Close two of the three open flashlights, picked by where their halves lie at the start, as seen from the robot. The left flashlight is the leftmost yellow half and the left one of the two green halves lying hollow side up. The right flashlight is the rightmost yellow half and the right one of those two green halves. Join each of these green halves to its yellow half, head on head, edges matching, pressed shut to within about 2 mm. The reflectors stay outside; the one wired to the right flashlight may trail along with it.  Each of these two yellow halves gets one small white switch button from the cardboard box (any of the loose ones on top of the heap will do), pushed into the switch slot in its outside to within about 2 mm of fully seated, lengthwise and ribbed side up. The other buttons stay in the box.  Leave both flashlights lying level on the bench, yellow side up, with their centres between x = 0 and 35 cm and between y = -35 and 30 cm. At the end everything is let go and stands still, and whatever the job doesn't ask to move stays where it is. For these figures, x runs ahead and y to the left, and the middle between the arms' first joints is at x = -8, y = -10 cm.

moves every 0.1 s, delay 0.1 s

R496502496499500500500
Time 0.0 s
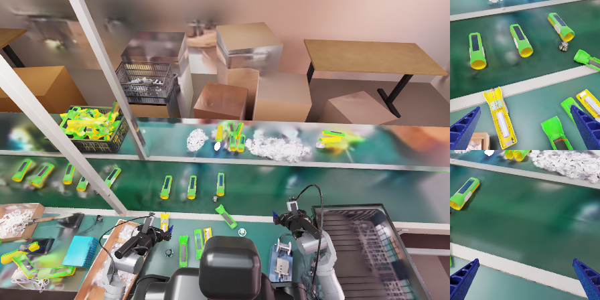C551 R581772371480557580597501524104e606746255 L427773354527557578595498468104e400747238

R492505492497500499500
R483511482493499498490
R475515475491499497490
R465519467488499497484
R458522460486498497489
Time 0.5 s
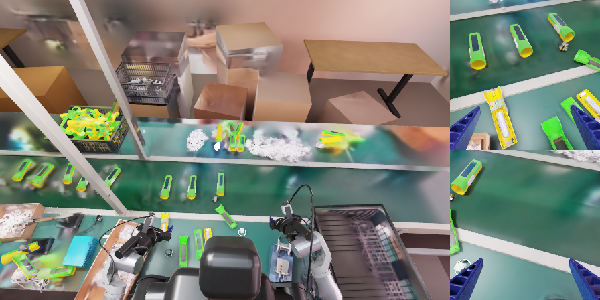C551 R574777363482567573597500523093e605747256 L427773354527557578595498468104e400747238

R456523458485497496488
R456524458485497495493
R455525459485498496491
R455526458485498496494
R456528458485497496491e482511527
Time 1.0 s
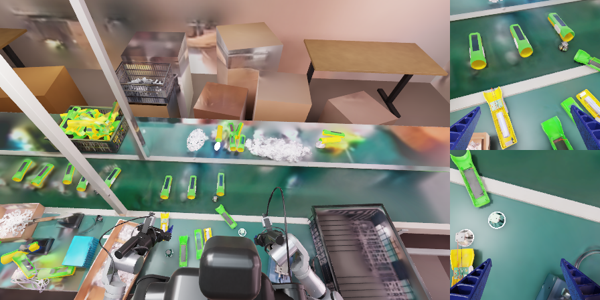C551 R553791342487585551597500524076e599752264 L427773354527557578595498468104e400747238

R457530459485497496494e482508527
R461532460486498496491
R461532461486498496494
R467529466487498497493e478508519
R472525472489498497500e485502520
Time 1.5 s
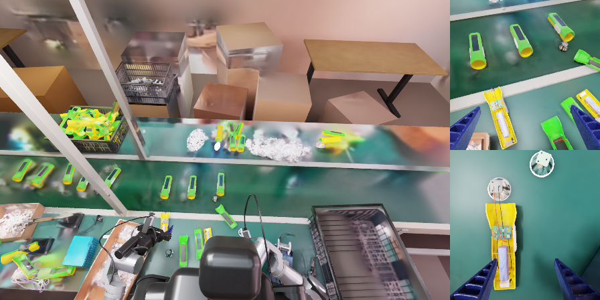C551 R530807320491597525596502526063e587759275 L427773354527557578595498468104e400747238

R483518482494499497500
R488511488496499498500
R496505495e501496510
R499502499e504495509
hold
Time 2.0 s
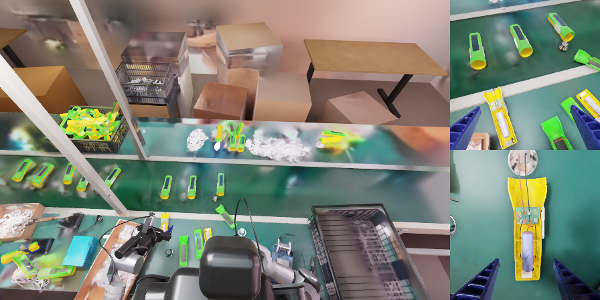C551 R525813315494598518596501528061e583759280 L427773354527557578595498468104e400747238

hold
hold
R500504500
R500508499
R501519498e510494502
R502529497e512493501
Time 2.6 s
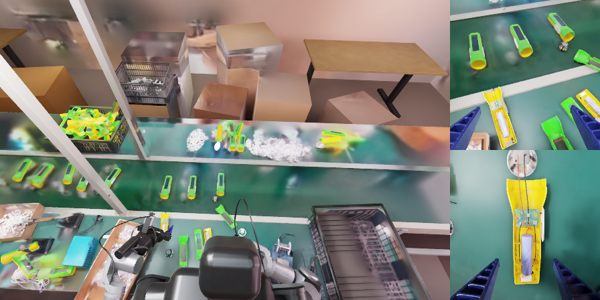C551 R525816315493598518596502527061e584758281 L427773354527557578595498468104e400747238

R503531498
R502529499
R502522498
R501515498
R500507498500500500465
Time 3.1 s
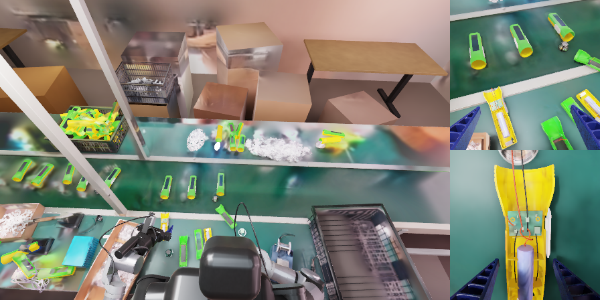C551 R525828314494598518596501527061e587757280 L427773354527557578595498468104e400747238

R500503498500500501465e503498502
R500501499500500501478e503497503
R500500500500500500485
R500500500500500499485
R500500499500500500485
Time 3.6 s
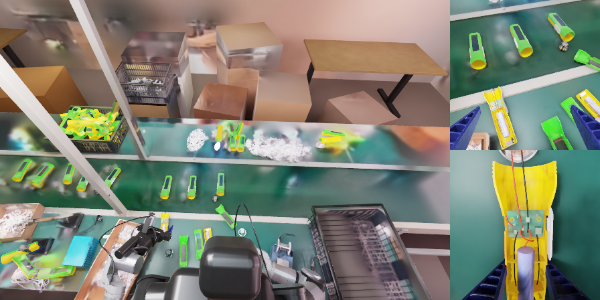C551 R525829314493598518596502527042e587757280 L427773354527557578595498468104e400747238

hold
hold
hold
hold
R500495500
R500490501
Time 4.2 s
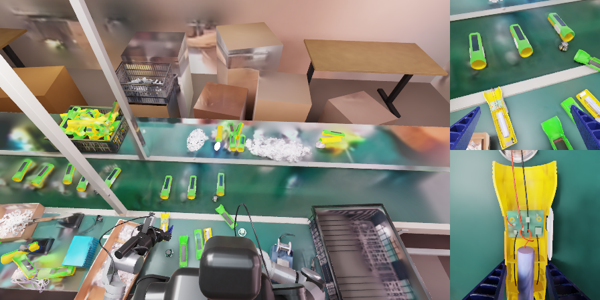C551 R525829314493598518596502527042e587757280 L427773354527557578595498468104e400747238

R498476508
R496465514
R491459524
R489458531e492482542
R489459537e493476547 L509500500502503500500
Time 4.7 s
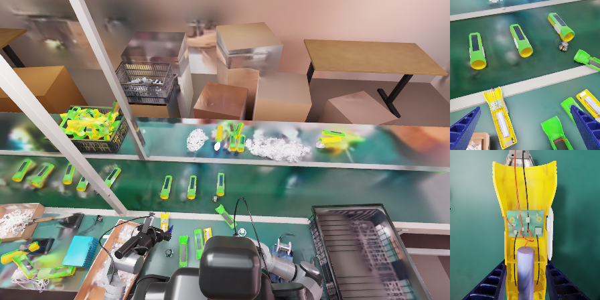C551 R524815318493598516596502527042e586755287 L427773354527557578595498468104e401747238

R492463540 L518500501504505501500
R495470535501507503490 L529500501505507501495
R498476531500512506490e505480519 L535499501506509501495
R505480528499519508490e516479511 L548499502509513502492
R509481530500523510490 L558499502511516502494
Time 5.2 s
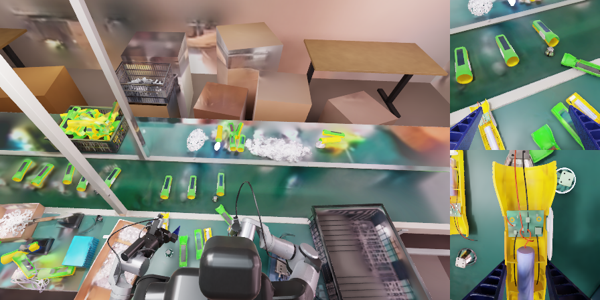C551 R522800334490598517599508515042e585745302 L439773354535551579590504457098e403749238

R510482530499526512490 L566498502512518502490
R511482530498528513490e520488496 L566498502512518502493
R512481531498529513490e520486497 L566500502512518502491
R513480532498529513490 L565500502512518502494
R512480531498529513490 L566500502512518502490
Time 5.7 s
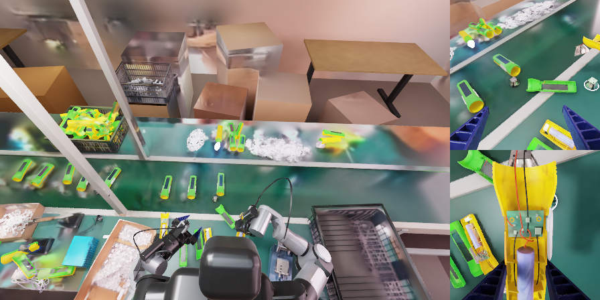C551 R527791348478595522590528468042e594739301 L471772355558536573572520434084e408755243

R513481531498529513490 L566500502512518502493
R511481530498528513490 L565500502512518502491
R512481529498527513490e508496496 L563500502512517503494
R509484524499522510490e507496497 L551501501509514502493
R509488520500518507490 L541500501507511501500e498501535
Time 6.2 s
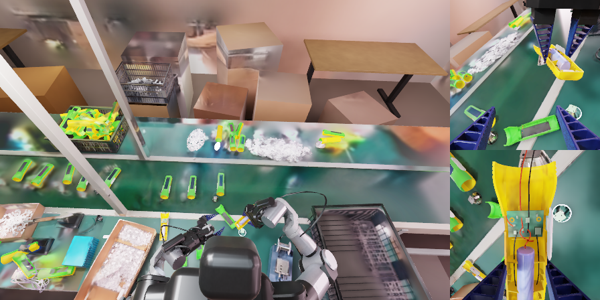C551 R533782362470590531555543429042e597739298 L503772355577524559548539421070e411761260

R505491515500513506490 L530501501506508502500e495497531
R504492512500510505490 L525501500505507502500
R502495507500505503490 L513501500502504501500
R500498503 L504501501
hold
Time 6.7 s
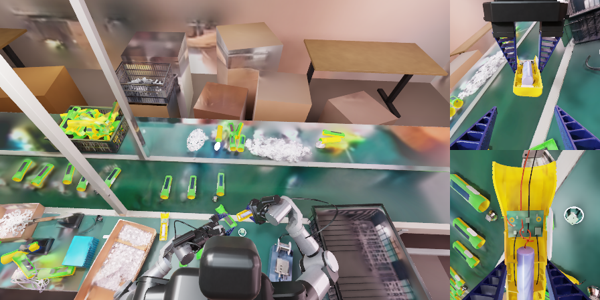C551 R535779368470588536538546420042e598739297 L515771355583521552538546420067e411761271

R499499501
R499499501
R499498501
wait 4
L503501502
L507502504
L516503509
L523505513e518506519
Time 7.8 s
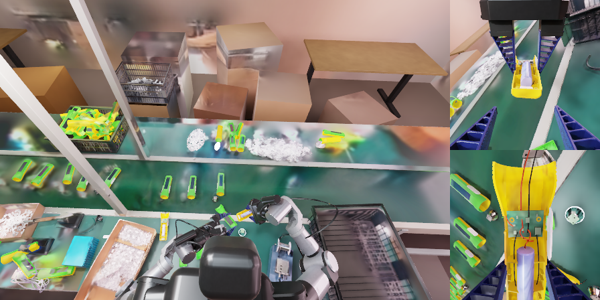C551 R535779368469588536538546420042e598739297 L517772357583521551538546420067e413762273

L526506515e520505522
L526506516
L519504512
L512503508
L505502503500500501460
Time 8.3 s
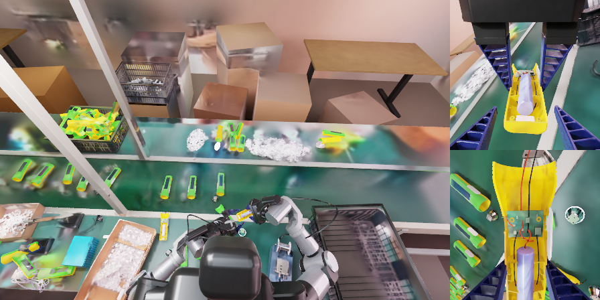C551 R535779368469588536538546420042e598739297 L529775363583521551538546420067e422764281

L502499501500500501460
L500498500500500500473
L501497500500500499487
L501498500500500499487
L501498500500500499487
L501498500
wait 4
R500501500500500500535
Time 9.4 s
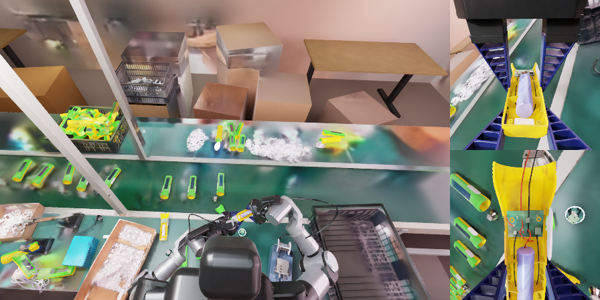C551 R535779368469588536538546420042e597739297 L529776364583522551537546419041e424765281

R500501500500500500535
R500501500499500500527
R501501499499500500507 L498502501
L499502501
L499501500
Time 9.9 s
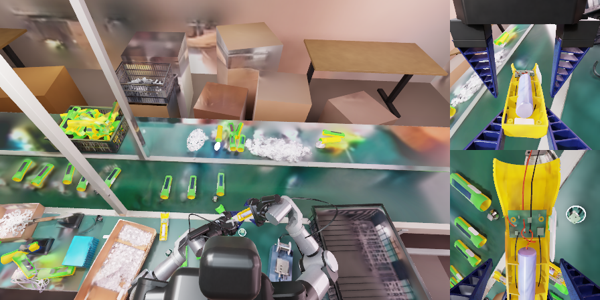C551 R535778368469588536538546420075e597739297 L530775363583522551538546419041e424765281

hold
L499501500495499497490
L499500500491497494490
L499500501482495489490
L500500501475493484490
L499499502468491479490
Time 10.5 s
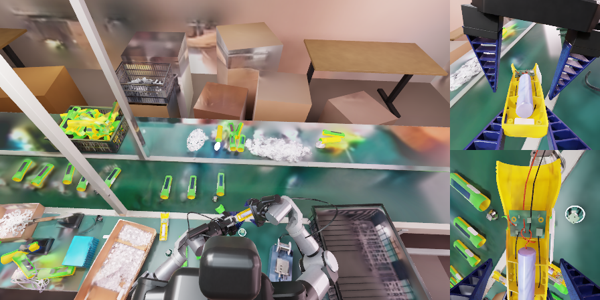C551 R535779368469588536538546420075e597739297 L530775363583522551546524414041e427766279

L498502501461489475490
L498501502457488473490
L498501501455488471490e512503494
L498501502453487470490e508502496
L498503502453487470490
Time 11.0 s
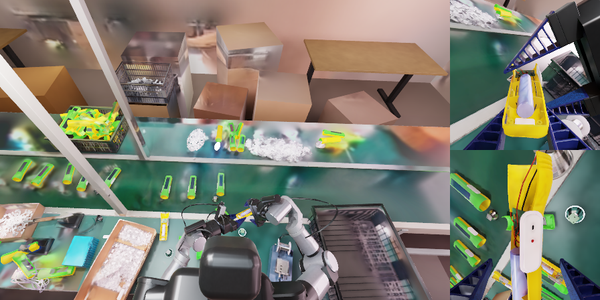C551 R535779368469588536538546420075e597739297 L530775363583522551552439441041e436769274

L499500501452487469490
L498502501451487469490e517502491
L498501501453487470490e511501494
L499502500454488471490
L499501500456488472490
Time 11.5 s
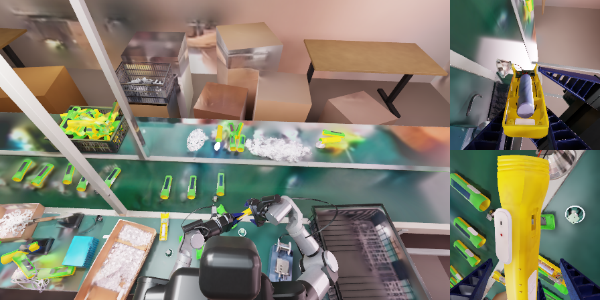C551 R535779368469588536538546420075e597739297 L530775363583522551503407535041e444770270

L499502501459489474490e497500497
L499501500466491478490e495500498
L500502499472493482490
L501501499480495487490
L500501500486496491490e493500501
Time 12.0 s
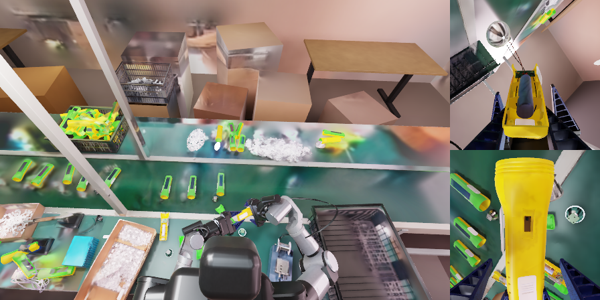C551 R535779368469588536538546420075e597739297 L530775363583522551466448578041e445770268

L499501500493498496490e491500502
hold
hold
hold
hold
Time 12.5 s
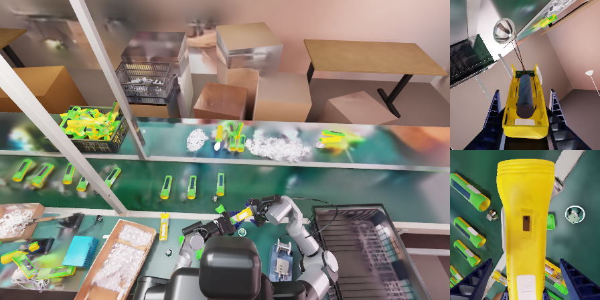C551 R535779368469588536538546420075e597739297 L529776364583522551463454580041e444770268

hold
hold
hold
hold
hold
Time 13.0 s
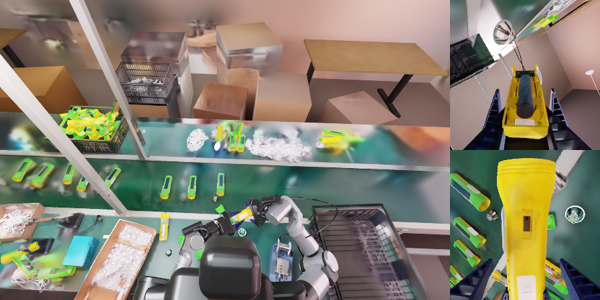C551 R535779368469588536538546420075e597739297 L529775363583522551463454581041e444770268

hold
hold
hold
R500500500501501499494
R500501501502502498494
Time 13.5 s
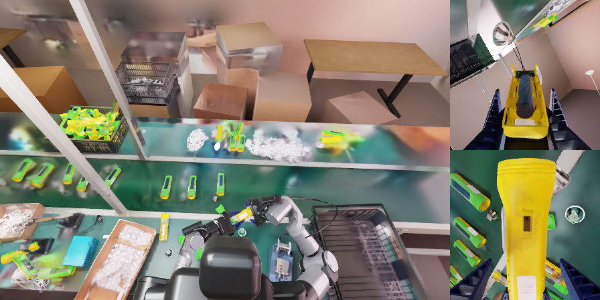C551 R535779368469588536538546420074e597739297 L529775363583522551463454581041e444770268

R499501500502502497487
R499501499502502496490
R498500500502501496488
R498500500502501497492
R498499500501501499467
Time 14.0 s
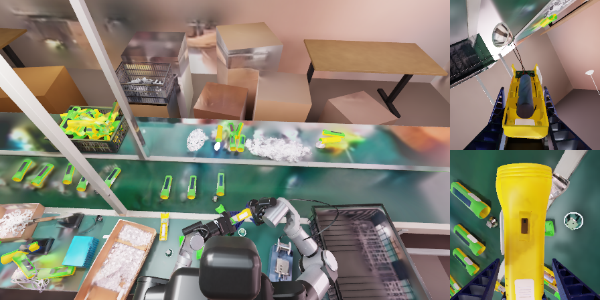C551 R536779368476589540538546420057e597739297 L529775363583522551463454581041e444770268

R498499500500500500471
R498500500500500500483
R498500500500500500485
R498500500500500500485
R498500500500500500485
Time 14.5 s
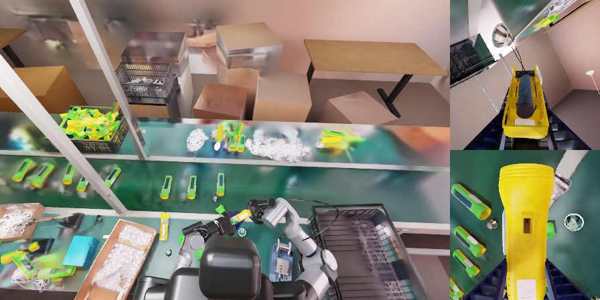C551 R536779368477589540538546420041e597739298 L530776363583522551463454581041e444770268

hold
hold
hold
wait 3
L501500500500500500523
L501500500500500500523
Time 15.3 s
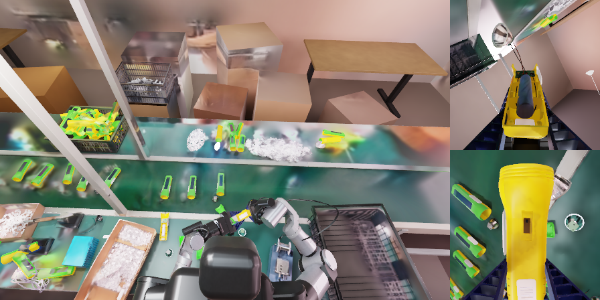C551 R536779368477589540537546420041e597739298 L529775363583522551463454581043e444770268

L501500499500500500516
R503498502
R503499502
R502499502
hold
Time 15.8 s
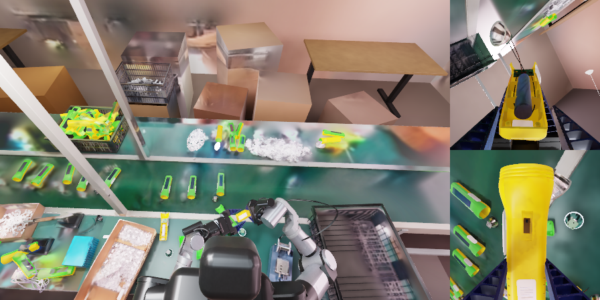C551 R535779368477589540538546420041e596739298 L530775363583522551463454580062e443770268

L495500497
L490498494
L478496487e469498492
L469493482e457496487
L467493481502501504500
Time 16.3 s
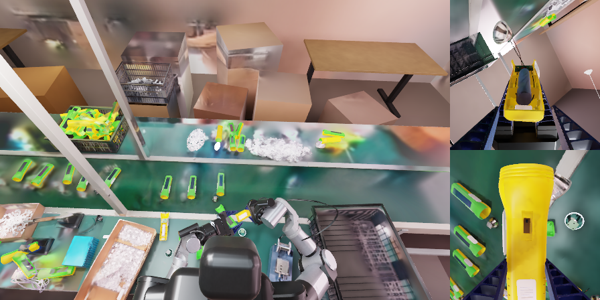C551 R535779368477589540538546420041e597739298 L523774360583522551462454580062e437769266

L469492483504502505500
R499502503501495499490e503494503 L471495492509504511500e464490500
R497503505501491497490e501492507 L474500499512505516500e465489509
R495506507501487495490 L472498503517507523500
R493507508501485495490 L468499503520509527500
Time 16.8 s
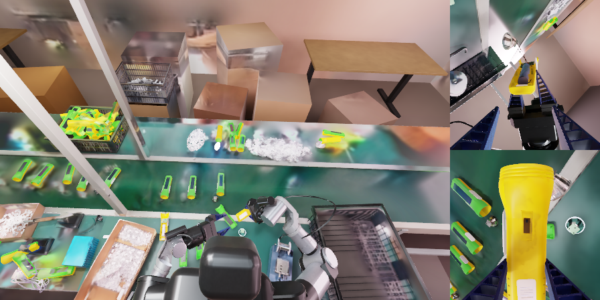C551 R535780370476589540546546424041e597737300 L509773355581531549478437575062e418764265

R490509512502479493490 L462497505525510531500
R488511515503474491490 L458499505527511534500
R487512517503471490490 L452504505523513535500
R487513517502471490490 L448509505518513535500
R487513518502471490490 L444517507510513531500
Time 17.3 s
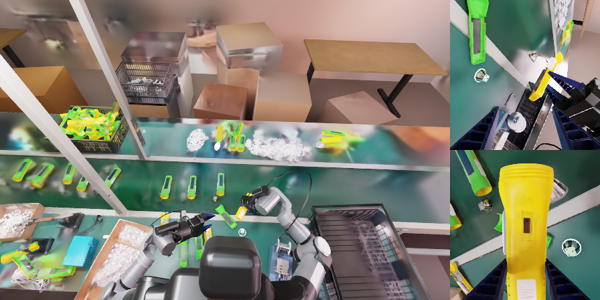C551 R530784378474591533581539456041e590732309 L487775357567553551536416540062e399752273

R487513518503471490490 L443523506503512527500e474469515
R488513518503471490490 L440528508498510525500e482473516
R488513518502471490490 L442530507495509523500
R488513518503471489490 L441531508493508522500
R488513518503471489490 L442532506493508522500
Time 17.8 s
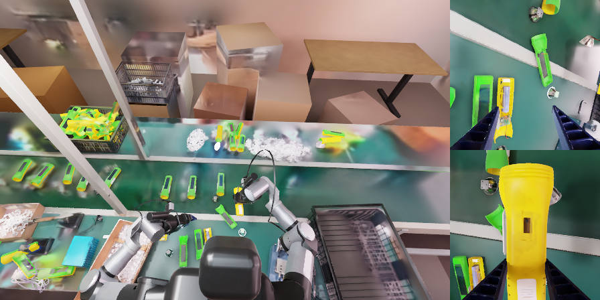C551 R525791388475594524597523509041e575726320 L459788360547579540577442525062e388738281

R489512517503471490490 L442531507493508522500
R490511517503473490490 L442531506493508522500
R492510514502479492490 L442530506493508522500
R493508511501484493490 L443530505493508522500
R497506508501488495490 L453525505494507518500
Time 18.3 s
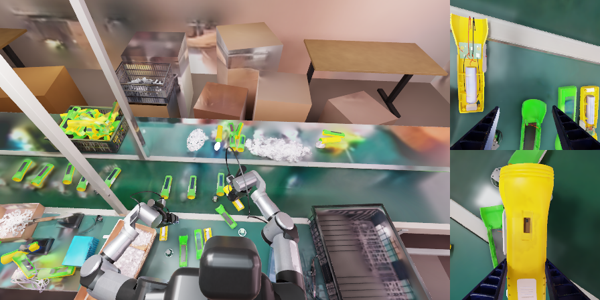C551 R519796396481596519583506555041e555719326 L429804363516596524597480515062e388731291

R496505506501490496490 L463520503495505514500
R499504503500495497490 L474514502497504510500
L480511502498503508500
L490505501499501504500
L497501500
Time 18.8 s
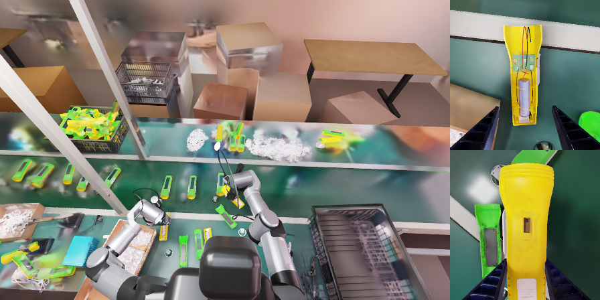C551 R519797398484597518577501564041e541713327 L414813365497598518600502507062e390731296

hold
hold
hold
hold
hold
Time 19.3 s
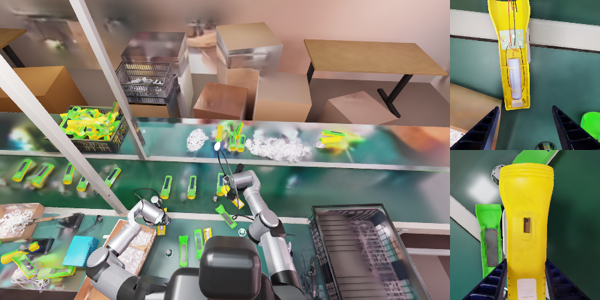C551 R518797398484597518577501564041e541713327 L414813365497598518600502507062e391731297

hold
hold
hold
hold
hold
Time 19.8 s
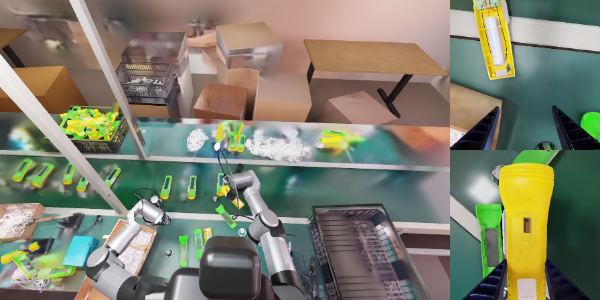C551 R518797398484597518577501564041e541713327 L414812365497598518600502507062e390731297

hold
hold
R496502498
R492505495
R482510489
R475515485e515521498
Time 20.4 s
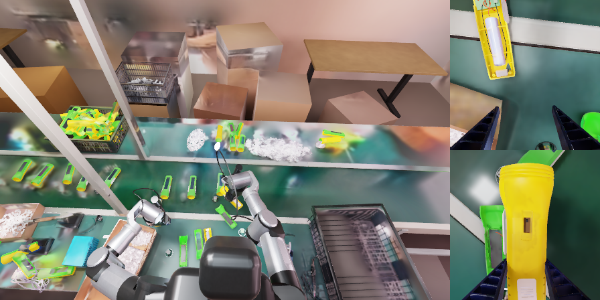C551 R514799397484597518577501563041e540715326 L414812365497598518600502507062e390731297

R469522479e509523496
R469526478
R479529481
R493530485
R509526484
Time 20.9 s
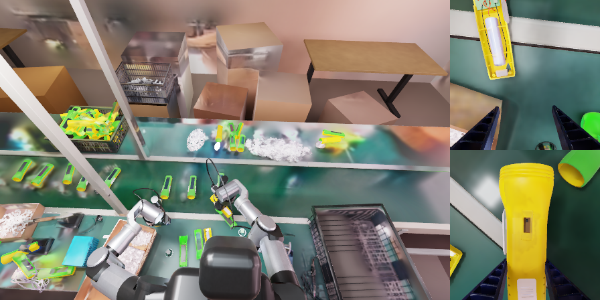C551 R502811388484597518577501564041e543725323 L414812365497598518600502507062e390731297

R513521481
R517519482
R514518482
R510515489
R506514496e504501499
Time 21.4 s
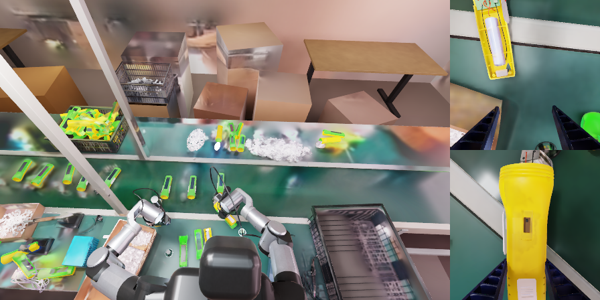C551 R508819381484597518577501564041e553732321 L414812365497598518600502507062e390731297

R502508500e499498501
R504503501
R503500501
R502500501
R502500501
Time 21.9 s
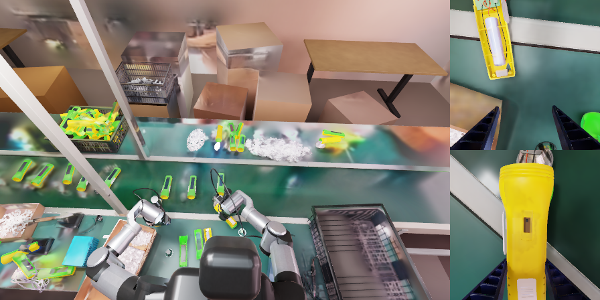C551 R508822380484597517577501564041e554733321 L414812365497598518600502507062e390731297

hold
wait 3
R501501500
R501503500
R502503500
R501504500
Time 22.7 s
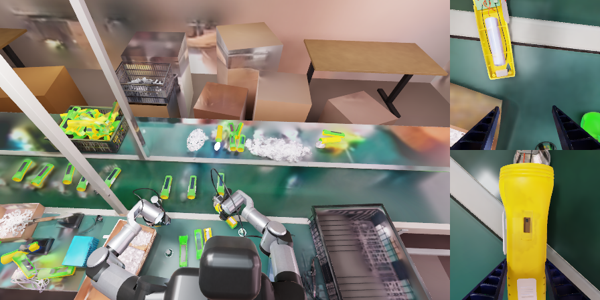C551 R509823381484597518577501564041e554733321 L414812365497598518600502507062e390731297

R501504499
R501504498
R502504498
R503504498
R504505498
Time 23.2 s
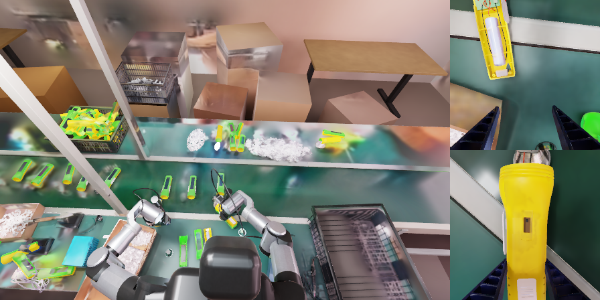C551 R509823381484597518576501565041e554733321 L414812365497598518600502507062e390731297

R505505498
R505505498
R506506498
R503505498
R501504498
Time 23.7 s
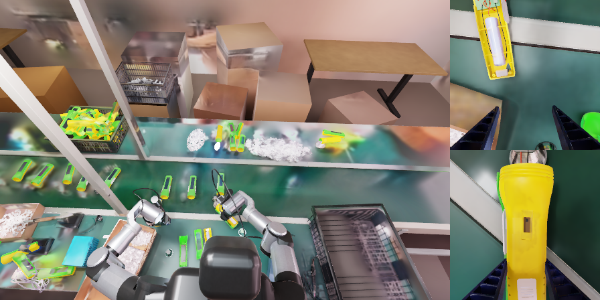C551 R510824381484597518576501564042e554733321 L414812365497598518600502507062e390731297

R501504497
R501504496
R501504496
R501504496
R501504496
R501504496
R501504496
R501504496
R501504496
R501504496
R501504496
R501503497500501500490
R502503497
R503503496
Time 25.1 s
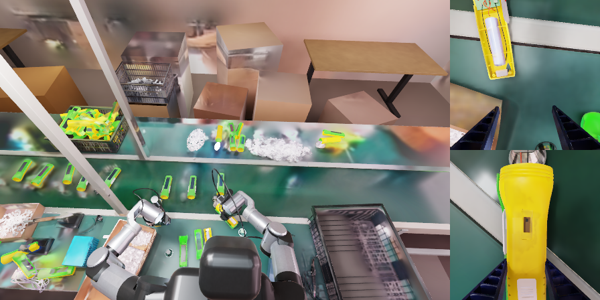C551 R510824381484597519577501564041e554733320 L414812365497598518600502507062e390731297

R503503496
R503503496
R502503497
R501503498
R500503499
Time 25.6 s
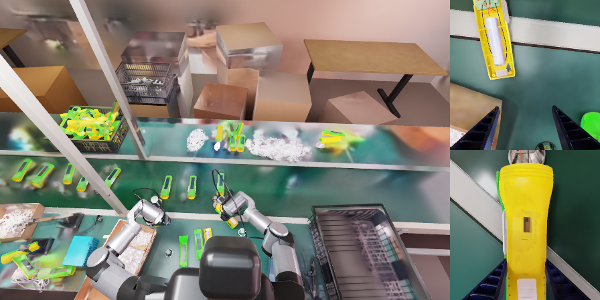C551 R510824381483597519577501564041e556734320 L414812365497598518600502507062e390731297

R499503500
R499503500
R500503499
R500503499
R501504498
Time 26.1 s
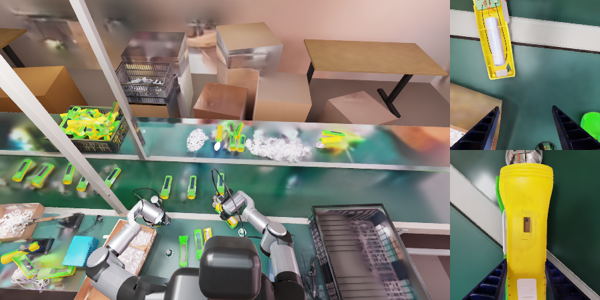C551 R510824382484597519577500564041e554733321 L414812365497598518600502507062e390731297

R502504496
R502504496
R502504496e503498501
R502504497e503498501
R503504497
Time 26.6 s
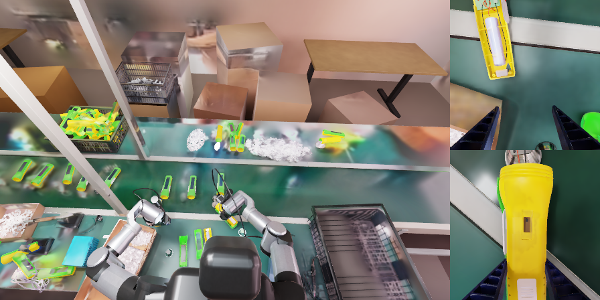C551 R509824382483597519577501564041e554733321 L414812365497598518600502507062e390731297

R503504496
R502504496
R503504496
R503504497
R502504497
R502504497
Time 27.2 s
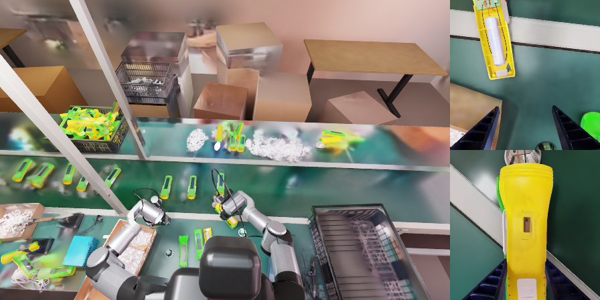C551 R509824382483597519577500564041e554732321 L414812365497598518600502507062e390731297

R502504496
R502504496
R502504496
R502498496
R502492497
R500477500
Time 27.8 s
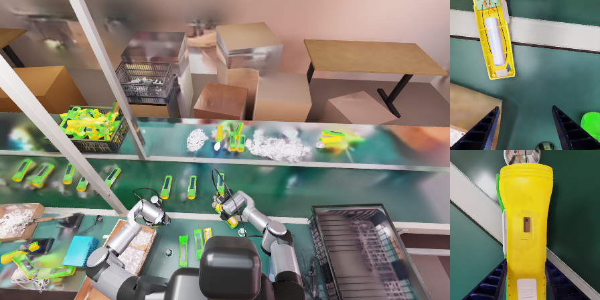C551 R510823381484597518577501564041e556731322 L414812365497598518600502507062e390731297

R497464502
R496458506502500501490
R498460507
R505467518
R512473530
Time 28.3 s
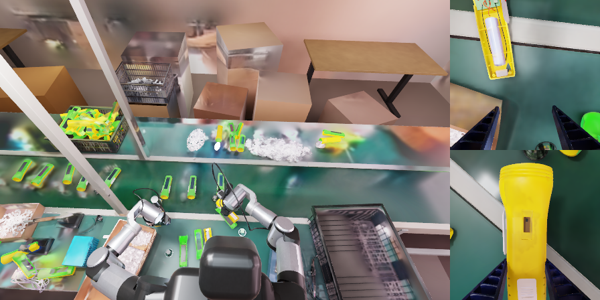C551 R511806384484597519577500564041e558724324 L414812365497598518600502507062e390731297

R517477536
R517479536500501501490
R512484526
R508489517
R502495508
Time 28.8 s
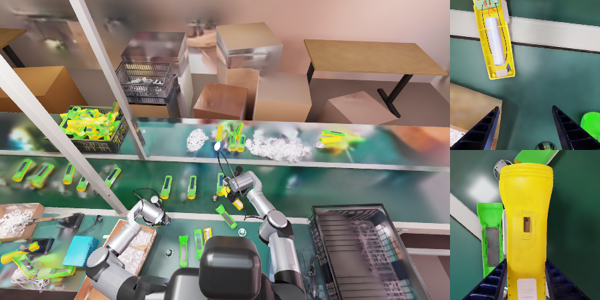C551 R519798397484597519577500564041e551717327 L414812365497598518600502507062e390731297

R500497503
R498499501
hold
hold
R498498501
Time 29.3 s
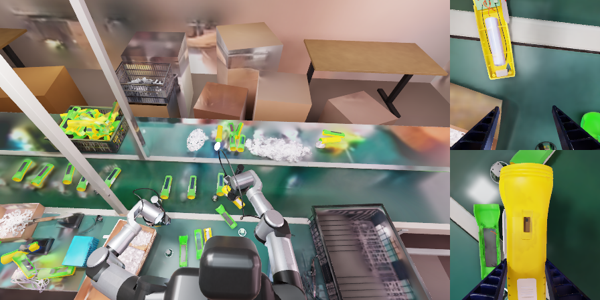C551 R519797398484597519577501564041e547715327 L414812365497598518600502507062e390731297

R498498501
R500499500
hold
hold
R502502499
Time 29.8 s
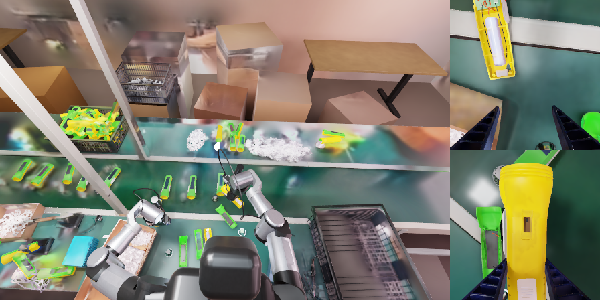C551 R518797399483597519577501564041e547715327 L414812365497598518600502507062e390731297

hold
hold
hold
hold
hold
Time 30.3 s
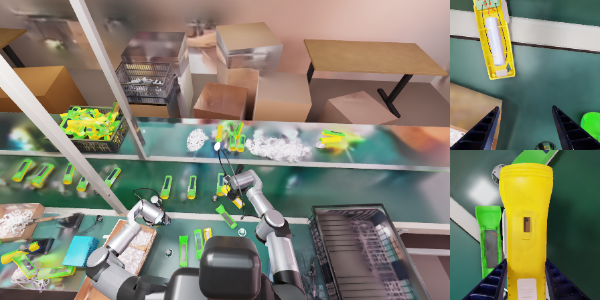C551 R519797399483597519577501564041e548715327 L414812365497598518600502507062e390731297

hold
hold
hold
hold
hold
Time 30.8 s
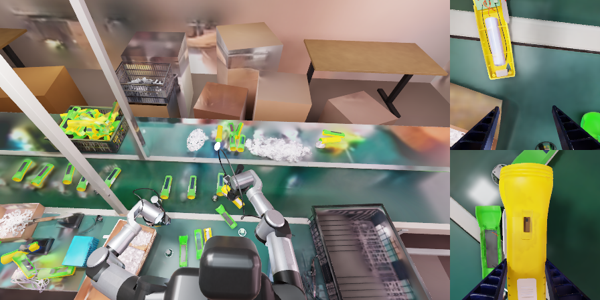C551 R519797399483597519577501564041e548715327 L414812365497598518600502507062e390731297

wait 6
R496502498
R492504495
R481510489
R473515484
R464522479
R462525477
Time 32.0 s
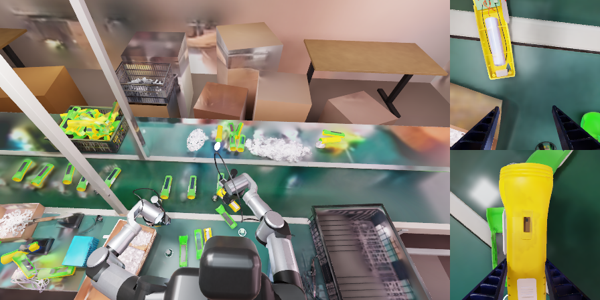C551 R511802394484597519578500563041e548719326 L414812365497598518600502507062e390731297

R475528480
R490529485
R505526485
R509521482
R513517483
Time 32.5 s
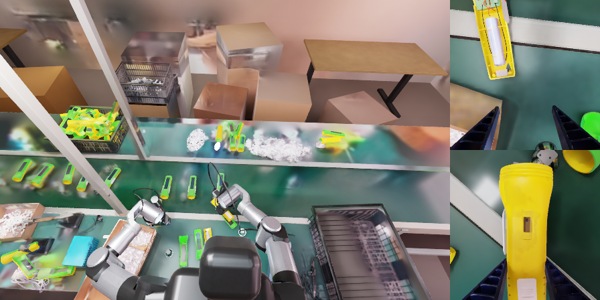C551 R504815385484597519577501563041e549727323 L414812365497598518600502507062e390731297

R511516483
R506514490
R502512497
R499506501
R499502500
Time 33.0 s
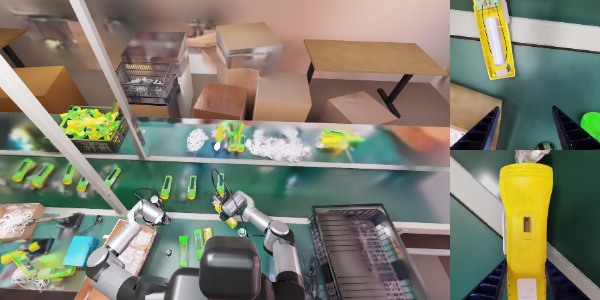C551 R509822380484597519577501563041e557732321 L414812365497598518600502507062e390731297

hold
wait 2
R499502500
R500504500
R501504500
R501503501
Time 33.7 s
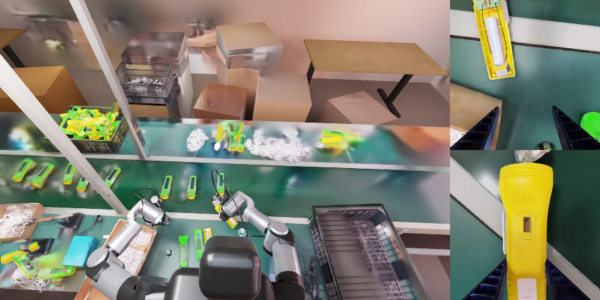C551 R509823380483597519577501564041e556732321 L414812365497598518600502507062e390731297

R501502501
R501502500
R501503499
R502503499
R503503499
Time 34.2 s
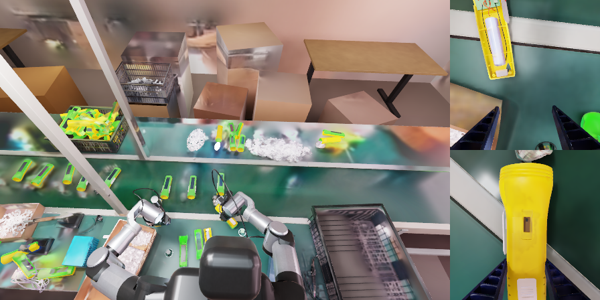C551 R509824380483597519577501564041e556733321 L414812365497598518600502507062e390731297

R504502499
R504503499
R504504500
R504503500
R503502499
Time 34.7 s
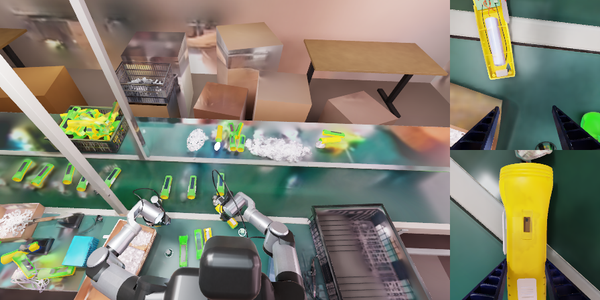C551 R510825380483597519577501564041e557733321 L414812365497598518600502507062e390731297

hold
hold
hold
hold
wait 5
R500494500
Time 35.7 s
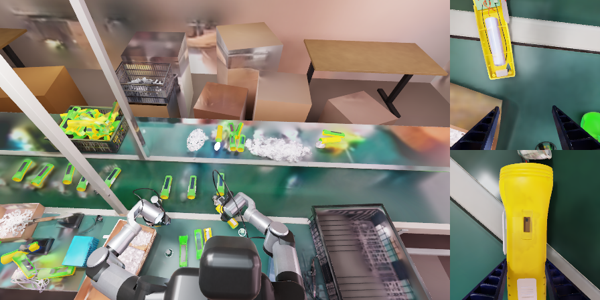C551 R510825380483597519577501564041e557733321 L414812365497598518600502507062e390731297

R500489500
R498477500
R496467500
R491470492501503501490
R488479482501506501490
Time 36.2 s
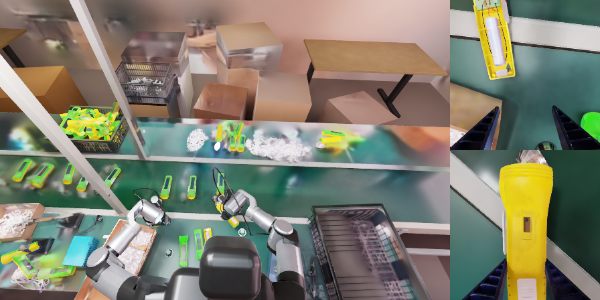C551 R511816379484597519578500562041e561731321 L414812365497598518600502507062e390731297

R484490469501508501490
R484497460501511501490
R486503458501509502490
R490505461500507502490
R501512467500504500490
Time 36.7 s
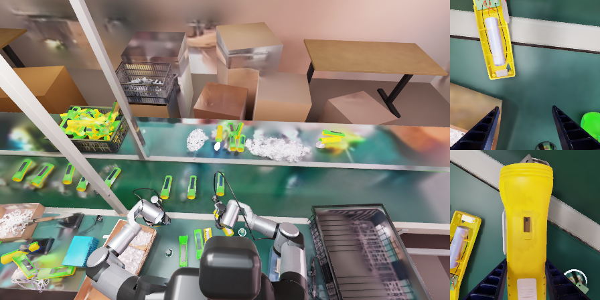C551 R504813363486596524588501547041e568733319 L414812365497598518600502507062e390731297

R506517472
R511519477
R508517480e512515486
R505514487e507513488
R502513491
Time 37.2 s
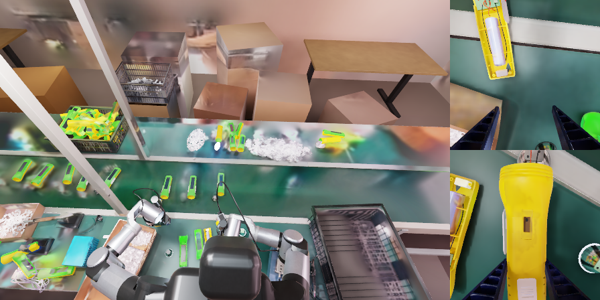C551 R508821351488596524589500545041e573739313 L414812365497598518600502507062e390731297

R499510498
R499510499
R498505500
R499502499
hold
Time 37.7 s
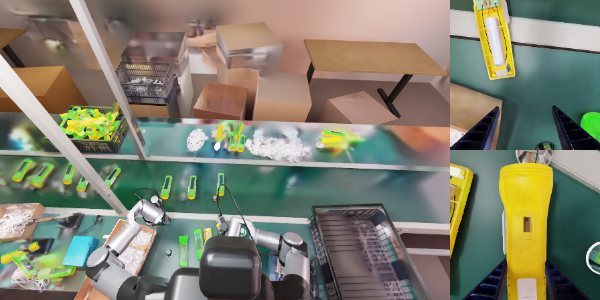C551 R508825350487596524589500545041e573742311 L414812365497598518600502507062e391731297

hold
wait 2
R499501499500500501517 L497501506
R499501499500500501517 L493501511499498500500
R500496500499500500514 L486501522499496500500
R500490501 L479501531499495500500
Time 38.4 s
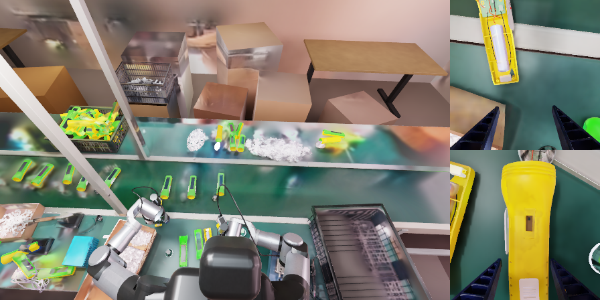C551 R508825349487596524589501545056e573742311 L411812368497598517600502509062e393731299

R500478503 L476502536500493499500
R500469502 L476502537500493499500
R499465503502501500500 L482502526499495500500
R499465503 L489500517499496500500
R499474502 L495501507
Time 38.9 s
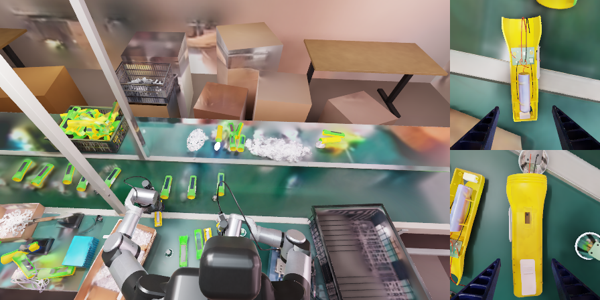C551 R508814349488596524590500545058e575738314 L402813384496599516598501518062e402730311

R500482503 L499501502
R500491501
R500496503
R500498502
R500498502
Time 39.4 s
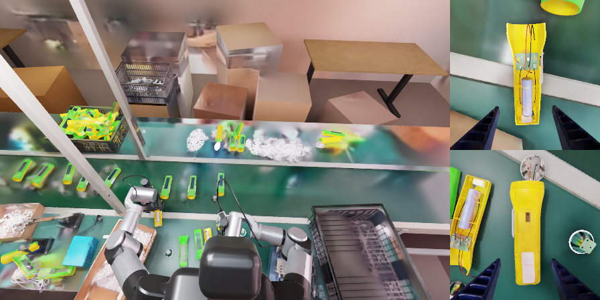C551 R508808349488596524589500545058e576736315 L401813385495599516598501519062e404729314

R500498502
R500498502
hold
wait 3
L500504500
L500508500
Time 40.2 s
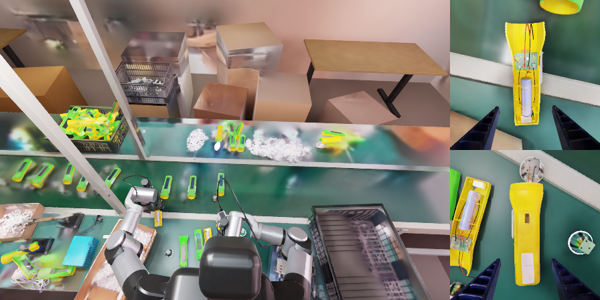C551 R508807349487596525590500544058e576735315 L401813385496599516598501519062e404730314

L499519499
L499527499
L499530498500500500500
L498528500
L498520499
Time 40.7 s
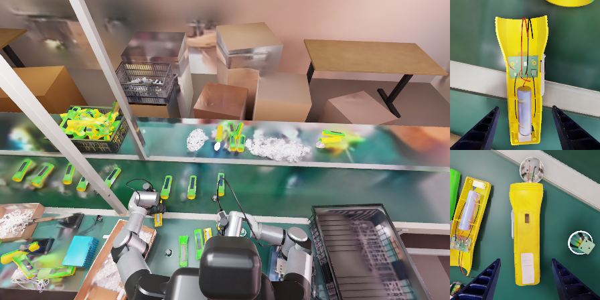C551 R508807349487596525590500544058e576735315 L401826385496599517598501518062e410733315

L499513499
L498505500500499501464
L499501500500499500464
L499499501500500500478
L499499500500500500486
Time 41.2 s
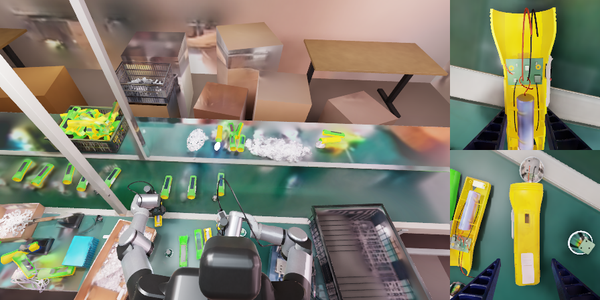C551 R508807349487596525590500544058e576735315 L401830385495599516598502519041e413734317

L499499501500500500486
L499499501500500500486
hold
hold
hold
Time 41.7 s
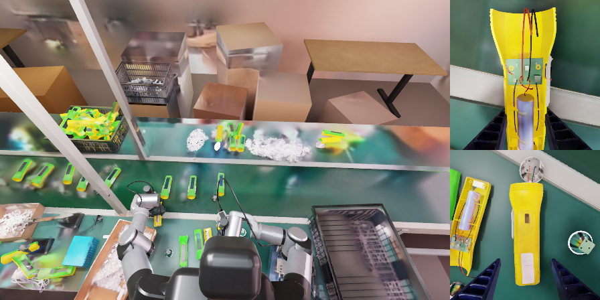C551 R508807349487596525590500544058e576735315 L401829385495599516598502519041e413734317

hold
R498497501504498501500 L501495500
R497493501507495503500 L500489500
R494490500510491504500 L502476499500499500490
R493487500513490505500 L505466499500498499490
R490481500518486507500 L520462498501496496490
R489478500522483509500 L532464496501493493490
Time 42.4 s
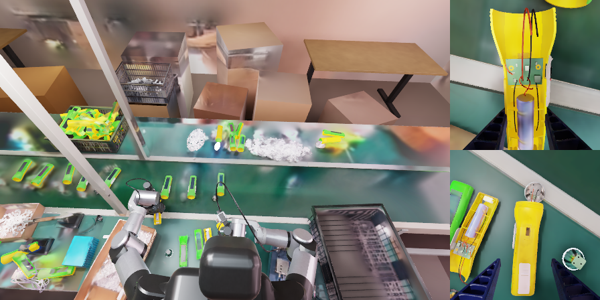C551 R506800353476587544583495556058e584735311 L404817385497599516597499524041e406732313

R487476499524481510500 L546469493501490490490
R487475498524481510500 L552472492501487489490
R488475498524482509505 L556475491501487488490
R488476498525482509505e528506467 L555474491501487488490
R489477498524482509500e525506465 L555474491501486488490
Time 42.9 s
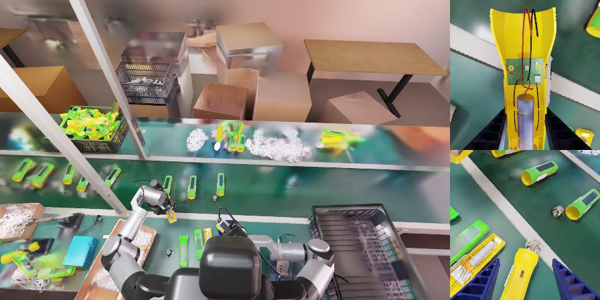C551 R500786356448557564565477572061e597735301 L428804381511598518588482544041e401733309

R491479499523483509500 L557474491501486488490e505515494
R493482501519486507500 L557475490501487488490e508516495
R495488500514489505500 L557474491502487488490
R496490502511492504500 L555475491502487488490
R498493502509495503500 L555475491501487488490
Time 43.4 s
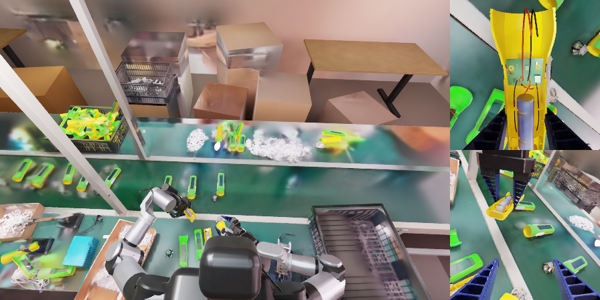C551 R495776356426526562549457576062e605738288 L456791376527593524567464565041e404738306

R499497500504497502500 L544480493501489491490
L535484495501492493490
L525488496501494495490
L520490496501496496490
L510495498
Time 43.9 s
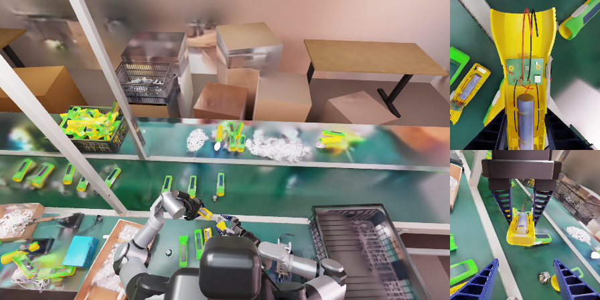C551 R494774356423521561547454575062e605739285 L476782372535588531548454575041e409743307

L504499499
hold
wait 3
R497500502
R493501505
R484502511
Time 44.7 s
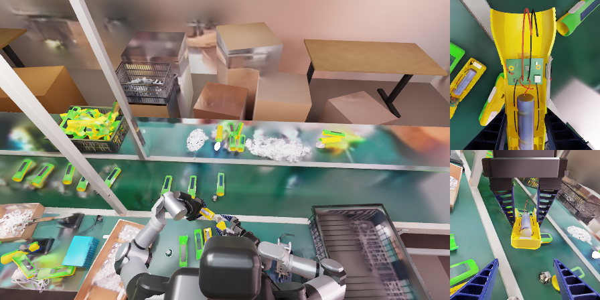C551 R493775357423521561547455575062e603740286 L477781372536588531548454575041e410744307

R478505516
R476505518
R477506518
R483504513
R489503509
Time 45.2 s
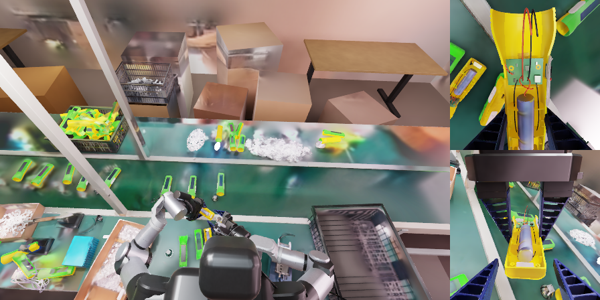C551 R484777365423521561547455576062e596743294 L477781372536588531548454575041e410744307

R494502504500500499464
R497500501500500499464
R499499500501500499476
R499499500501500500486
R499499500501500500486
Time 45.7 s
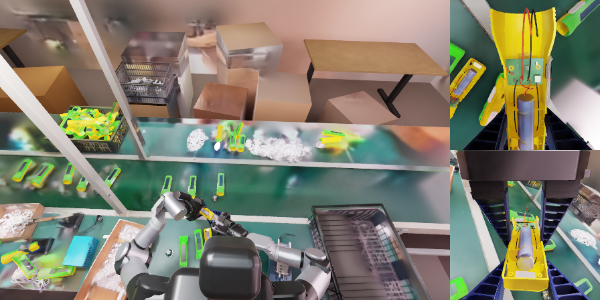C551 R482778366424521561547455575041e594744296 L477781372536588531548454575041e410744307

R499499500501500500486
hold
hold
hold
hold
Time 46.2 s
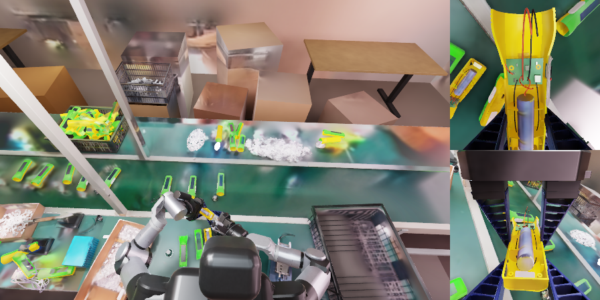C551 R482778366424521561547454575041e594744296 L477781372536588531548454575041e410744307

L500500500500500500536
L500500500500500500536
L499500500500500500527
L499500500500500500507
hold
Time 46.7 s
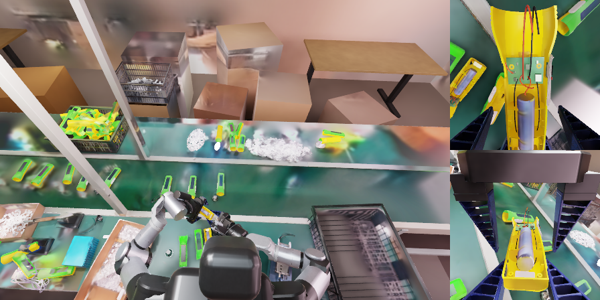C551 R482777366424521561547454575041e593744296 L477781372536588531548454575076e410744307

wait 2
R500500500495501503490
R500500500490503507490
R500499500483505513490
R499500499477506518490
R499499499469508524490
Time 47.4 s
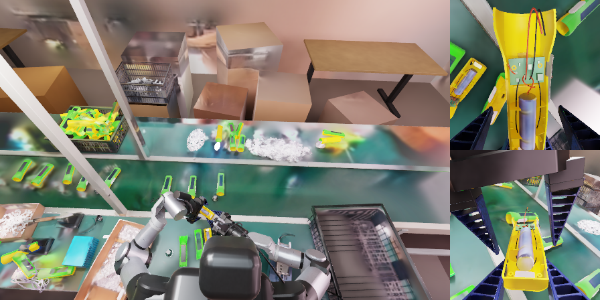C551 R482778366424522561557476579041e593745295 L477781372536588531548454575076e410744307

R500499500463510528490 Le495494502
R500499501460512531490 Le495494502
R500500501458512533490
R500500501456513534490
R501500502455513534490
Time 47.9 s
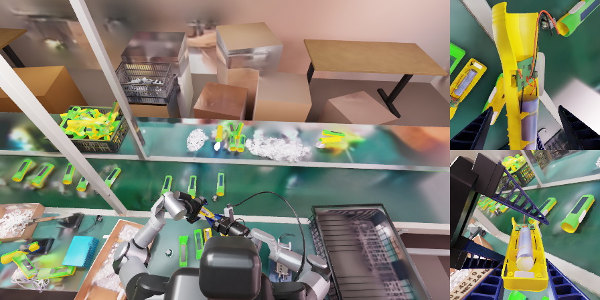C551 R482778366424522561559561552041e593749290 L477781372536588531548454575076e409743307

R500499500455513535490
R501500501455513535490
R500501500455512534490
R501501501456512533490
R501500501459512531490e490514484
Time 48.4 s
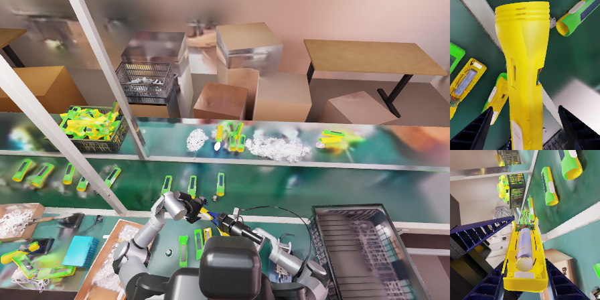C551 R482778366424522561505596472041e590753285 L477781372536588531548454575076e408742307

R500500501461511530490e488516481
R501501501467510525490 Le496495501
R501501501473508521490 Le496495501
R500500500481506515490e494506491
R500500501487504510490
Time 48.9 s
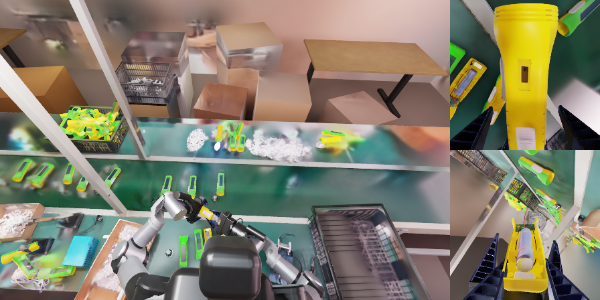C551 R482778366424522561458555428041e585759278 L477781372536588531548454575076e408741307

R500500499493502505490
hold
hold
hold
hold
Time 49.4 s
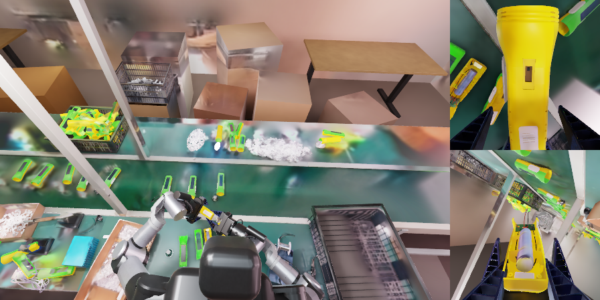C551 R482778366424522561453546424041e584760276 L477781372536588531548454575076e408741308

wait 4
L500499500501499502494
L499499501502498503494
L499498500502498504487
L498498500503497505490
L499497501503498505488
L499498500502498505493
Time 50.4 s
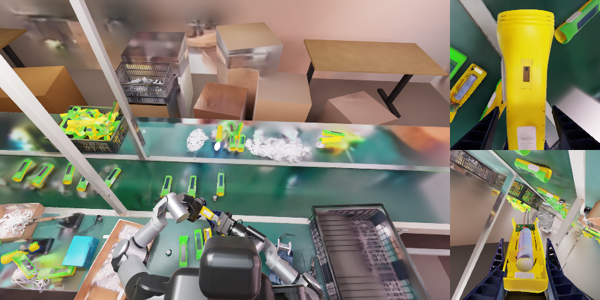C551 R482778366424522561453546424041e584760276 L476780372528589536548454575059e408740309

L499498500502499503468
L501499499501500501471e497496501
L500500500500500500483e497496501
L500500500500500500486
L500500500500500500486
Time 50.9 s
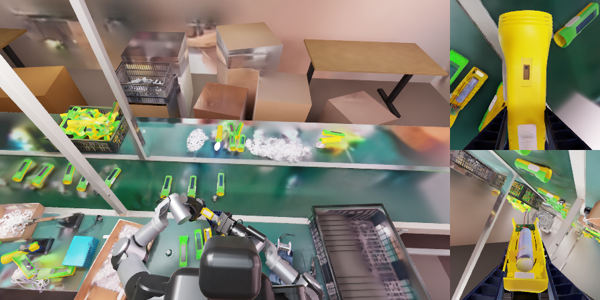C551 R482778366424522561453546425041e584760276 L476780372526589537548455575041e408739309

L500500500500500500486
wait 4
R499500500500500500522
R499500500500500500522
R500500500500500500516
hold
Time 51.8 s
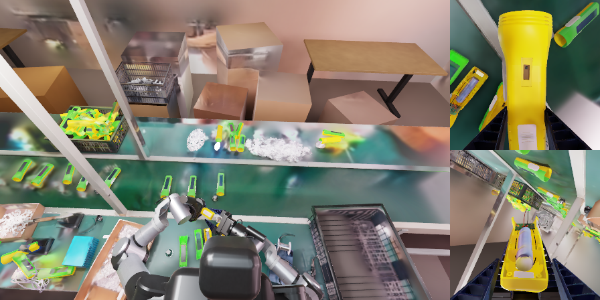C551 R481777366424522561453545424060e584760276 L476780372526589537548455575041e408739309

hold
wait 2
R505499497
R509498494
R518495487
R526491481
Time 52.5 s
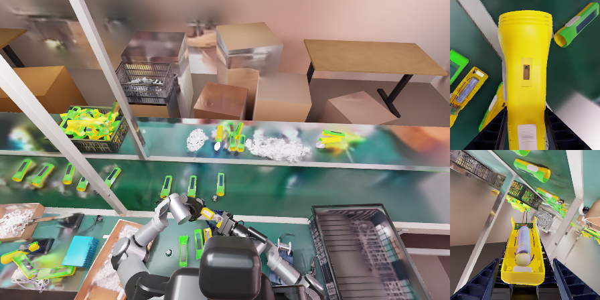C551 R484777364424522561453546424061e587759274 L476780372526589537548455575041e408739310

R529491480501499498500
R527491481502499496500 Le496494501
R523494490506498491500 L499504496500503502490e494494500
R518497495509496487500 L497508491500506504490
R518498501513493480500 L495513484500510507490
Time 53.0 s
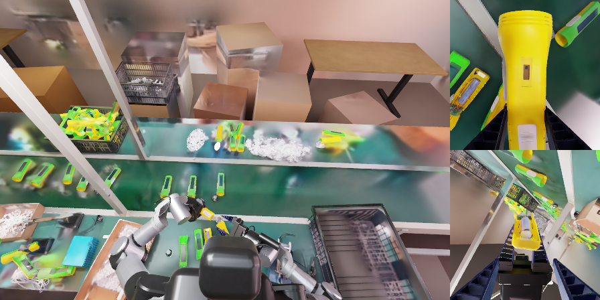C551 R497775355424527560460554426061e600751267 L475781371525589537551455574041e406738310

R519498503516492475500 L493517479499512509490
R523496505520491470500e513485508 L491524470499517512490
R526496504522489467500 L489530464499522515490
R529496505524488466505 L487534459498524517490
R531496506524487465505e516475512 L486534459498525517490
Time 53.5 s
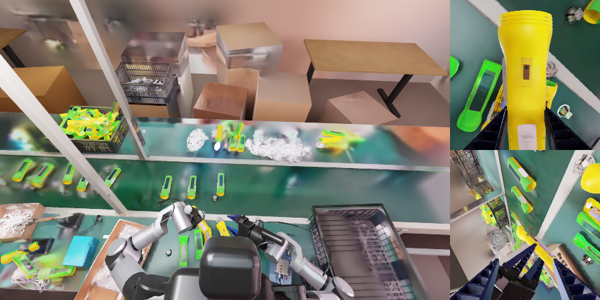C551 R511775356436548560515585449063e609739272 L470793356514594530581472550041e403738307

R537497505523486464509 L487533459498525517490
R543496506522484464506 L487532459498524517490
R550497507520482464512 L490526466499519513490
R554498507519481465509 L492521472499515510490e498497501
R556498507519481465516 L494515480499511508490e499495504
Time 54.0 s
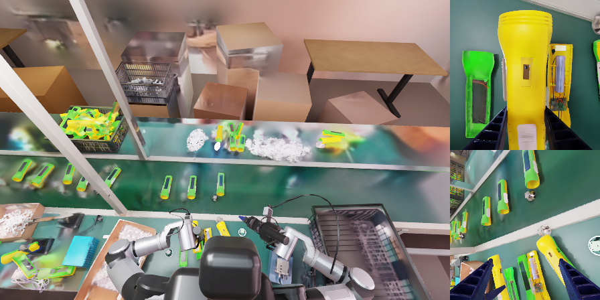C551 R535775359454562564577564494078e619719275 L464807339500597526599496517041e402738305

R556499506518482465511 L495511486499509506490
R550499506516484469514 L497506493499505503490
R544499505514485473509 L499502496
R534501502510488480509
R527501502507492484505
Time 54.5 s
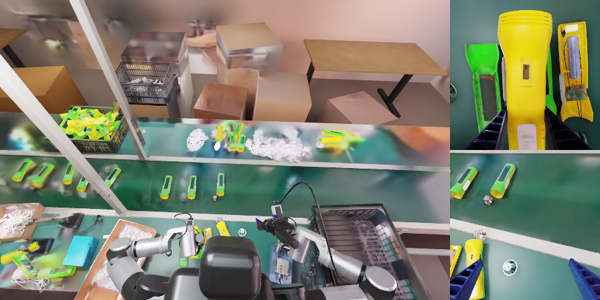C551 R557774361468564569594517528097e623699272 L463810336497597526600501509041e402737306

R519501502505495489505e501495493 Le498491506
R514501501504496492500e501497494 Le498490507
R507500501503498496500
R503499501
hold
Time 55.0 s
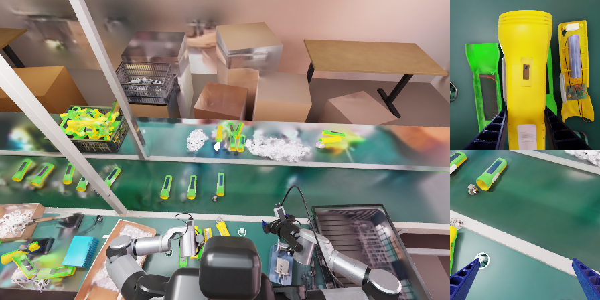C551 R565775361473564572593499536102e623696269 L462810336497597525600501509041e402735307

hold
hold
hold
hold
hold
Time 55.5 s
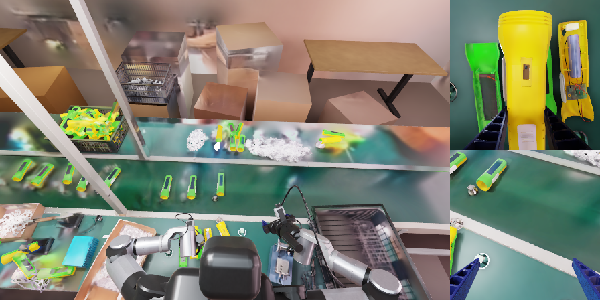C551 R565774361472564572593499536102e623696269 L462810336497597525600501509041e401735307

L496502499
L492504498
L482509493
L476512490
L470515488500499500490
L468515488
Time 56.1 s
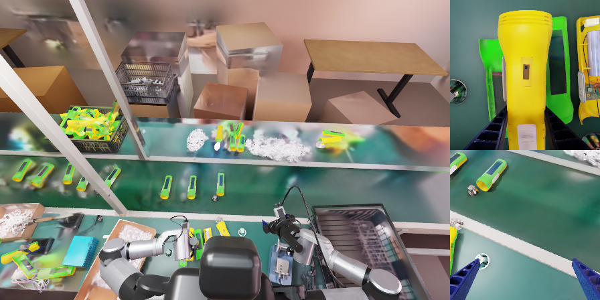C551 R565774361472564572593499536102e623696269 L455814334497597526600500509041e396733302

L475516489
L484517492
L493515496
L496512498
L501506500
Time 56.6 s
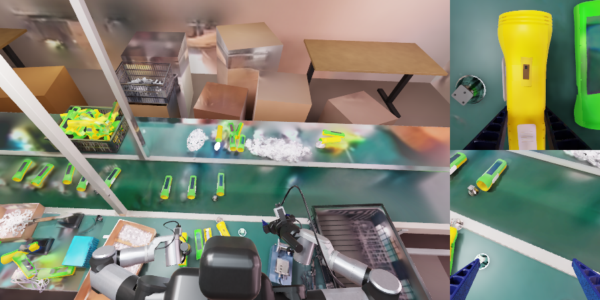C551 R565774361472564572593499536102e623696269 L446821331497596526600500510041e390730295

L500503500
hold
hold
L500502499
L500504499
L501504499
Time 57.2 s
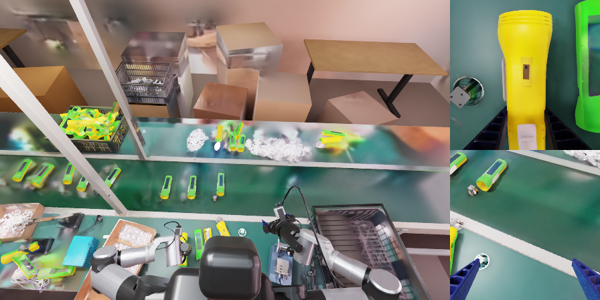C551 R565774361472564572593499536102e623696269 L446822330497597526600500510041e390731295

L501503500
L502503500
L501503499
L501503498
L501503498
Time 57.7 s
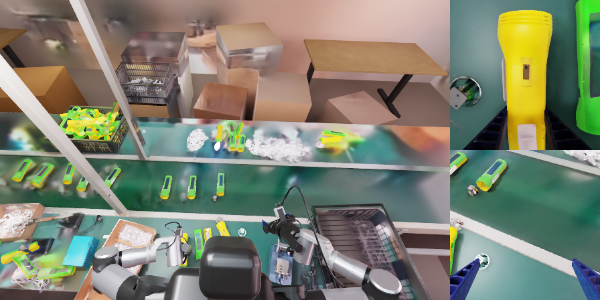C551 R565774361472564572593499536102e623696269 L447823330497597526600501509041e391732295

L501503498
L501503498
L502503498
L502503498
L501502498
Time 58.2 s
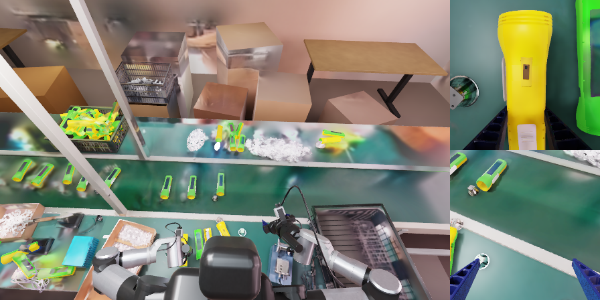C551 R565774361472564572593499536102e623696269 L447825330497597526600501509041e391733295

hold
hold
hold
L500500500500499500518
L500500500500500500518
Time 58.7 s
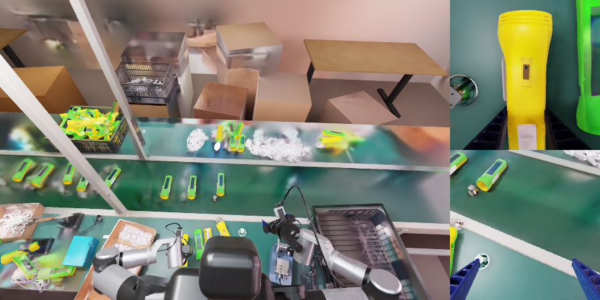C551 R565774361472564572593499536102e623696269 L447825330497597526600500510043e391733295

L500500500500500500514
hold
hold
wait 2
L500494500
L500489500
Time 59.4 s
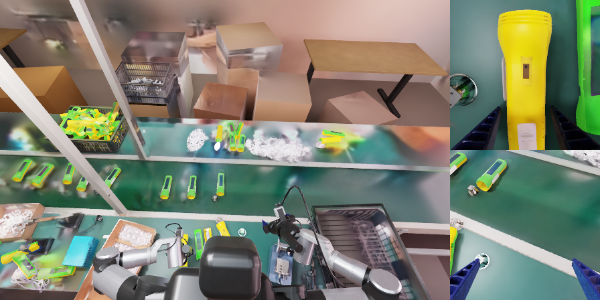C551 R565774361472564572593499536102e623696269 L447825329497597526600500510058e391733295

L495477500500498500500
L490469499500496500500
L477471498500489499495
L467478494500483499495
L452485490499477499490e478467472
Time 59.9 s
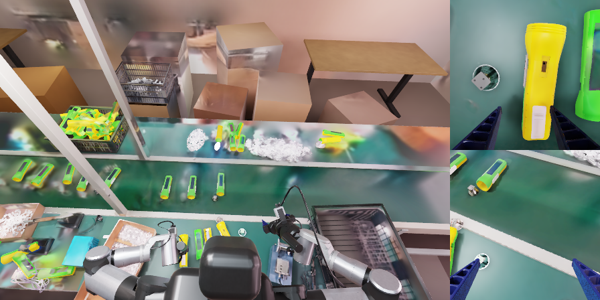C551 R565774361472564572593499536102e623696269 L440813328494597524598500522055e386723293

L446487487499473498493e479460469
L440488487499470499490
L440488486498470499493
L438488487498470499489
L437488488499470500493
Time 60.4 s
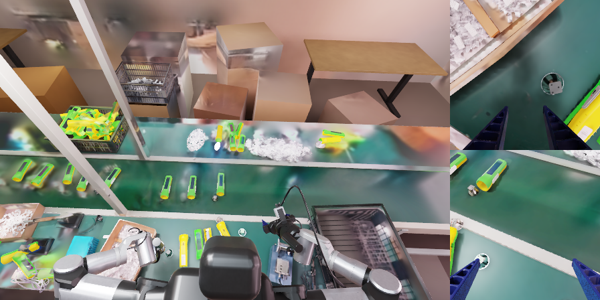C551 R565774361472564572593499536102e623696269 L409806322487598516570498571038e378698280

L436488487499470500490
L437488487498470500493
L437492487498472500492
L438496487499475500495
L447505488499482500495
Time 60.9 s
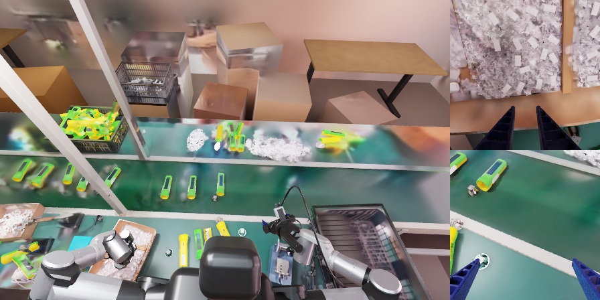C551 R565774361472564572593499536102e623696269 L382802317484598506530499595026e380678278

L456514491499489501500
L474515494500495500500
L484511496
L493506499
L498502499
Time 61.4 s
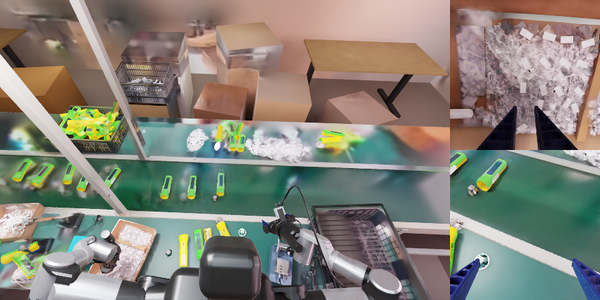C551 R565774361472564572593499536102e623696269 L366807314483598503517500599022e379681277

hold
hold
L500505499500501500500
L499510499500503500500
L498519499499504500500
L496525499500505500500
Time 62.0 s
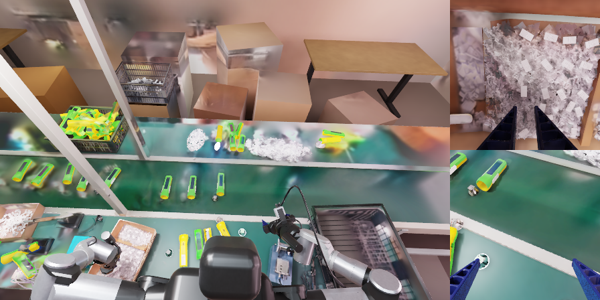C551 R565774361472564572593499536102e623696269 L366810313483598503520500598022e378684277

L498522500500503500500
L498517499
L499512500
L499508501
L499504500
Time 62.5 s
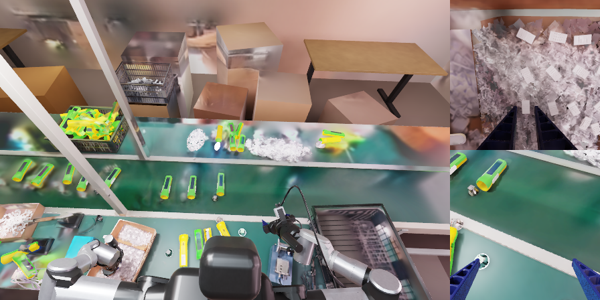C551 R565774361472564572593499536102e623696269 L365819313483598504523501597022e376693276

hold
hold
hold
L500500500500500500485
L500500500500500500485
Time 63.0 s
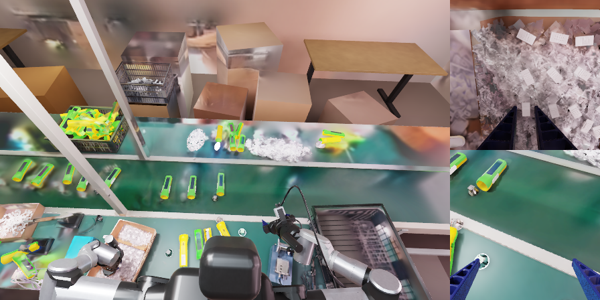C551 R565774361472564572593499536102e623696269 L365820313483598503523501597018e376694276

L500500500500500500493
hold
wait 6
L500494500
L500488500
L500473500
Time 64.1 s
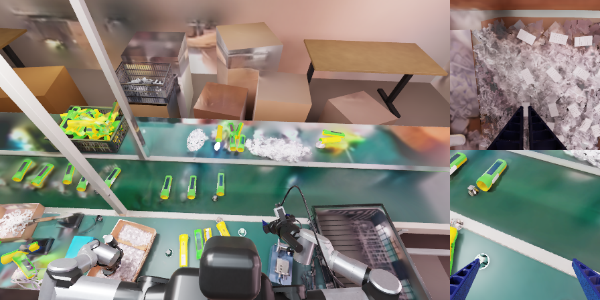C551 R565774361472564572593499536102e623696269 L365818313483598504523501597008e377692276

L501463500
L508462504500502500500
L516468505500504500500
L532481511500506500500
L542493515500508500500
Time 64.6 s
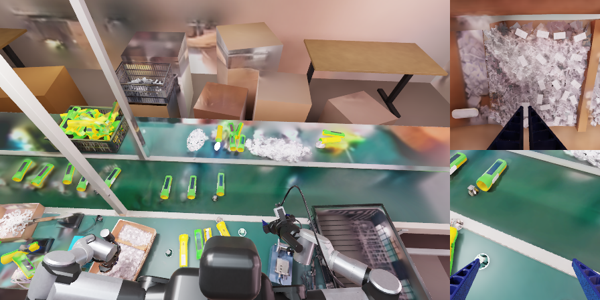C551 R565774361472564572593499536102e623696269 L368802315482598504526501597008e380678278

L556500519501510499500
L559502520501511500500
L565503523501512499500
L566503524501512499500
L567502525501512500500
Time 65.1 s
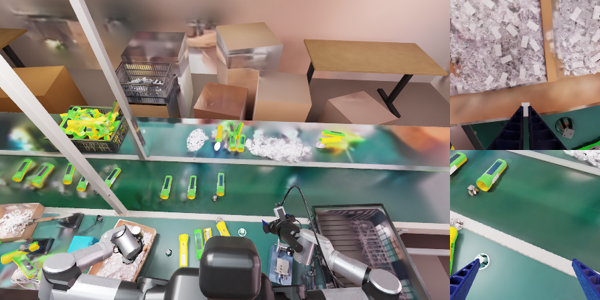C551 R565774361472564572593499536102e623696269 L399803324482598508544501590008e379694281

L566501525501512500500e506572520
L566501525501512499500e516570528
L564501524501512499500
L564502524501512500500
L563503524501512501500
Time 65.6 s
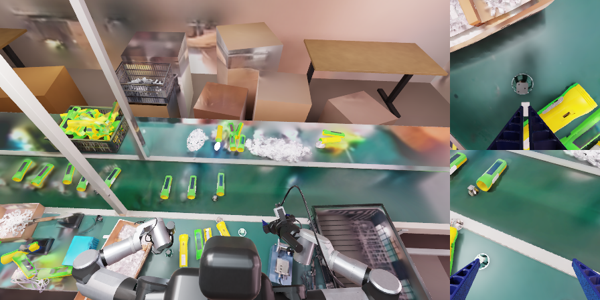C551 R565774361472564572593499536102e623696269 L429804334484598512560501580008e385722293

L562503523501512501500
L562503523501512501500
L561503523500512501500
L561503523500511501500e550501540
L560503523501511501500e552495537
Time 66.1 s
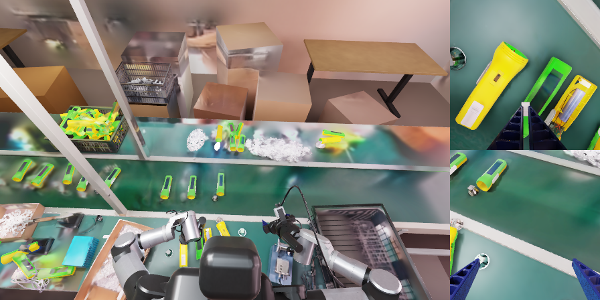C551 R565774361472564572593499536102e623696269 L461806345486598516575500566008e410736312

L560502524501512501500
L559503522500511501500
L557503523501510501500
L544502518501508501500
L531501513500505501500e533488510
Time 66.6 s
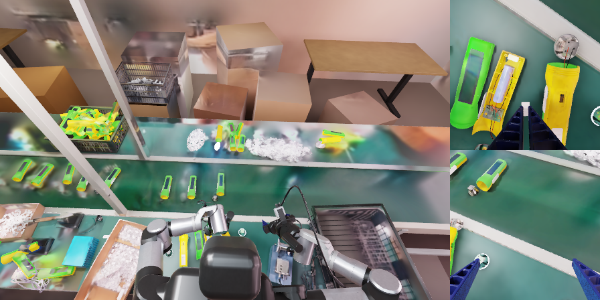C551 R565774361472564572593499536102e623696269 L492808355488597520587500549008e437735325

L525502511500504501500e527487508
L526501512501505501500
L515501506500503501500
L503500502
L498500500
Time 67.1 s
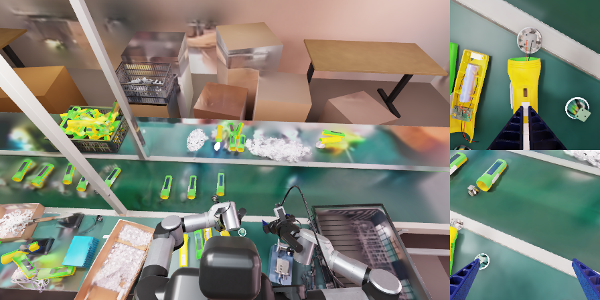C551 R565774361472564572593499536102e623696269 L504808359489597521590501543008e450731327

hold
hold
L499505500
L499509501
L499519500
L500525500
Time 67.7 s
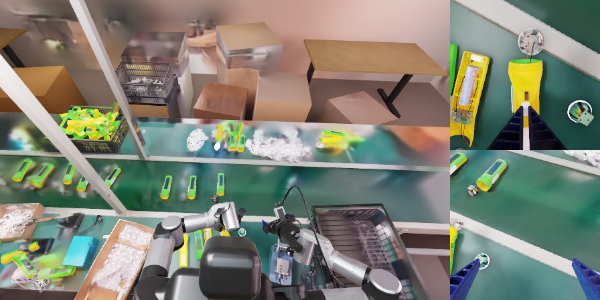C551 R565774361472564572593499536102e623696269 L503811360489597521590501543008e450732326

L499523499
L499517499
L500511499
L500508499
L500506500
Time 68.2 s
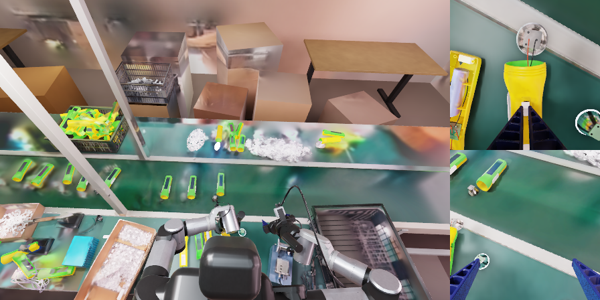C551 R565774361472564572593499536102e623696269 L503819360489597520590502543008e452735325

L499506500
L499504500e500496502
L499502500e500496503
L499502500500500500509
L499502499500500500509
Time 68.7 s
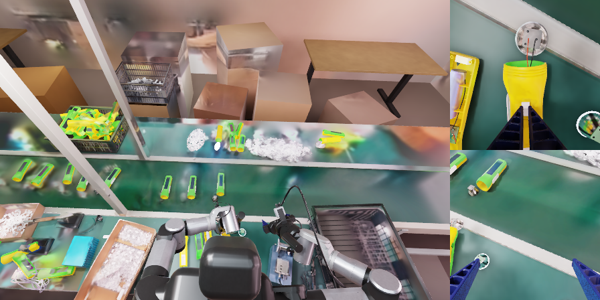C551 R565774361472564572593499536102e623696269 L503820360489597521590501543009e452735325

L499502499500500500507
L499502499
L499502499
L499502499
L499500498
L500498497
L500496497
L502495497
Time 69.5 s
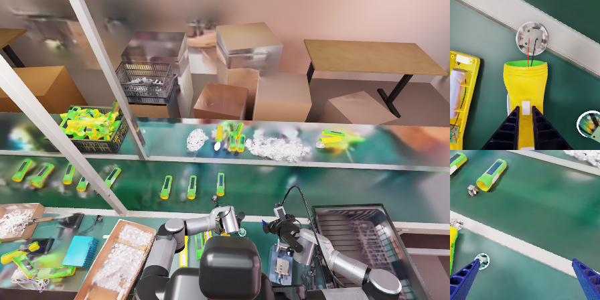C551 R565774361472564572593499536102e623696269 L503820359488597521590502543016e452735325

L502496499501500500484
L502497500501500499484
L501498501500500499495
hold
L502498501
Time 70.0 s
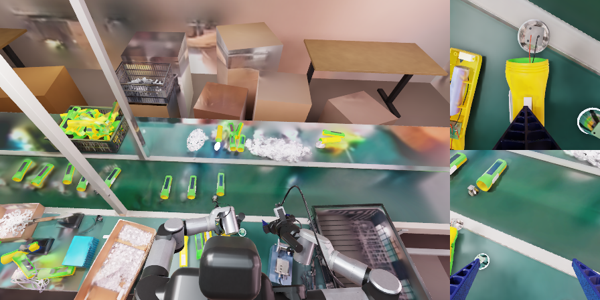C551 R565774361472564572593499536102e623696269 L503819359489597521590501543000e451734325

L502498501
L501500500
L501502500
L500504500
L499505499
L499503499
L499502499
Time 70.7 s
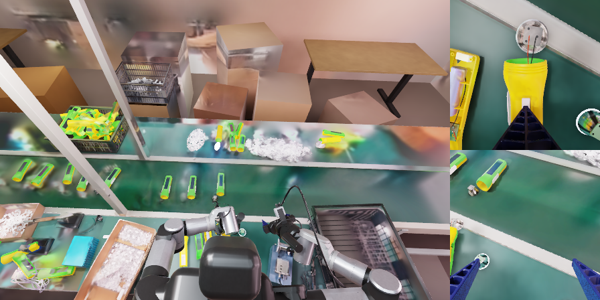C551 R565774361472564572593499536102e623696269 L504820359489597521590500544000e451734325

L500497499500500501514
L500491499500500501507
L500479500500500500514e496487507
L501470501500500499508e494483509
L501474503501501500511
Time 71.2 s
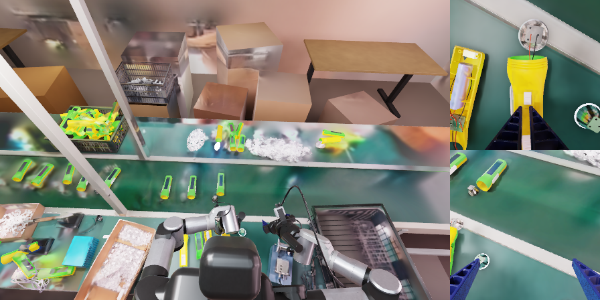C551 R565774361472564572593499536102e623696269 L503813359489597520590501544016e450732326

L502482501501501500505
L501491501
L501496501
hold
hold
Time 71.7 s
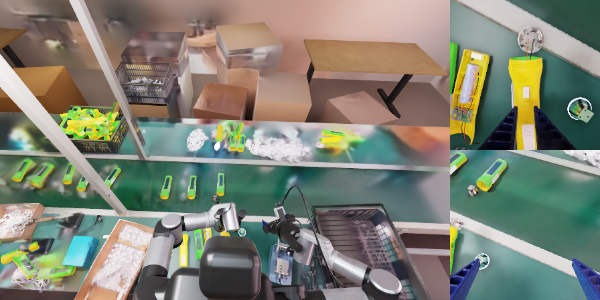C551 R565774361472564572593499536102e623696269 L504809359489597521590501543021e449729328

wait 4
L489499497500496500500
L478498494500492499500
L472499492499491499500
L473499491499492500500
L461498488500487500500
L448497485500482499500
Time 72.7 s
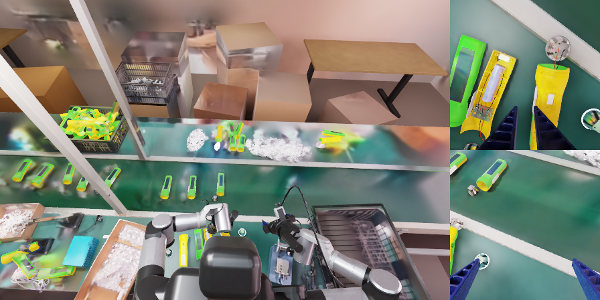C551 R565774361472564572593499536102e623696269 L489808355486597519581500559021e435729327

L440497483500481499500
L441497481499481499500
L440497481499480499500e447488480
L439496482500479499500e448484477
L439496482500480499500
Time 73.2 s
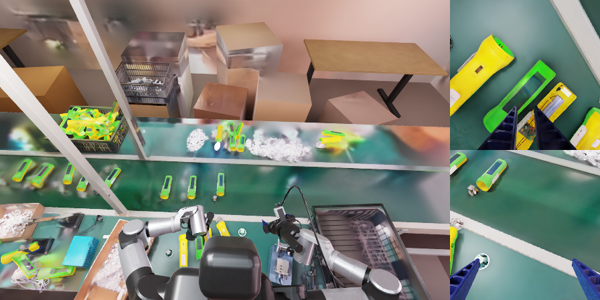C551 R565774361472564572593499536102e623696269 L461806349482597513557500582021e412726320

L440497481499480499500
L439497482500480499500
L439497482500479499500
L439497481499479499500
L439496483500479499500
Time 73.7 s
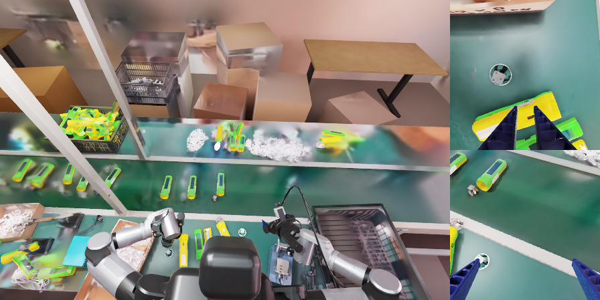C551 R565774361472564572593499536102e623696269 L429804340480598505522499597021e389715303

L438496483500479499500
L438497482500479499500e482470463
L436497483500479500500e487470467
L436497482499479500500
L435496483499479500500
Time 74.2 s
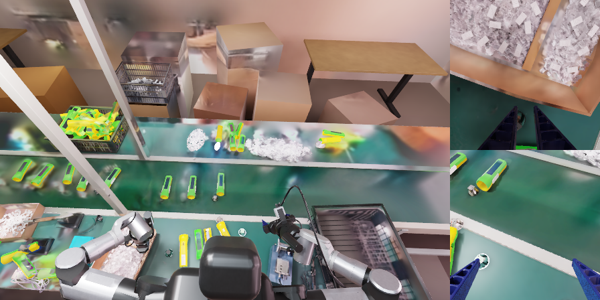C551 R565774361472564572593499536102e623696269 L398802332482598498485499599021e378699286

L434496483500478500500
L435499483500479501500
L435503482499481501500
L446511485500487501500
L455517488500492501500
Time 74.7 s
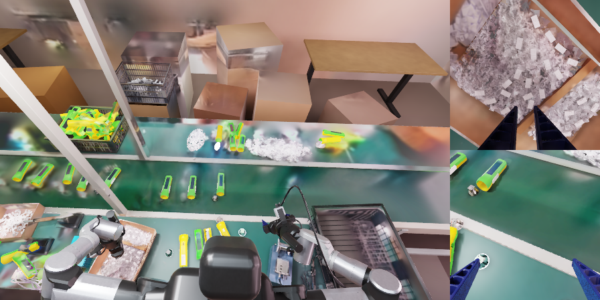C551 R565774361472564572593499536102e623696269 L368801325485599492453500588021e378689280

L474517490499496500500
L483513494
L492507498
L496503498
hold
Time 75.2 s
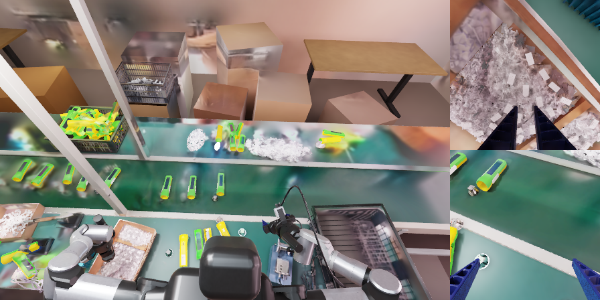C551 R565774361472564572593499536102e623696269 L358807323485598491448500585021e377694280

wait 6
L500505500500501500500
L500510500500502500500
L500519500500503500500
L500524501500504500500
L501522501
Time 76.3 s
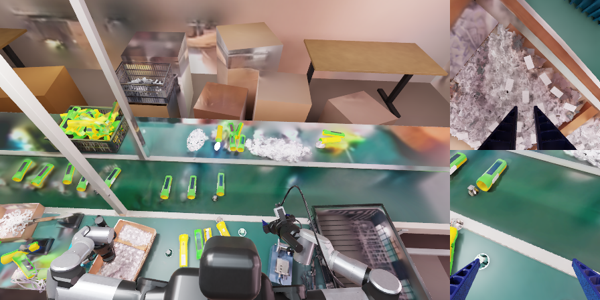C551 R565774361472564572593499536102e623696269 L357813322485598491451500587021e377698280

L499516502
L499510502
L500507501
L499503501
hold
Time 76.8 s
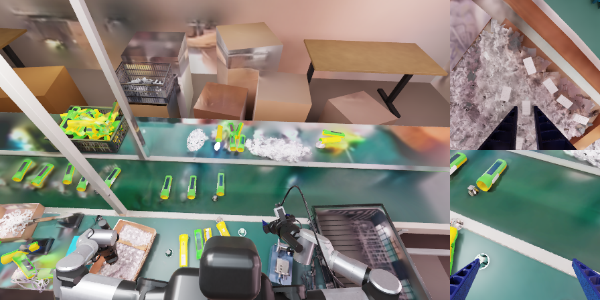C551 R565774361472564572593499536102e623696269 L358820322485598491452501588021e377704281

hold
hold
hold
L500500501501500500486
L500500501501500500486
L500499499500500500493
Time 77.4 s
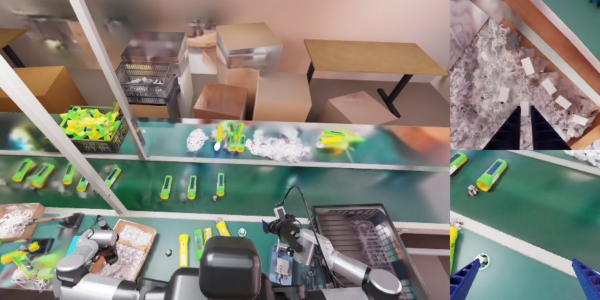C551 R565774361472564572593499536102e623696269 L357820323485598492452500588011e377704281

hold
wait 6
L501495501
L500489500
L500476500
L500466499
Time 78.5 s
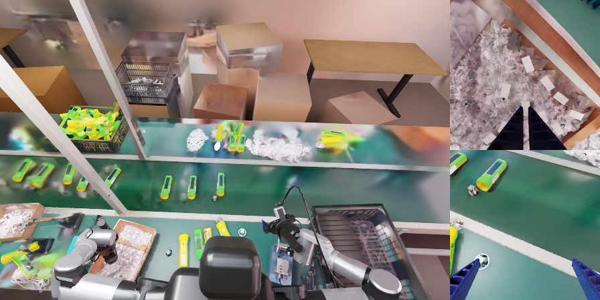C551 R565774361472564572593499536102e623696269 L357816323485599492452500588008e377701281

L504464501500504500500
L509468501500507500500
L521480504500513500500
L530491507500519501500
L542500509500525500500
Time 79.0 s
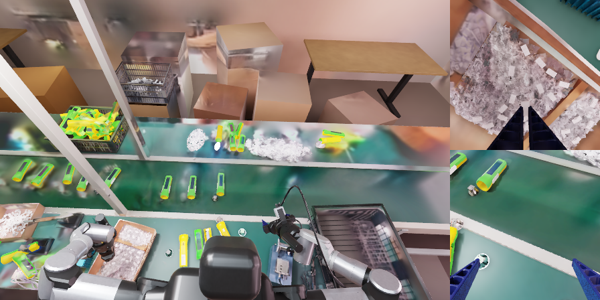C551 R565774361472564572593499536102e623696269 L362802324483598494464499593008e378688279

L546502511501529500500
L551504511501531500500
L554505511500532500500
L555505512500532500500
L554504513501532500500
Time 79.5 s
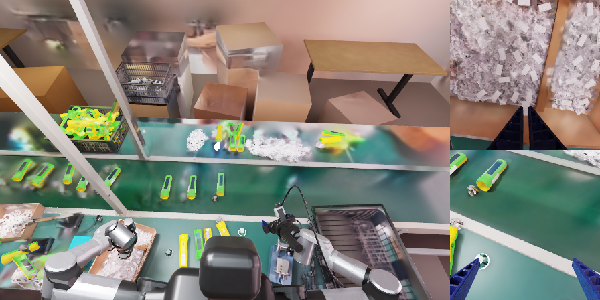C551 R565774361472564572593499536102e623696269 L385803328480598504516499599008e378690280

L553504512501532500500
L553504511501532500500
L553505511500532501500e503538510
L553505511500532501500e506541513
L553504512501532500500
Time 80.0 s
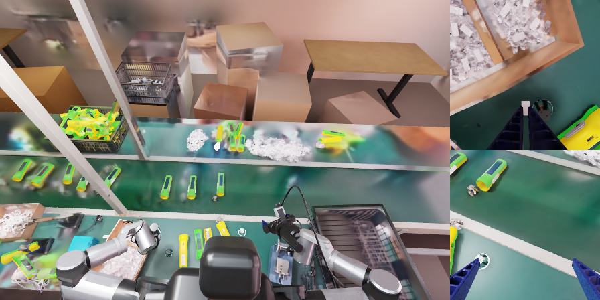C551 R565774361472564572593499536102e623696269 L415806334486598517572499569008e379706287

L551503512501532500500
L551504510500531500500
L549504511501530501500
L539503509501524501500e516525517
L530503506500518501500e513519512
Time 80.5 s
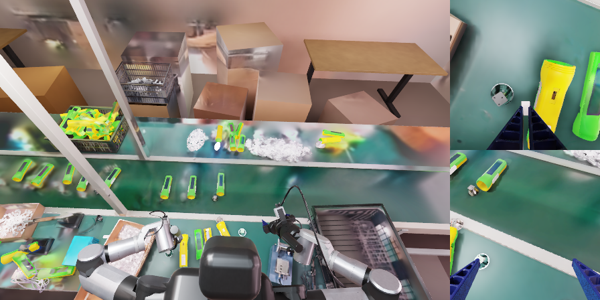C551 R565774361472564572593499536102e623696269 L437807339495597523597499526008e385720295

L522502506500513500500
L519502505500512500500
L510501503500507501500
L504501501
hold
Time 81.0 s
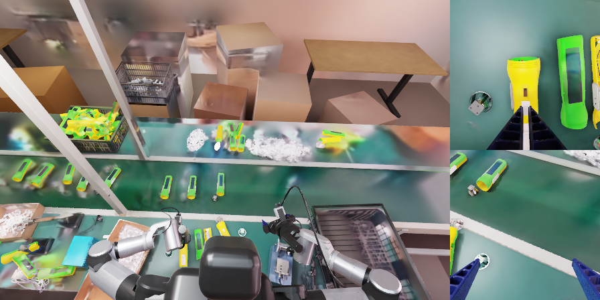C551 R565774361472564572593499536102e623696269 L446808341499597523600500506008e390725300

hold
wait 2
L500505501
L500509501
L500518500
L499525499
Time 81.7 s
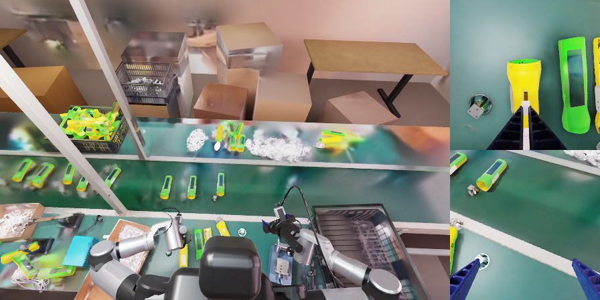C551 R565774361472564572593499536102e623696269 L446811341498597524600500506008e391727300

L499523498
L499517498
L500511499
L500508499
L500506500
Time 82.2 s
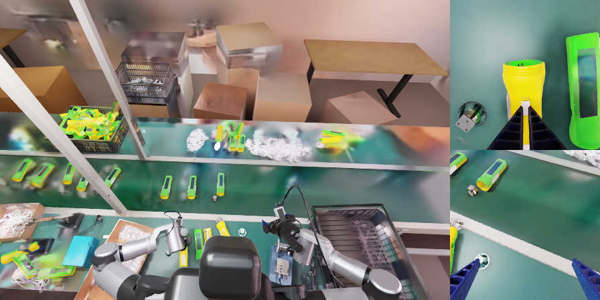C551 R565774361472564572593499536102e623696269 L446820341498597523600500506008e392731299

L500505501
L500503500
hold
L500502500500500499509
L500502500500500499509
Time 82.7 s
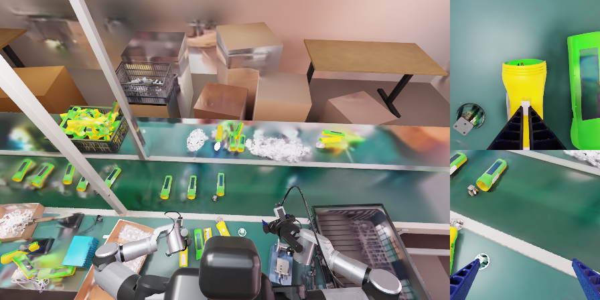C551 R565774361472564572593499536102e623696269 L446820341499597523600500506009e392732299

L499502500500500499507
L498502500
L498502500
L498502500
L498500499
L498498498
L498496497
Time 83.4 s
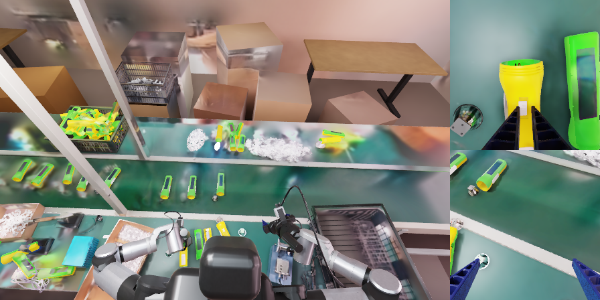C551 R565774361472564572593499536102e623696269 L447820341500597524600499506015e392731298

L499495497
L500497498500500500485
L500499499500500500485
L500499499500500500495
hold
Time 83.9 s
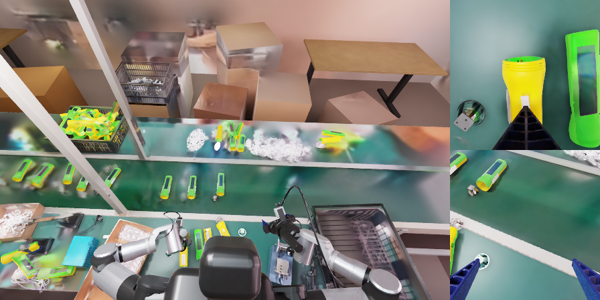C551 R565774361472564572593499536102e623696269 L446819340499597523600499506000e391731298

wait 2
L499502500
L499503500
L500504499
L500505499
L501504499
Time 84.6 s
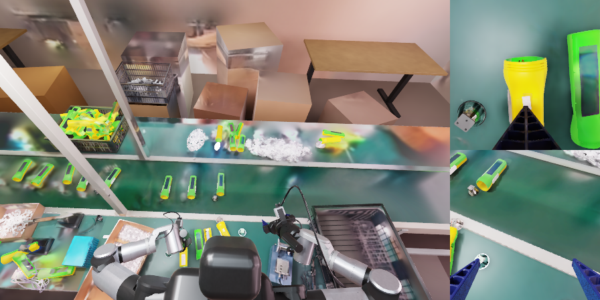C551 R565774361472564572593499536102e623696269 L446820340499597524600499506000e391731298

L500502499
L500496499500500500514
L500491499500500500507
L501480500500500500514
L502471502500500500508e497492502
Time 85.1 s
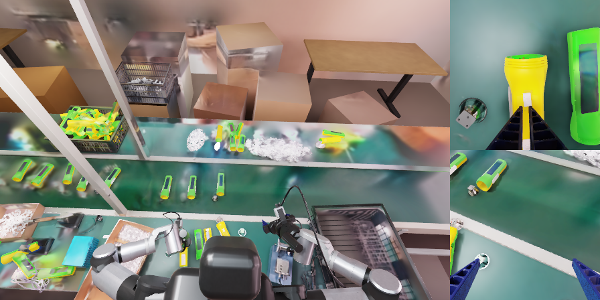C551 R565774361472564572593499536102e623696269 L446817339499597523600499507010e391730298

L502474503501501500511e497494501
L502482502501501500505
L500492500
L501497501
hold
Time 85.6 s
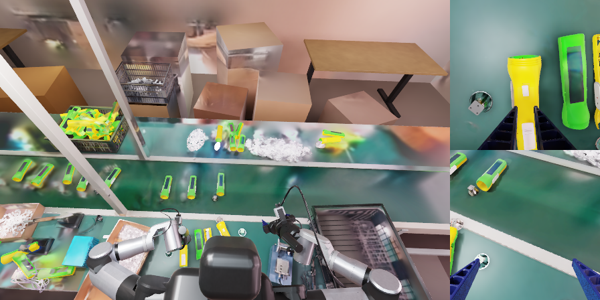C551 R565774361472564572593499536102e623696269 L446809340499597524600500506021e390727299

hold
L499496501500500500511
L497491502500500500511
L491481506500500500537
L488473508500500500532
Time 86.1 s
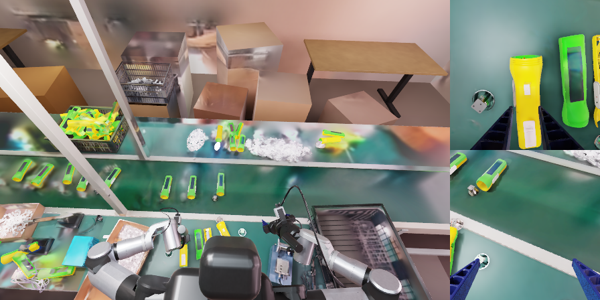C551 R565774361472564572593499536102e623696269 L445805340499597523600500507044e388724298

L487469511501500500540
L488470509501501500534
L490478507501501500532
L494485506501500500517
L498493503501500500507
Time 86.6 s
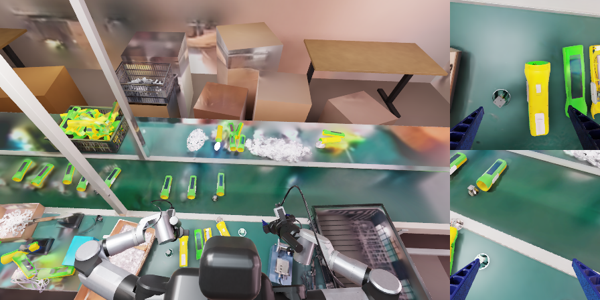C551 R565774361472564572593499536102e623696269 L439794344499597523600500506100e385715298

L500497501
hold
hold
hold
hold
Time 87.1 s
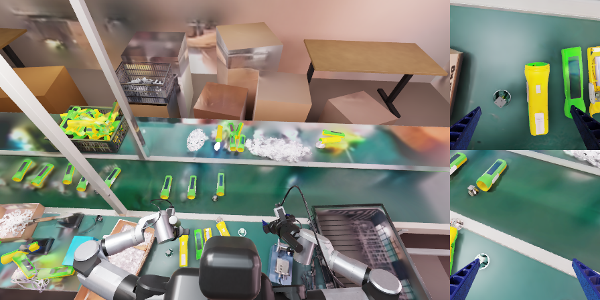C551 R565774361472564572593499536102e623696269 L439792344499597524600500506103e385714298

hold
hold
hold
hold
hold
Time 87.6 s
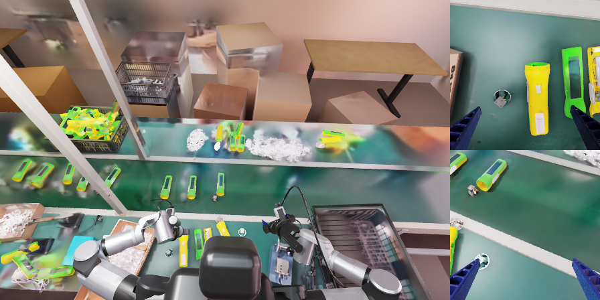C551 R565774361472564572593499536102e623696269 L439793344499597524600500506103e385714298

hold
hold
hold
hold
hold
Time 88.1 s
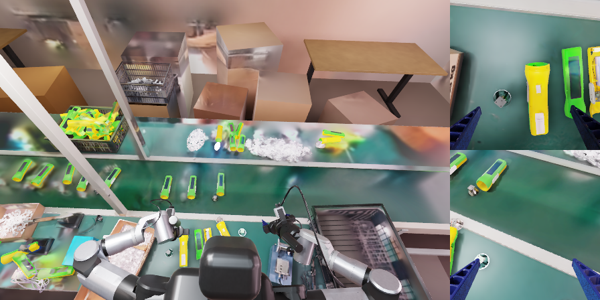C551 R565774361472564572593499536102e623696269 L439793344499597524600500506103e385714298

done
